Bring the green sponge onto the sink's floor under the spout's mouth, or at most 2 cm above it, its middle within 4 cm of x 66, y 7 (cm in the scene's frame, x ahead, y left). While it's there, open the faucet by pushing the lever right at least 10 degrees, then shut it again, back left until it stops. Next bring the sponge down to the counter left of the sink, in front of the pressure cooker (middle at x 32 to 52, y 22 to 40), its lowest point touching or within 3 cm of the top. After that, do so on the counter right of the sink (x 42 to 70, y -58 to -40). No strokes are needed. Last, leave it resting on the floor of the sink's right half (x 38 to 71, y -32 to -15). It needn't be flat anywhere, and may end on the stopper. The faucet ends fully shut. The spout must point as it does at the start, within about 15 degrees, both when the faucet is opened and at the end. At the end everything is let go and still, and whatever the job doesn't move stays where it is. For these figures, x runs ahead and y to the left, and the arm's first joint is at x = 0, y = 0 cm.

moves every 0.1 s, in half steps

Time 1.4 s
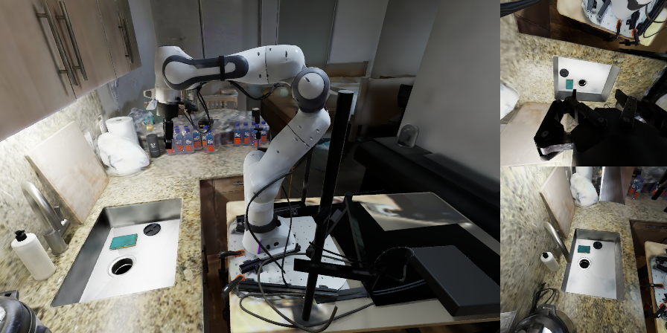C529 R421597453487598485537491408089e547538436

R478524501
R460550501503502497500
R430584501504502495500
R408610502504504493500
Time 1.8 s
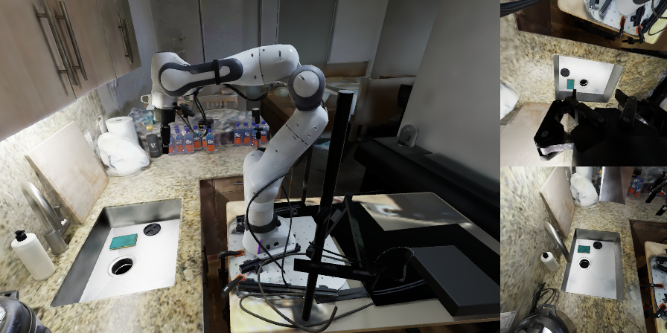C529 R416604453487598487537492407089e542536435

R391628503505504491500
R383636502505506491500
R377640502505506491500
R374640503503508491500
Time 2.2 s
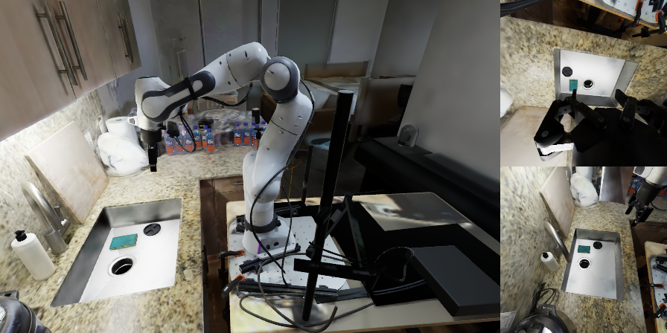C529 R401624453491599491535494407089e522530435

R372636504505508491500
R368632509505508491500
R365632511507506492500
R363634512507504492500
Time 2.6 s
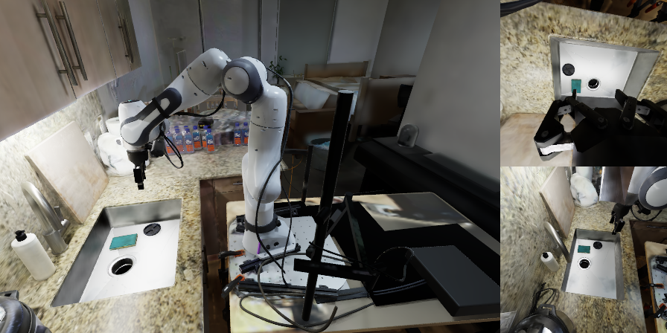C529 R385645453494600493531495405089e495530431

R362636514508502490500
R360638513508502490500
R360642513507502492500
R359644511506502494500
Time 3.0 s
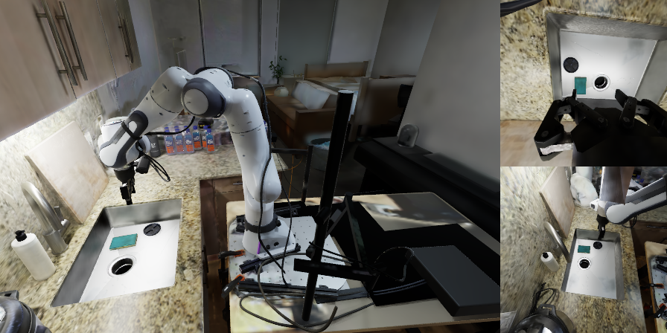C529 R368665454499600497528497404089e469540425

R367650511506502494500
R375656514506502494500
R389660517504502495500
R401664519
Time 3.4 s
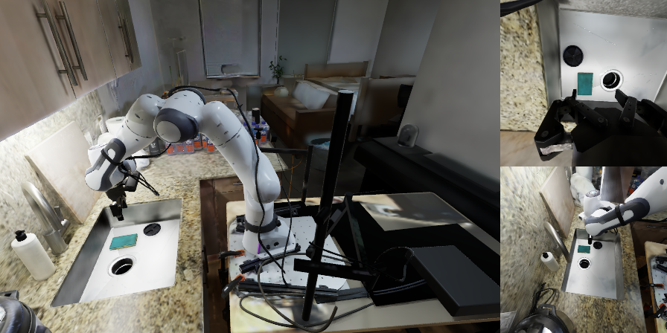C529 R354687455503600501527500404089e448557422

R422654518500502500500
R439640517
R457612515
R467586510
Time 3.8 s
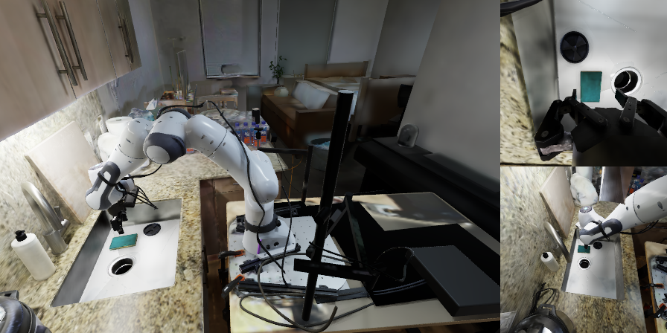C529 R349708457504600502527501404089e437572424

R473548505
R474520502
R477502499
R480496497
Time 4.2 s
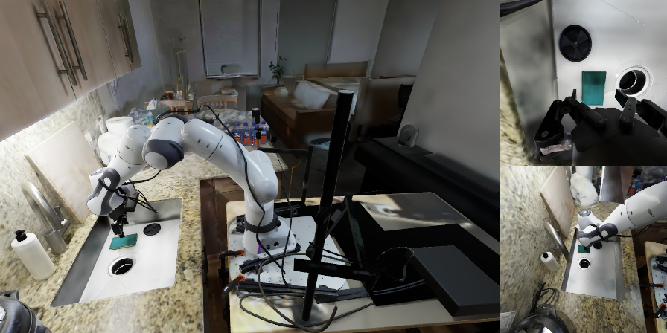C529 R348713458504600502527501404089e435577424

R484496497
R486498497
R490500499
R494500500
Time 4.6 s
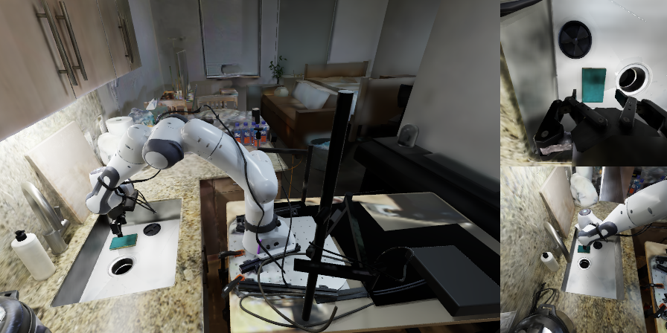C529 R346713457502600501527500404089e435577425

hold
hold
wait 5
R508522496501502498500
R513546494
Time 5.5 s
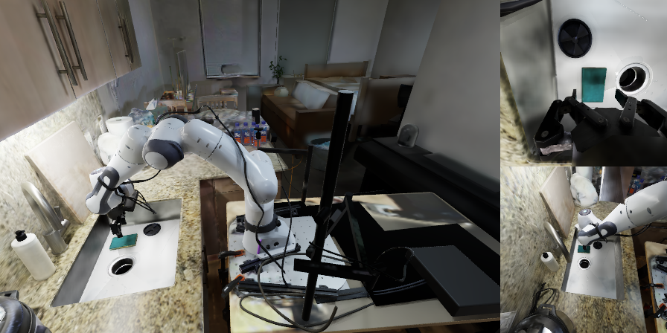C529 R346714457502600500527499404089e434578425

R513544494
R508552496
R497550501
R492548504
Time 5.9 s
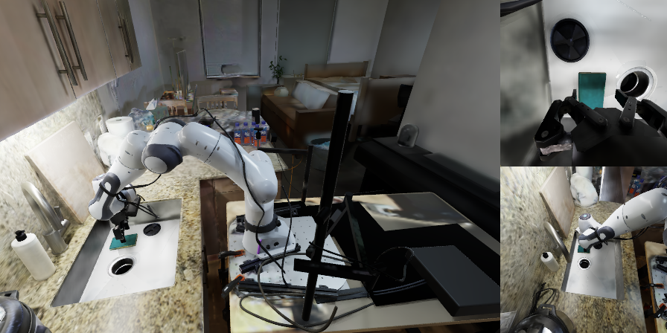C529 R349721456505600500527498404089e433582425

R492540506
R490534505
R490528505
R490524505
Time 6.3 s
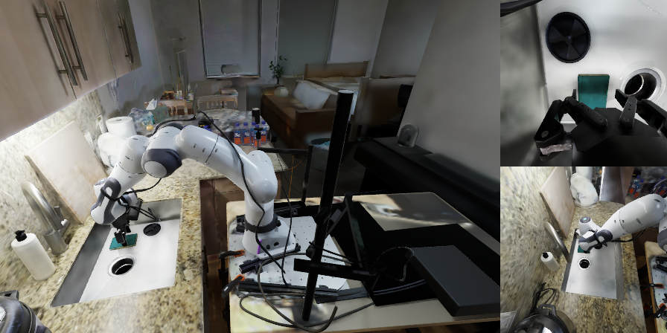C529 R349726456505600500526499404089e432586426

R490522505
R490520505
R490520505
R490520503
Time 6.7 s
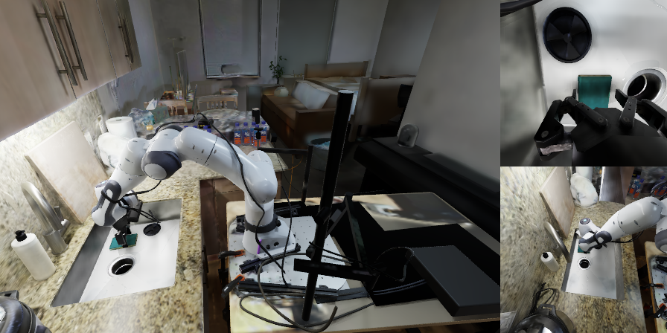C529 R349729456505600500526499404089e431588426

R490516503
R492510504
R492506504
R492502504
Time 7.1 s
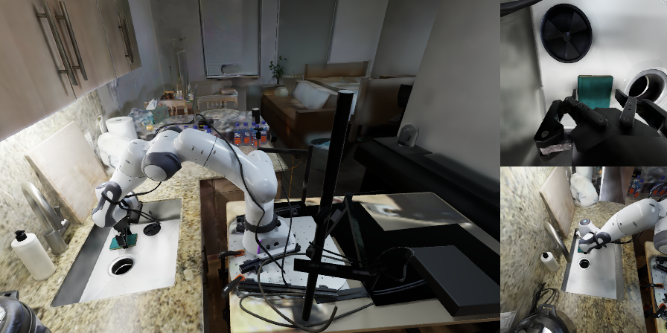C529 R349730456505600500526499404089e431589426

R492502504
R492502504
R495502502
hold
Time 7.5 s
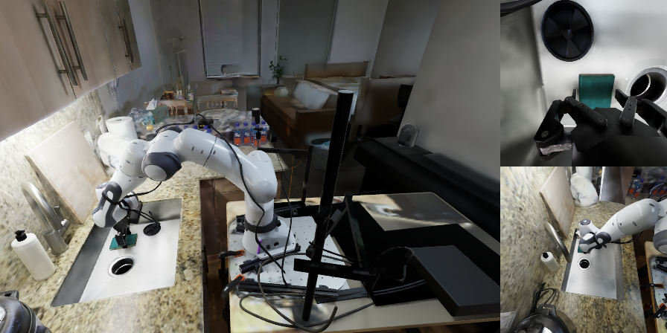C529 R347730456503600500526499404089e431589426

hold
hold
hold
hold
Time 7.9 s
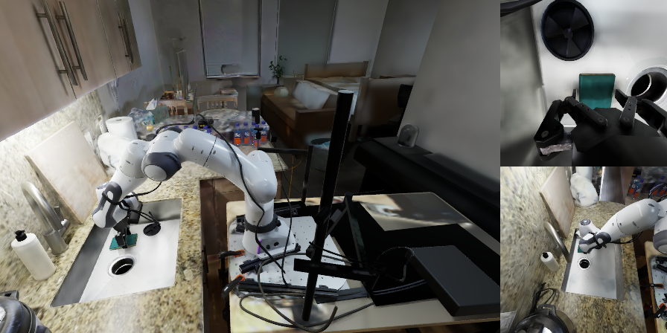C529 R347731456503600500526500404089e431589426

R502498501502502501460
R502498501502502501460
R502500501500500500460
R504500499501500498460
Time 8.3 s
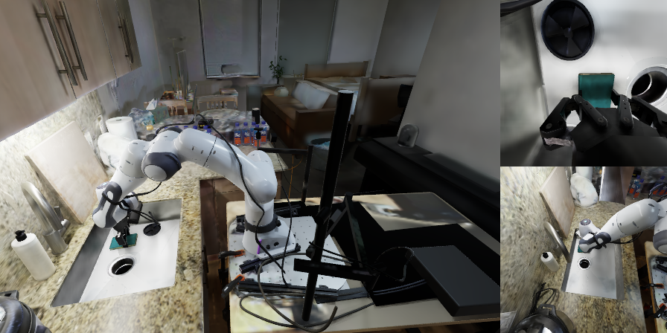C529 R347730457502600501526500403063e431589426

R504500499501500498460
R505500498501500498460
R505500498501500498460
R504500499501500498460
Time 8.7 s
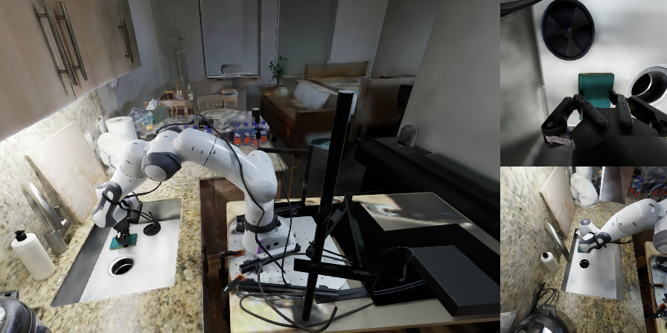C529 R347730457502600501526500403060e431589426

R504500499
R504500499
R504500499
R504500499
R504500499
R504500499
R504500499
R504500499
R504500499
R504500499
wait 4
R502468501
R503436499
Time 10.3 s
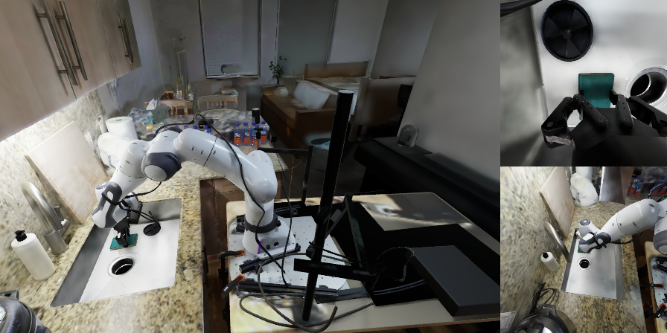C529 R348730456503600501526500403060e431588426

R505402472499500502490
R506372447500502506490
R516388400499502510490
R526414363498504512490
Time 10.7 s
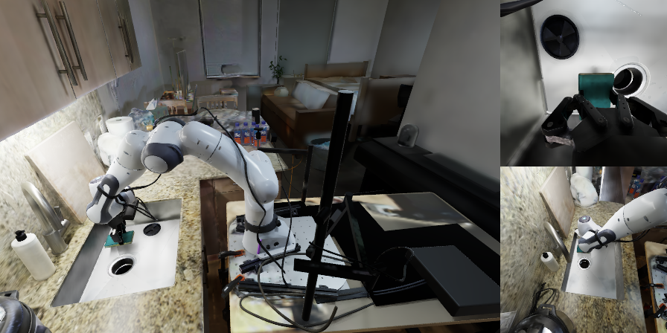C529 R349718447503600500525499403060e435578421

R536448341498504512490
R536470335499504515490
R531480335499504516490
R526480338498506518490
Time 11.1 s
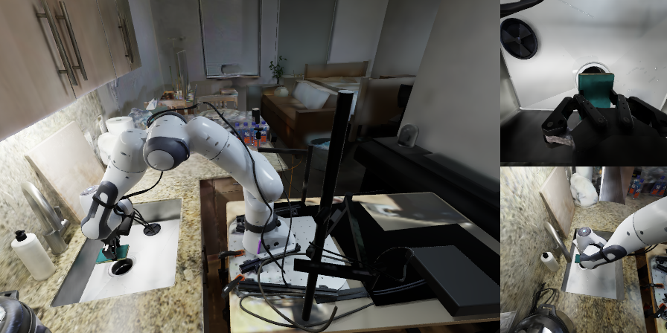C529 R355715421500600501524501403060e440570409

R522476338495506520490
R520474338493506519490
R512494350493506519490
R503514362493508519490
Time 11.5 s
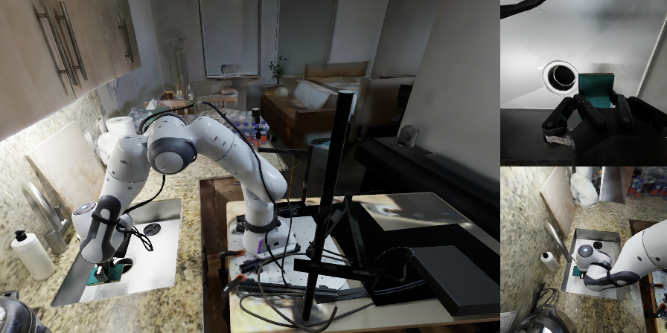C529 R361715396495600500523501403060e445568399

R486544404495506515490
R471568443495506513490
R459572477496506511490
R449568495496504511490
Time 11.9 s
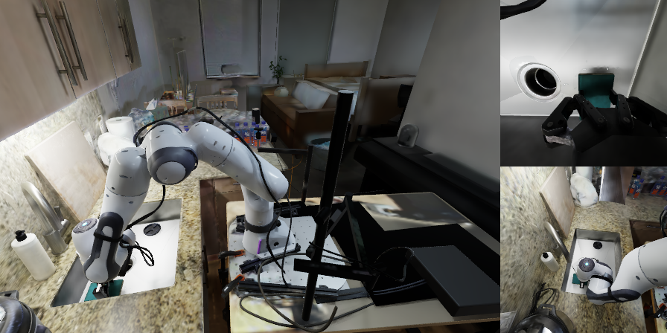C529 R364724387493600500522502402060e444573393

R448544497494504511490
R449522493494504511490
R452504492492504510490
R457496489492504510490
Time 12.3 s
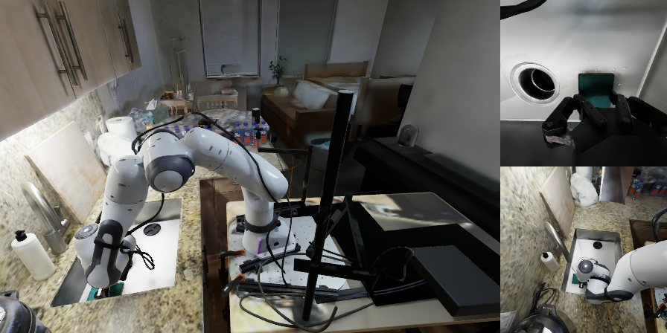C529 R362729387492600501522502402060e442577393

R459494490493504508490
R463494491493502508490
R468498493496502507490
R480500497496500505490
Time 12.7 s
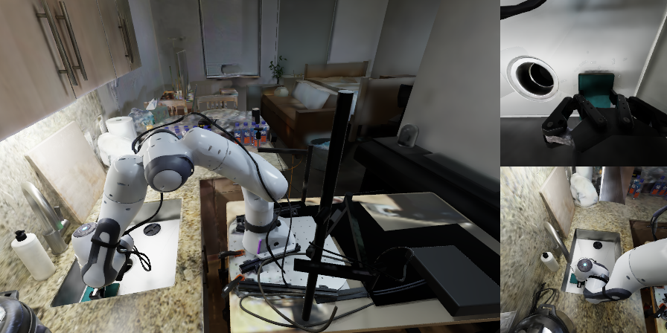C529 R358727386489599498519501402060e441578394

R490504499
R498504499
hold
hold
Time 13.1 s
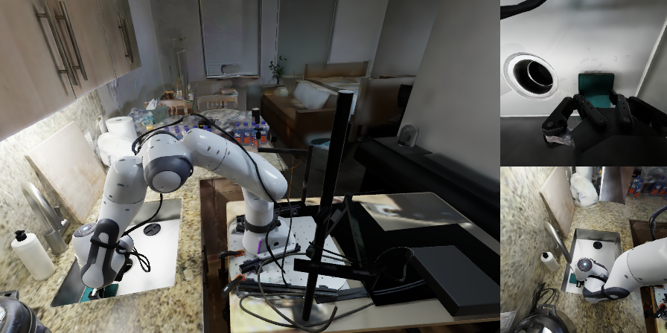C529 R357728386488599498520500402060e441579394

hold
hold
hold
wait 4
R502496501500500500529
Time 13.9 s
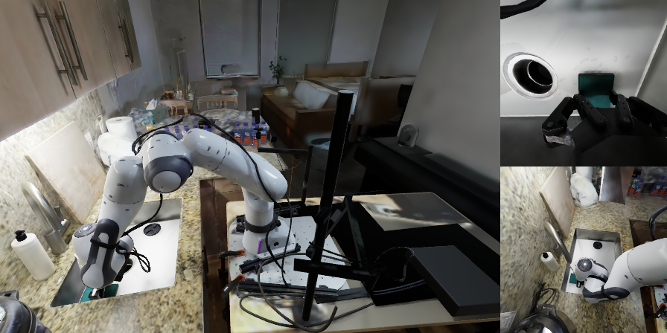C529 R357728386488599498520500402060e441579394

R502494501500500500529
R502492501500500500529
R502488501500500500522
R506468502500500500512
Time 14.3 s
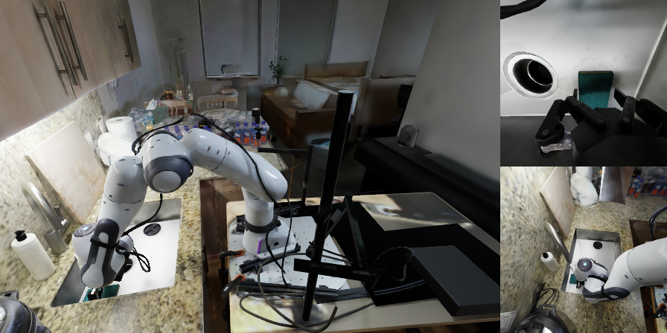C529 R357728386488599497520500402087e441578394

R508450503
R515416505
R524388510
R525360538503500499500
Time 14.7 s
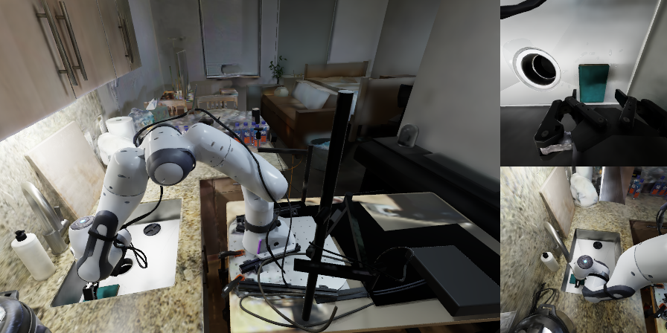C529 R355718386485599496520499402088e444572396

R523342563502500501500
R516340596501502503500
R511346620501502504500
R508354632501502504500
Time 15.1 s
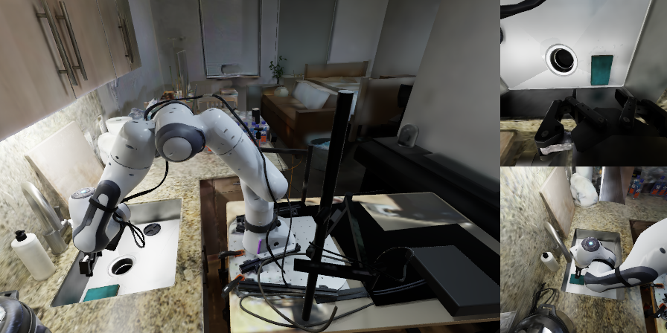C529 R352695398480598496518500402088e452557402

R507360634500502506500
R497364630499502508500
R491366626499502510500
R475372621498500512490
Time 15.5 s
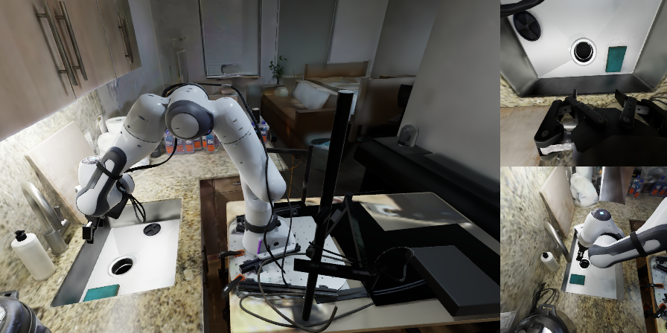C529 R347675418472596496515500401087e459547412

R462378618497500514490
R431396607498498518474
R401412597496498524482
R368448569495498528472
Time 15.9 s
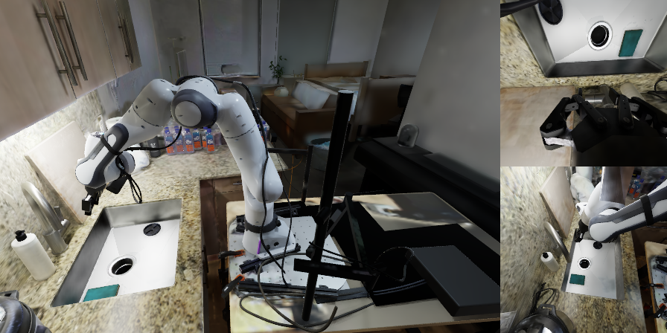C529 R336657435460592495515501401062e462544420

R345478550494498530482
R344516524497500527488
R349546509499500523500
R374556499499500516500
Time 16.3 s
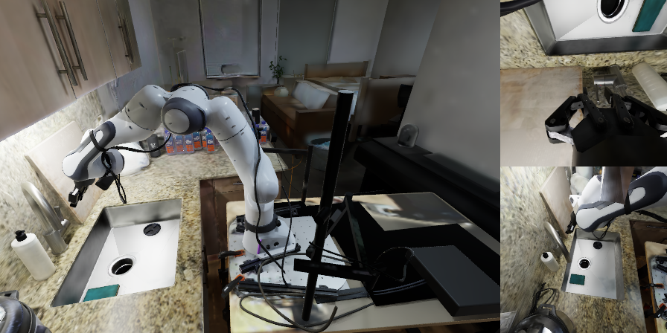C529 R318655439449585492515500401046e453551423

R396552494500500513500
R427536498499500508500
R451518502
R469508504
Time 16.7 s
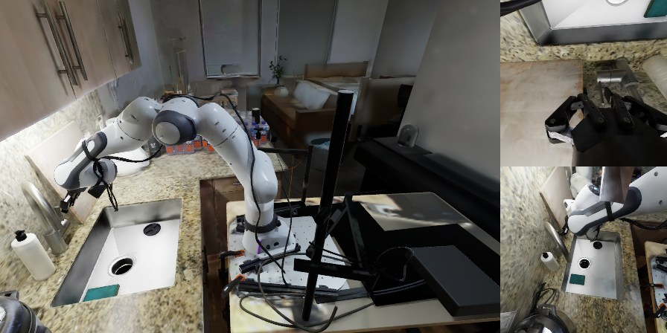C529 R309661438446584492515500401046e446559423

R479502505
R484502503
R487504502
R489508501
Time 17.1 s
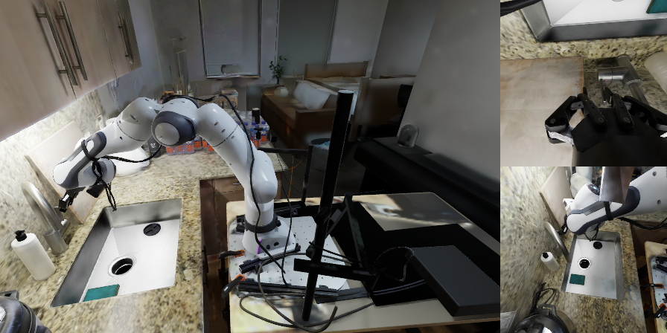C529 R308660439445583492515500401046e445560424

R494508500
R496506501
hold
hold
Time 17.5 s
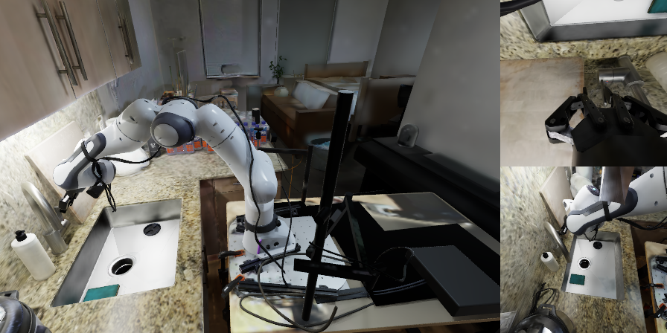C529 R307661439445583492515500401046e445560424

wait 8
R499498489
R501498479
R498498474
R495498466
R492498468
R491500471
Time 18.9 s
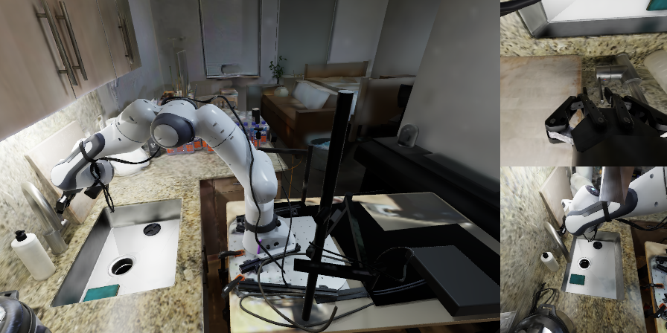C529 R306660436444582491516500401046e444561423

R496504482
R504510493
R511512499
R514512503
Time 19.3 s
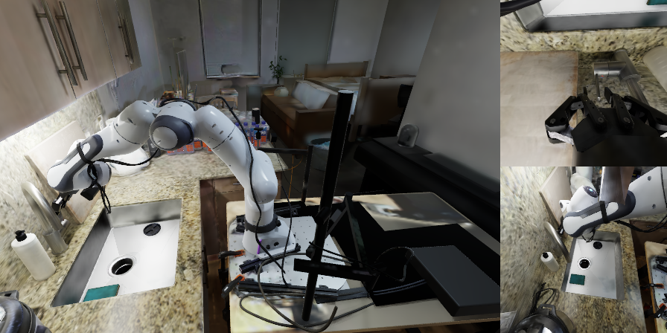C529 R304660434443582490517500401046e444562422

R516510503501504496500
R514508503
R514506503
R515504501
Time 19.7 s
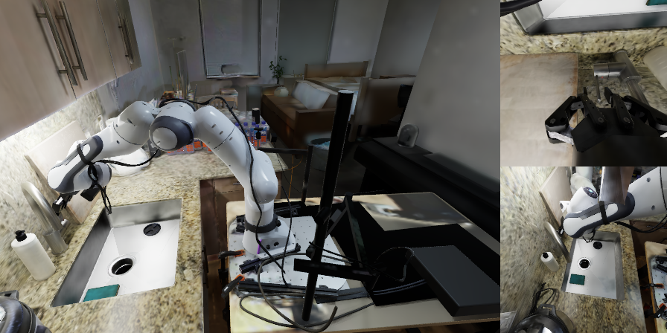C529 R304661434444582491515500401046e443562422

R513502500
R510500501
R506496502
R504492501
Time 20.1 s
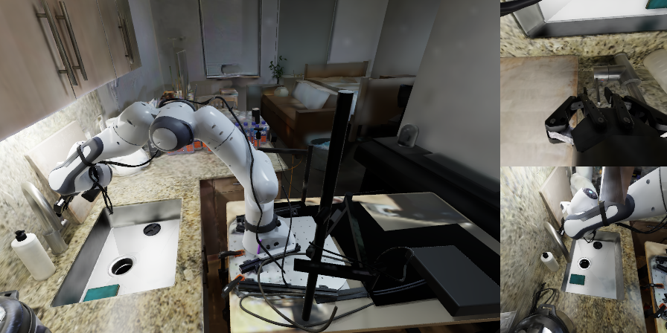C529 R305662434445583492515500401046e444562422

R504492501
R503492499
R503496499
hold
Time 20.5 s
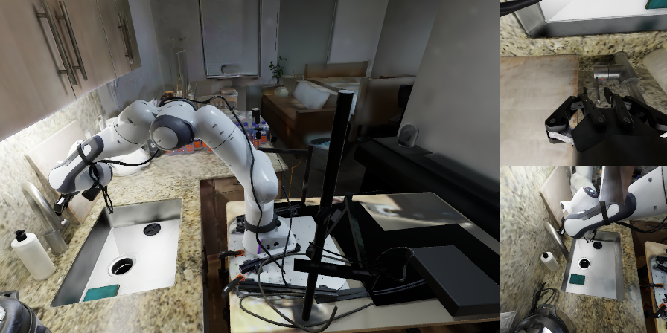C529 R306661435445583492515500401046e444561422

hold
hold
hold
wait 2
R497500503500500500482
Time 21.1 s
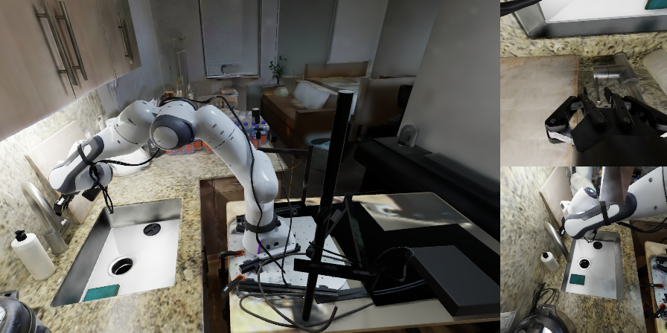C529 R306661434445583492515501401045e444561422

R496502505500500500482
R496502511500500500473
R495502515500500500483
R495504521500500500490
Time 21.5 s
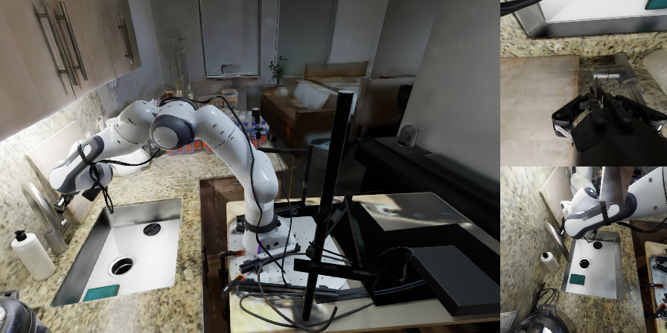C529 R306661435445583492515501401016e444561422

R493504525
R493504527
R492504529
R493504527
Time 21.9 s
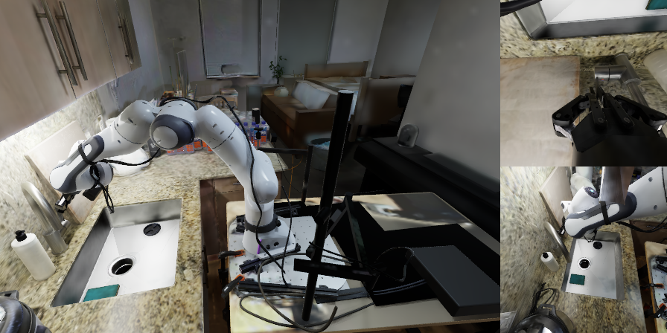C529 R306661436445583492514500401016e444561422

R492504525
R493504521
R492504518
R492504518
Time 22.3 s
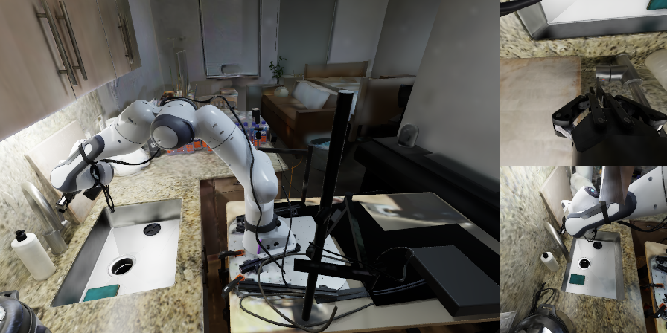C529 R306661437445583493514500401016e444561422

R492504516
R491504514
R490502509
R490502505
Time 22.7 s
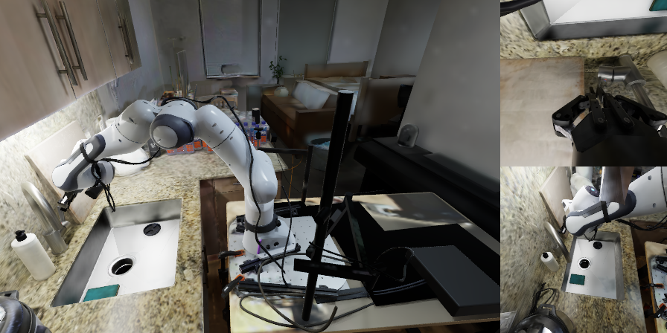C529 R306662439445583493515501401016e444561424

R492500499
R493498496
R494498494
R496500492
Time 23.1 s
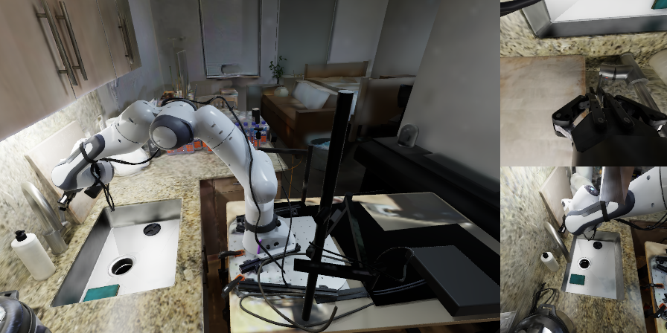C529 R305661439444583493515501401016e443562424

R500502494
R504504495
R504504495
R504502495
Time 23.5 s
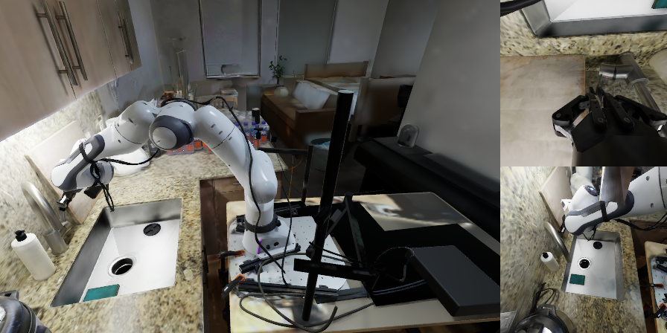C529 R305661439444583492515501401016e443562424

R504502495
R503500497
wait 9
R504500489
R507498481
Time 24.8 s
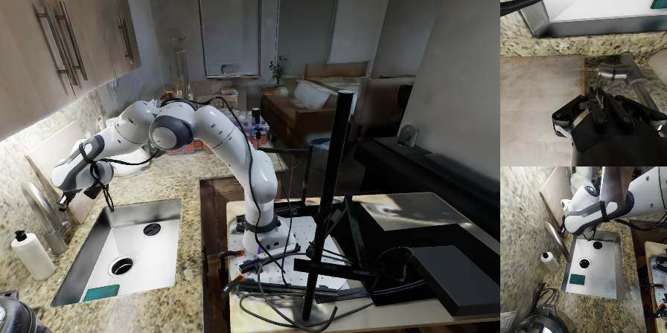C529 R305662438445583492515501401016e443562424

R508498471
R509496463
R511496457
R511496451
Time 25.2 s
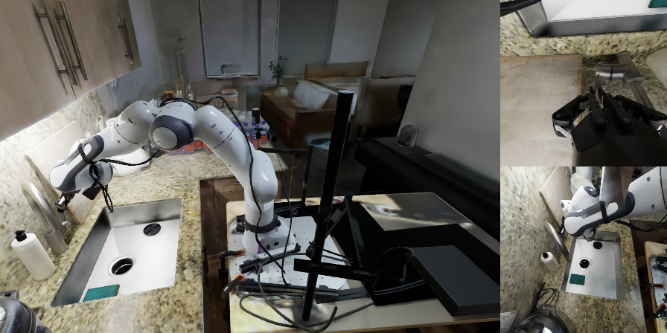C529 R305661436444583492515500401016e444562423

R511500455
R511502462
R511502474
R510502484
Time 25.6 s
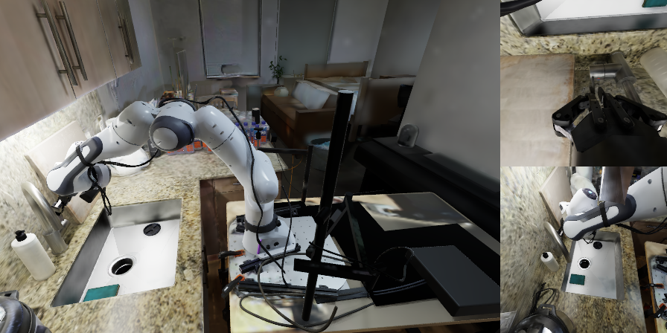C529 R305661432445583491515500401016e444562421

R510500491
R510500491
R510500491
R510500491
R510500491
R510500491
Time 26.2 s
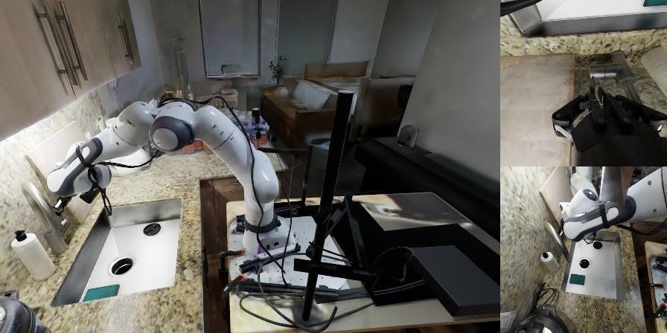C529 R305661432444582492514500401016e444562420

R508500490
R508500490
R508498490
R506498489
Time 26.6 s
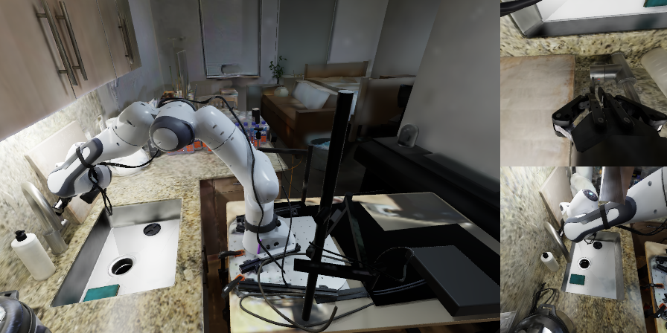C529 R306661432444583493514501401016e444561420

R505498491
R503498491
R503498491
R503498491
R503498491
R503498491
R503498491
R515490493499498497523
R527484495499498497523
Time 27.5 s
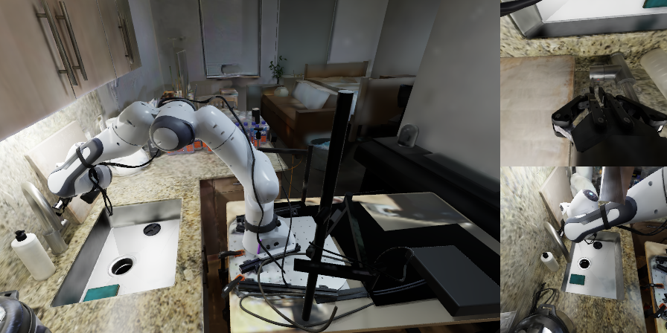C529 R307661431444583493514501401023e445560420

R551470499501498492535
R569458513500498487525
R602460523503500478528
R628470527503500472519
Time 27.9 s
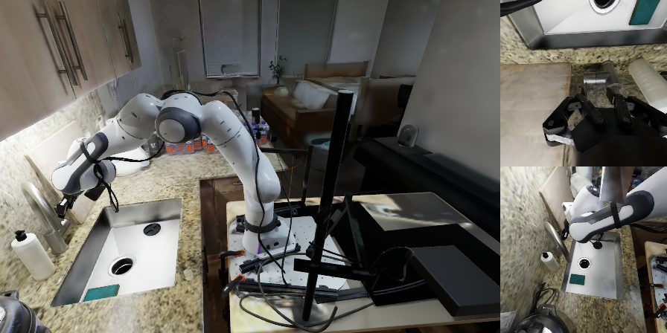C529 R317658429451587492516500401060e451554418

R652500519505502468523
R663526505505502466513
R653556479507500468520
R638576456506500470511
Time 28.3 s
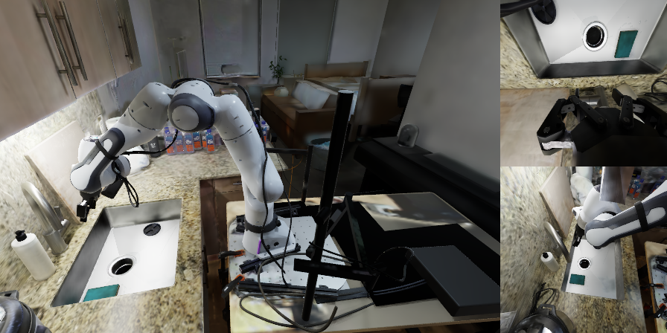C529 R340664427467594494516500401081e461545417

R606590431506498477510
R579596417505498480500
R549598407505498487500
R524602405505498491500
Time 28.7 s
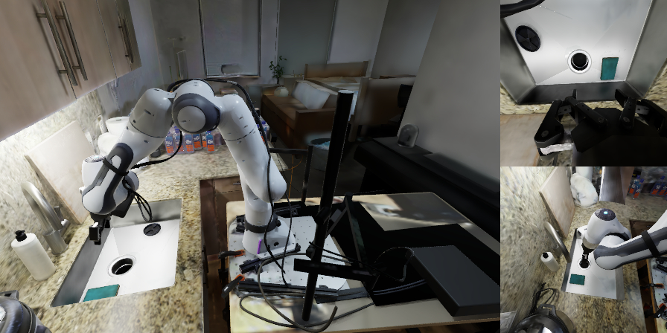C529 R357678411480598494517498402088e462545411

R507610401506496494500
R497618398506496494500
R486626404506496496500
R476632411505498498500
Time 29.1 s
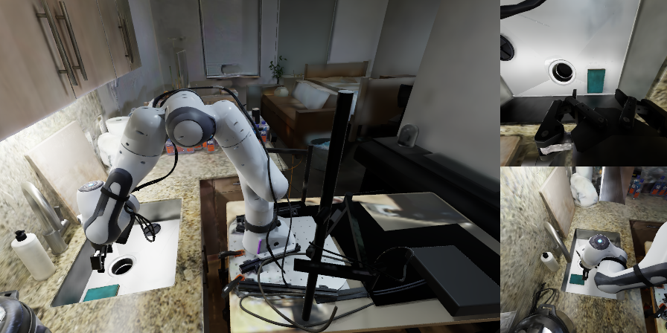C529 R365695394487599496520499402088e457552402

R459632435
R449630457504500501500
R441614480
R439598494
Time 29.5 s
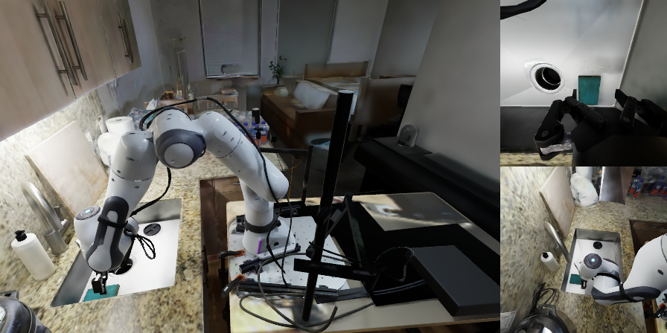C529 R366712386489599499522501402088e450562396

R439564500498504506500
R445538500496504507500
R449520501496504507500
R453510501494504506500
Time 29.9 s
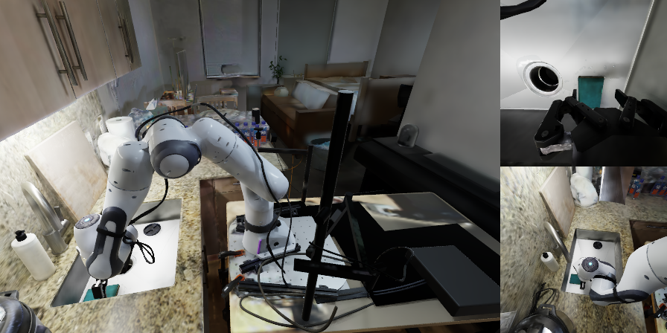C529 R364717386489599500522502403088e447568394

R457508502494504506500
R459510503494504504500
R463510502496502505500
R472510501
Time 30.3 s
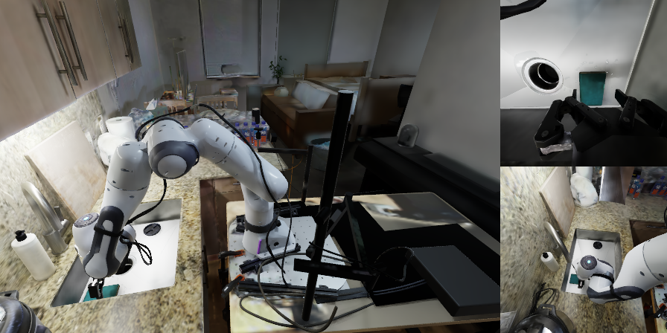C529 R360718387487599498519501402088e446569395

R484508499
R495504496
hold
R503496499
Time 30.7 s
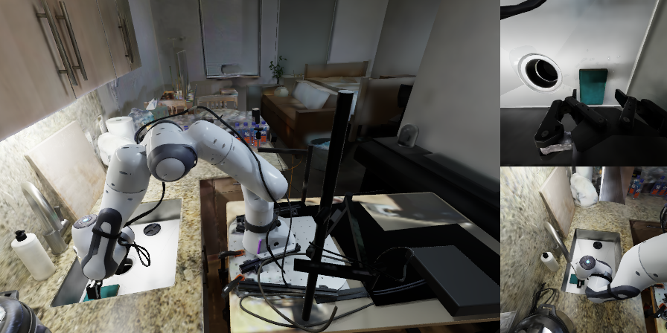C529 R358719386486599497520500402088e444571396

R504494501
R504494501
R504494501
R504494501
R504494501
R504494501
R504494501
R506512502
R507530504
R505546504
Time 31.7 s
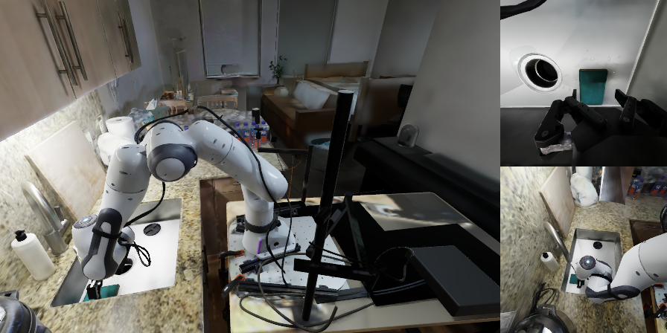C529 R359719386486599497521500402088e444571395

R499562502
R496566499
R488564498
R484552497
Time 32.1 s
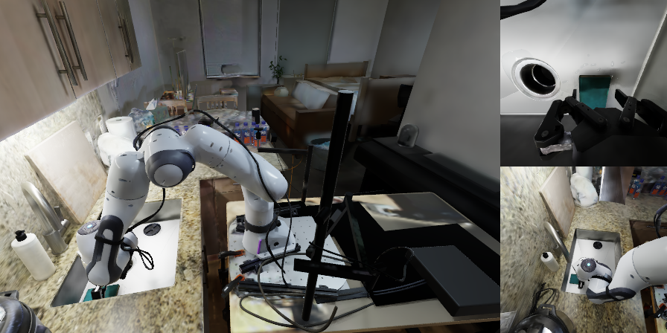C529 R360726387487599498521501402088e442575395

R482540496
R482528496
R485520495
R487516495
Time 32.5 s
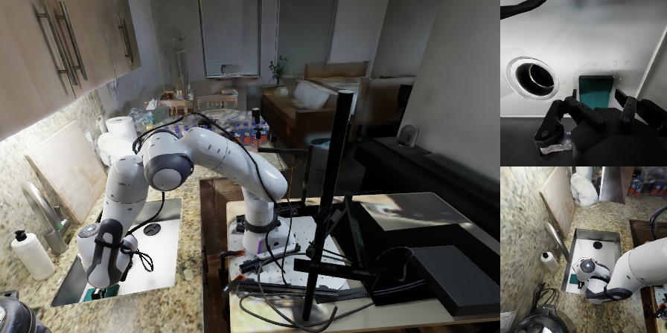C529 R359728387486599498521501402088e441578395

R491516497
R491516497
R492516499
R494512500
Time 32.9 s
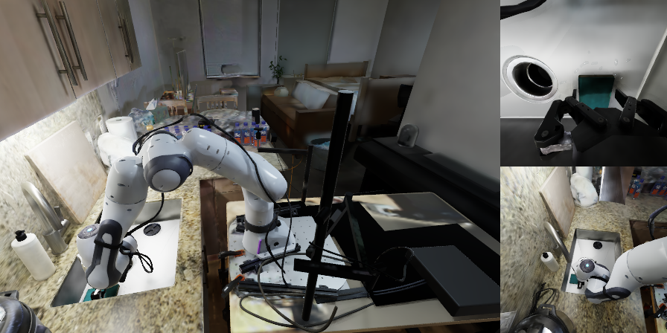C529 R358730386486599498520501402088e440579395

R496508499
hold
hold
R501496498
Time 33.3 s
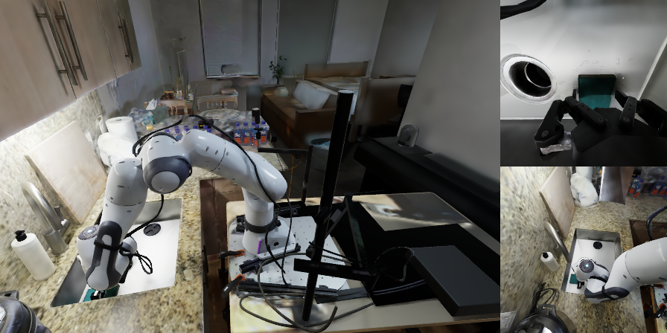C529 R358731386486599497521500402088e440580395

R502496501
R502496501
R504496501
R504496501
R504496501
R504496501
R504496501
R504496501501498498460
R504496501501498498460
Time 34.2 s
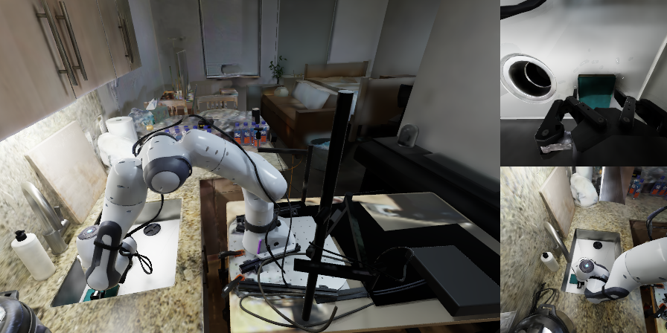C529 R358731386486599497521500402081e440580395

R504496501501500498460
R504496501501500498460
R504498501501500498460
R506502502501500498460
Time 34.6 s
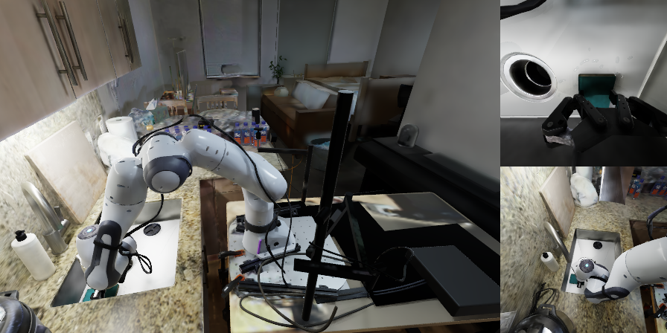C529 R357730386486599497521500402060e440580395

R506502502501500498460
R504500501501500498460
hold
hold
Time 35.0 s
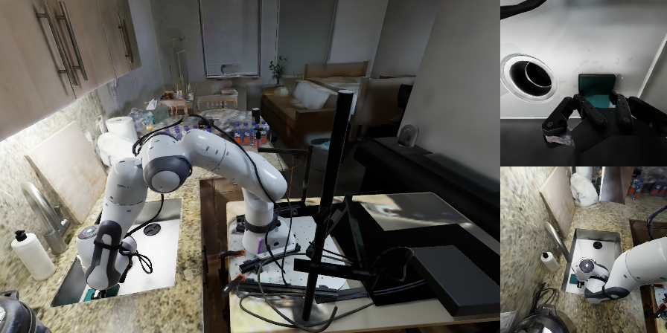C529 R358730386486599497521500402060e440580395

hold
hold
hold
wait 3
R504468501
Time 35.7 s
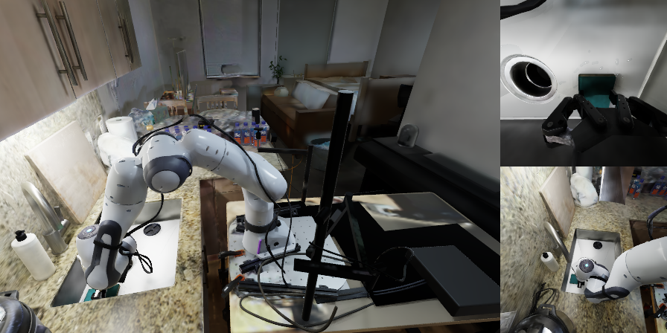C529 R358730386487599497521500402060e440579395

R508438503
R525394502
R540362501
R563340501
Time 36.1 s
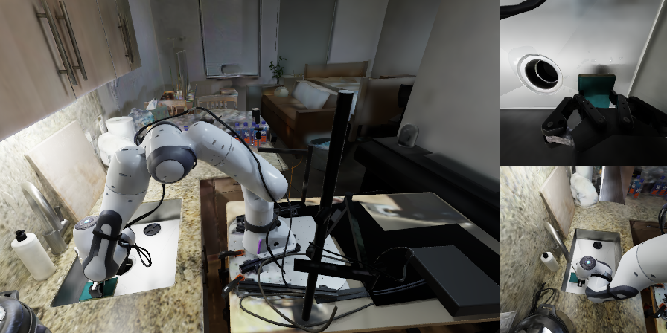C529 R359718387486599498521501402060e446570396

R584330501
R597328500
R606330499
R615348474498498499490
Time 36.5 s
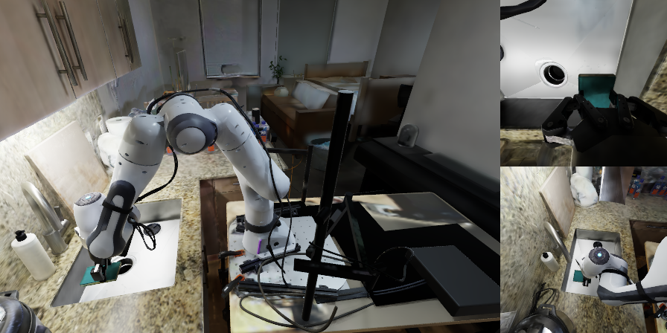C529 R370694387487599498522501402060e461551398

R621364449498494499490
R622406411497490501490
R619440382499486502490
R612470365499484502490
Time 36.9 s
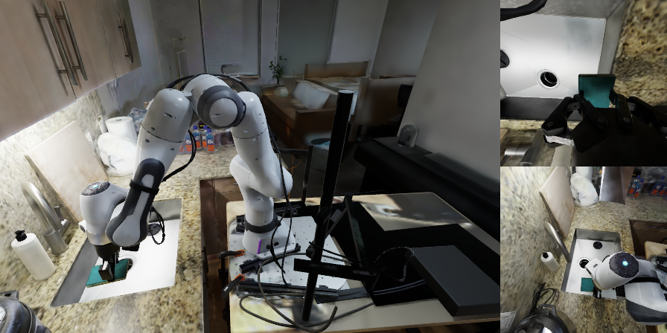C529 R388680373488599497528500404060e477539403

R601486359499484502490
R587500365499484504490
R577508368499484504490
R553532396500488506490
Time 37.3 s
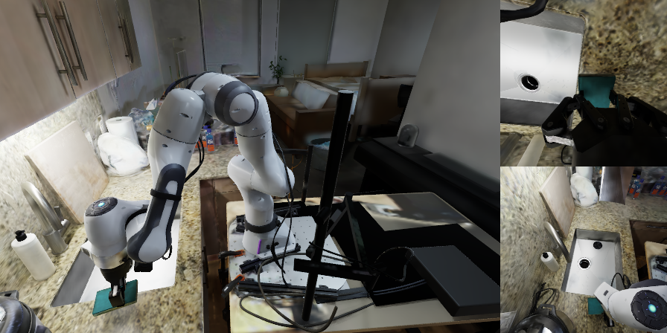C529 R404681354490599496536500407060e483537400

R532556420500492506490
R506566453499496508490
R488572473499500508490
R479552482498502506490
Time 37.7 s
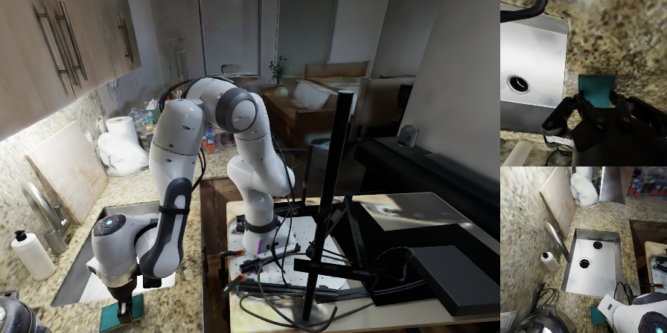C529 R410688348489599497540501408060e482540394

R477532481496502505490
R476514479494502504490
R472504476494502506490
R474502476494502504490
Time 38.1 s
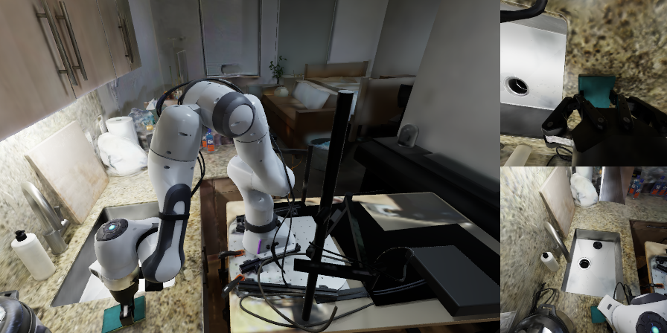C529 R410691348489599497539501408060e480541392

R476502477494502504490
R479504482
R485506488
R491506495
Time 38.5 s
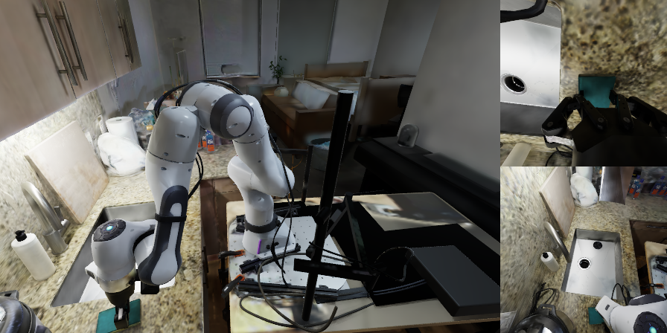C529 R407691346487599495538500408060e479542392

R496504499
hold
hold
R502496501
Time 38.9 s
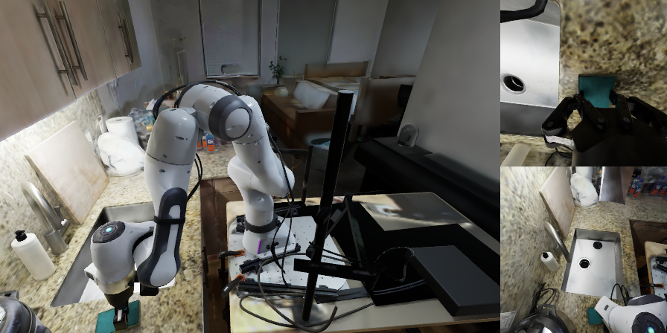C529 R407692346487599495538500408060e479543391

R502496501
R502496501
R502496501
R502496501
R502496501
R502496501
R500466506
R499434510
R487414550500504500490
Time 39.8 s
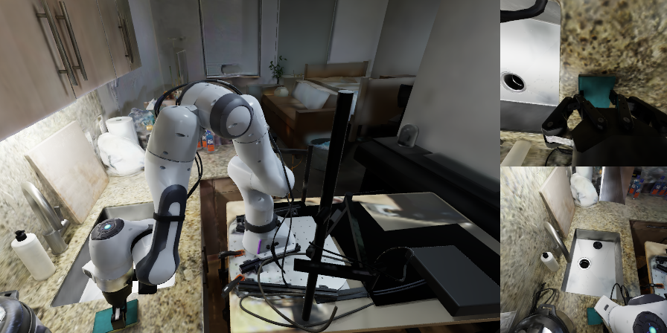C529 R405688345487599494538499407060e480541393

R479406592503508499490
R471428638504512499490
R470452667503514497490
R468474679503516497490
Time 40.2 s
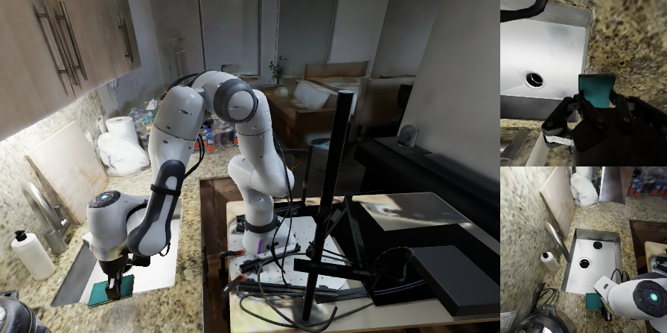C529 R397678363485599494531499405060e483536404

R467486681503516497490
R465490676503516497490
R465490670503516497490
R464490667501516496490
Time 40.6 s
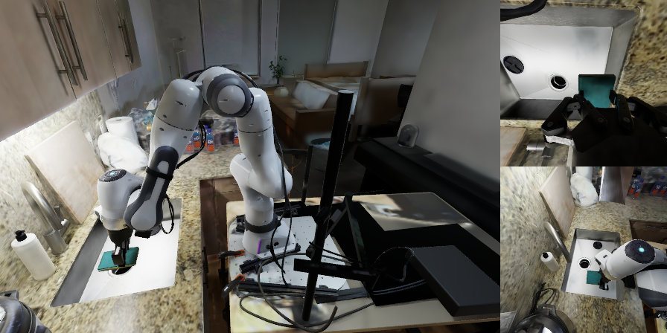C529 R389676390485599497522501403060e482534412

R465490663499516496490
R465492663499516496490
R460492664499516496490
R459494663499514497490
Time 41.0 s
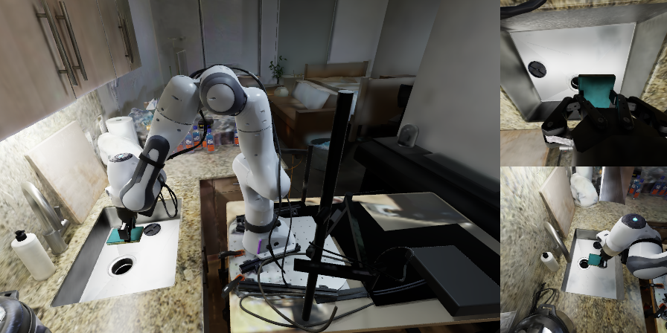C529 R383675416485599498514500401060e480534417

R456498665501514496490
R455504668501512496490
R455510668504512495490
R454514670504512495490
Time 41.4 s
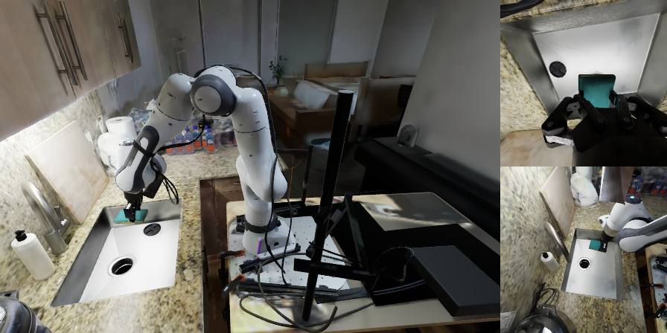C529 R378673441484599498507499400060e476536421

R455516673504512495490
R457518674502512494490
R458520676502510494490
R458522676502510494490
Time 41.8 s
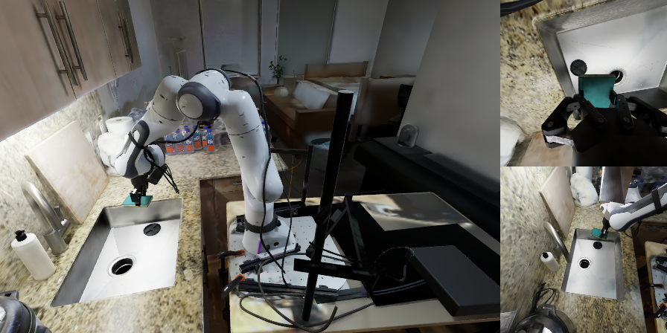C529 R373673468484599500500500400060e468540426

R457524674502510494490
R456526671501510496490
R454526670501510496490
R456540665499508496490
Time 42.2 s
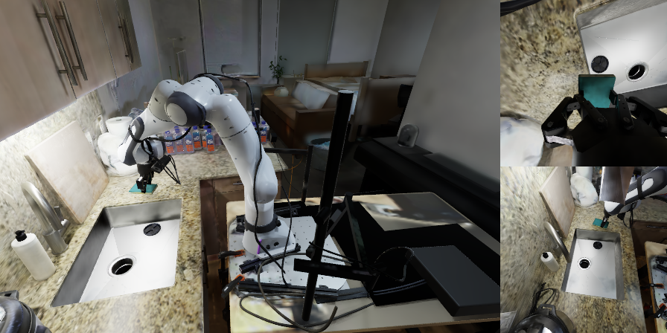C529 R369674494484599501494500400060e458547433

R456552658499508496490
R461576626499506496490
R467596596499504496490
R472596556
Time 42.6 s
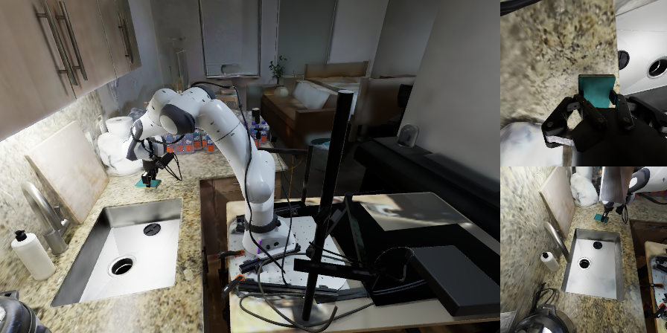C529 R366682513485599501491500400060e450557441

R477588530
R480558516
R483532511
R486514510
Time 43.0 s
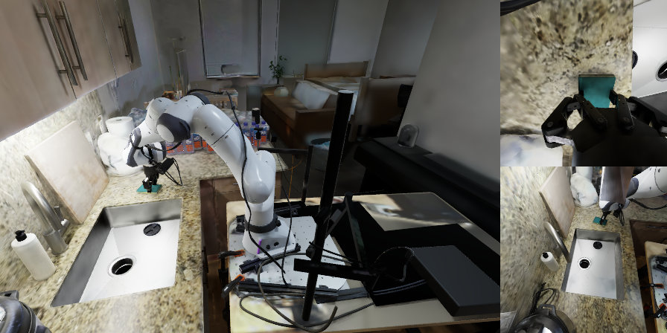C529 R364691514486599501491499400060e445563444

R490508509
R492506510
R495508509
R497510508
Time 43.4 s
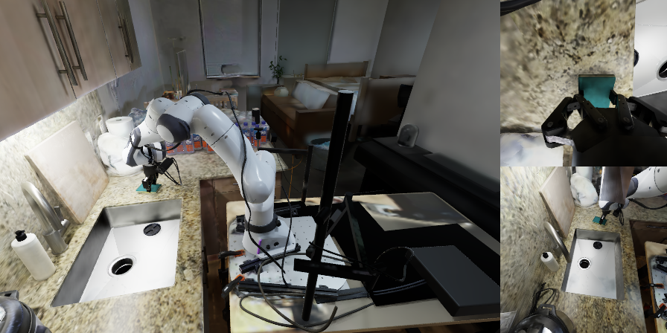C529 R364690515486599501491500400060e445564444

R498510506
R499506502
R497502501
hold
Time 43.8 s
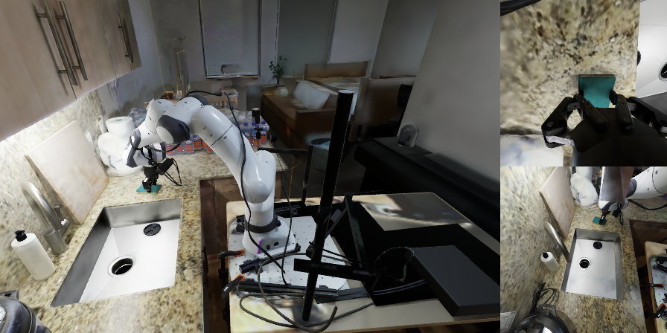C529 R363692516486599501491500400060e444565445

hold
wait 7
R503468491
R503438480
R497416440501498498490
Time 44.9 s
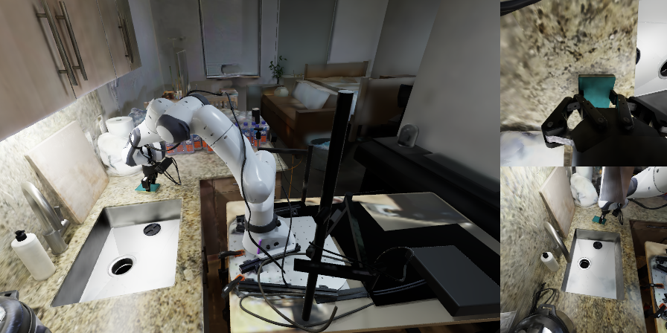C529 R362689515485599502491500400060e445563444

R494402401
R494426352499496496490
R493452324499494496490
R497478313499494496490
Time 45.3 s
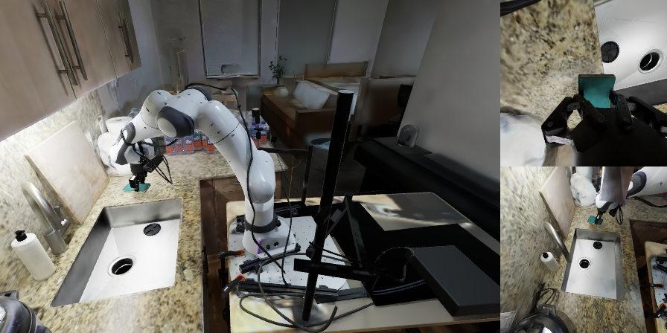C529 R356678496484599500493499400060e449556435

R497492317502494494490
R496508327503496497490
R493518335503496497490
R494558363
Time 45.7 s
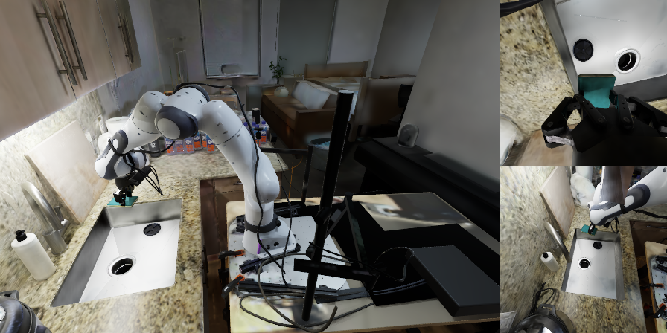C529 R351680468485599499496499400060e450554425

R495596386503496499490
R497638434
R497668472
R497682497
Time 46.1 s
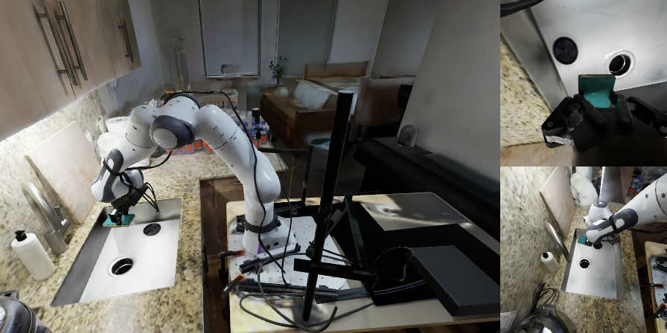C529 R352698455486599500498500400060e445561421

R489682509
R481660512
R477638511
R476606509
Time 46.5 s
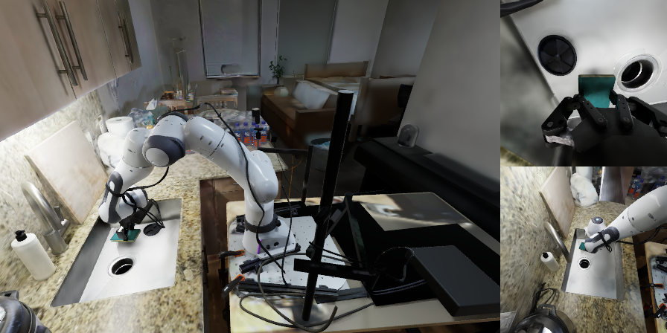C529 R352722456487599501496500400060e436576423

R475580504
R478548503
R482524502
R487510502
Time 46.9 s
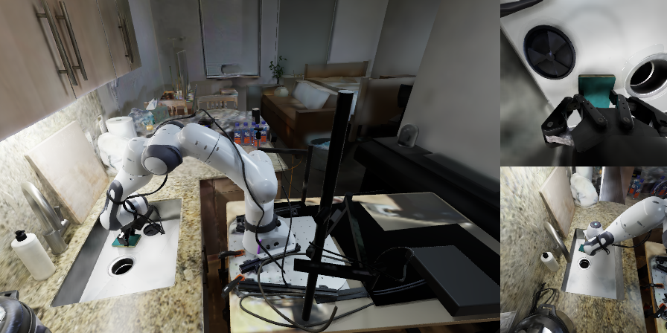C529 R350729456487599501496501400060e433583425

R489504501
R494502500
R496504501
R497504501
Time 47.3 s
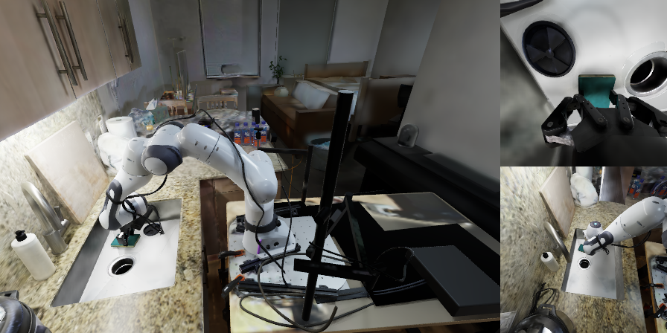C529 R349729456486599501497500400060e433583425

R499504502
R499504502
hold
hold
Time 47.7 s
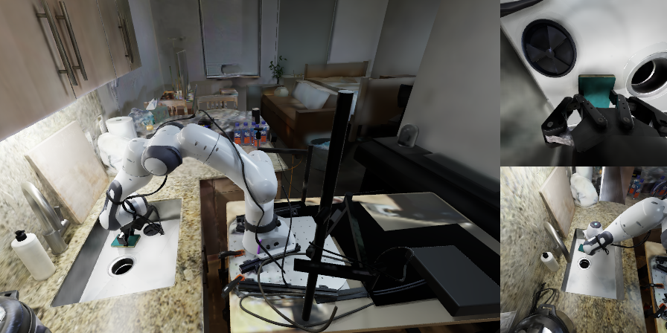C529 R349730456486599500498500400060e432584425

hold
R500498500500500500529
R500496500500500500529
R503494499500500500529
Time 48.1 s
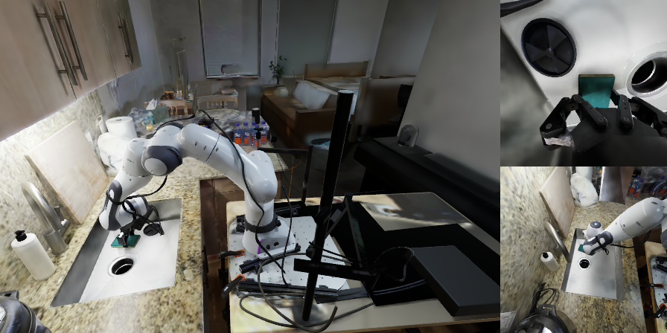C529 R349730456486599500498500400071e432584425

R503492499500500500522
R504472499501500498512
R509452499
R515418499
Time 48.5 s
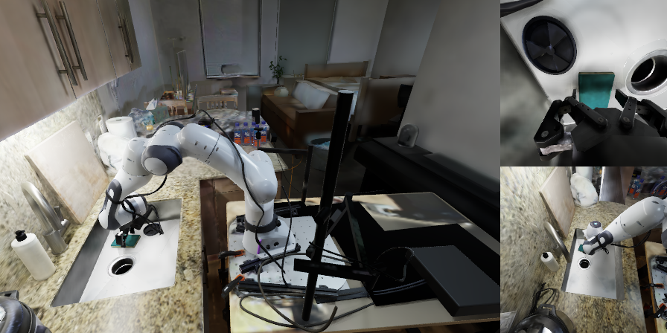C529 R348728457485599501498500400089e433582425

R526388498
R543354498
R559330495500500494500
R570322494499500491500
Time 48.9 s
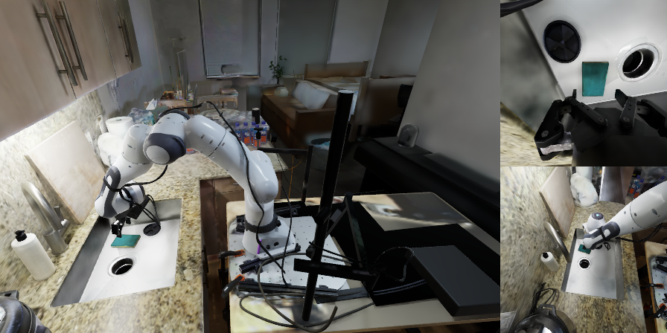C529 R347710458482598501498501400088e438571424

R580324494499500491500
R581350492499502491500
R579374491499502491500
R569420490499504489500
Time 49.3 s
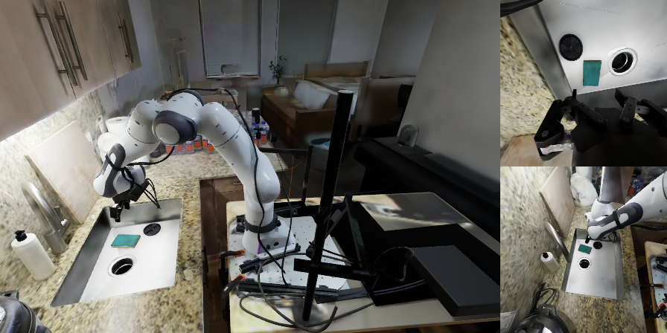C529 R351688459482598500499500400088e449556422

R558456490499504489500
R548484491501504490500
R540496495501504490500
R535498495501504492500
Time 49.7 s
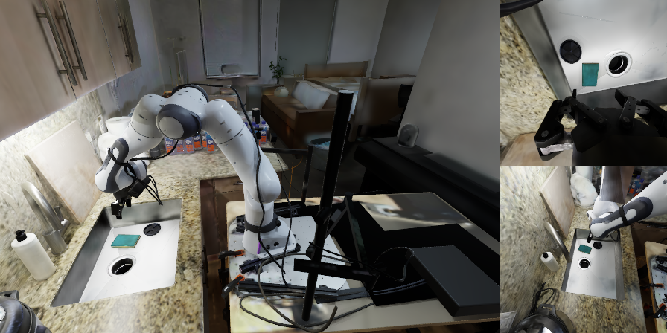C529 R354685458483599500499500400088e452552422

R531494496501504492500
R525492496502502494500
R516490495
R510492497
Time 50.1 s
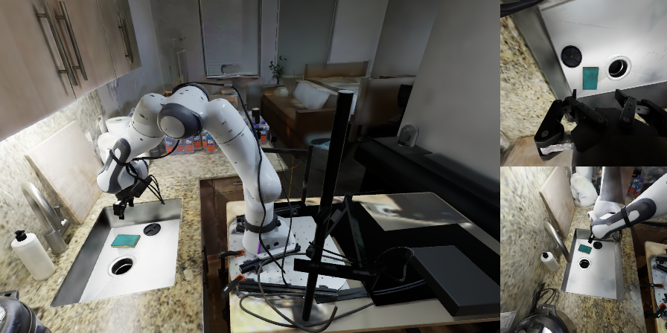C529 R357685458486599501498501400088e453551421

R505496498
hold
hold
R497502501
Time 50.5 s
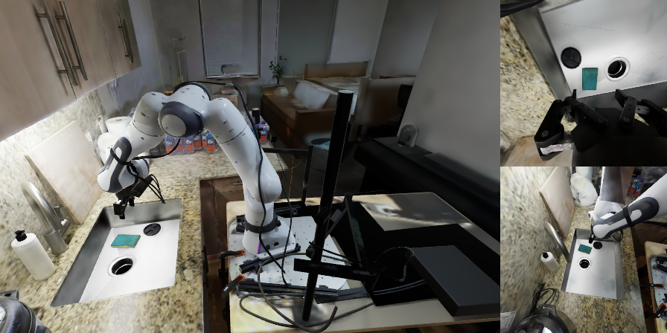C529 R358684457486599501498501400088e454550421

R496502501
R496502501
R496502501
R496502501
R496502501
R496502501
R496502501
R496502501
R495502502
R495502502
R495502502
R496502501
R497504501
R497504501
R499504502
hold
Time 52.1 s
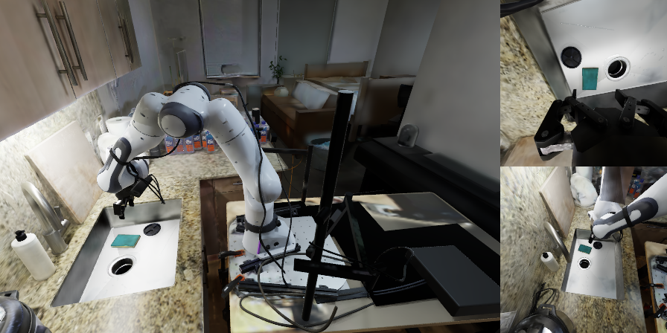C529 R358684457486599501498501400088e454550421

done
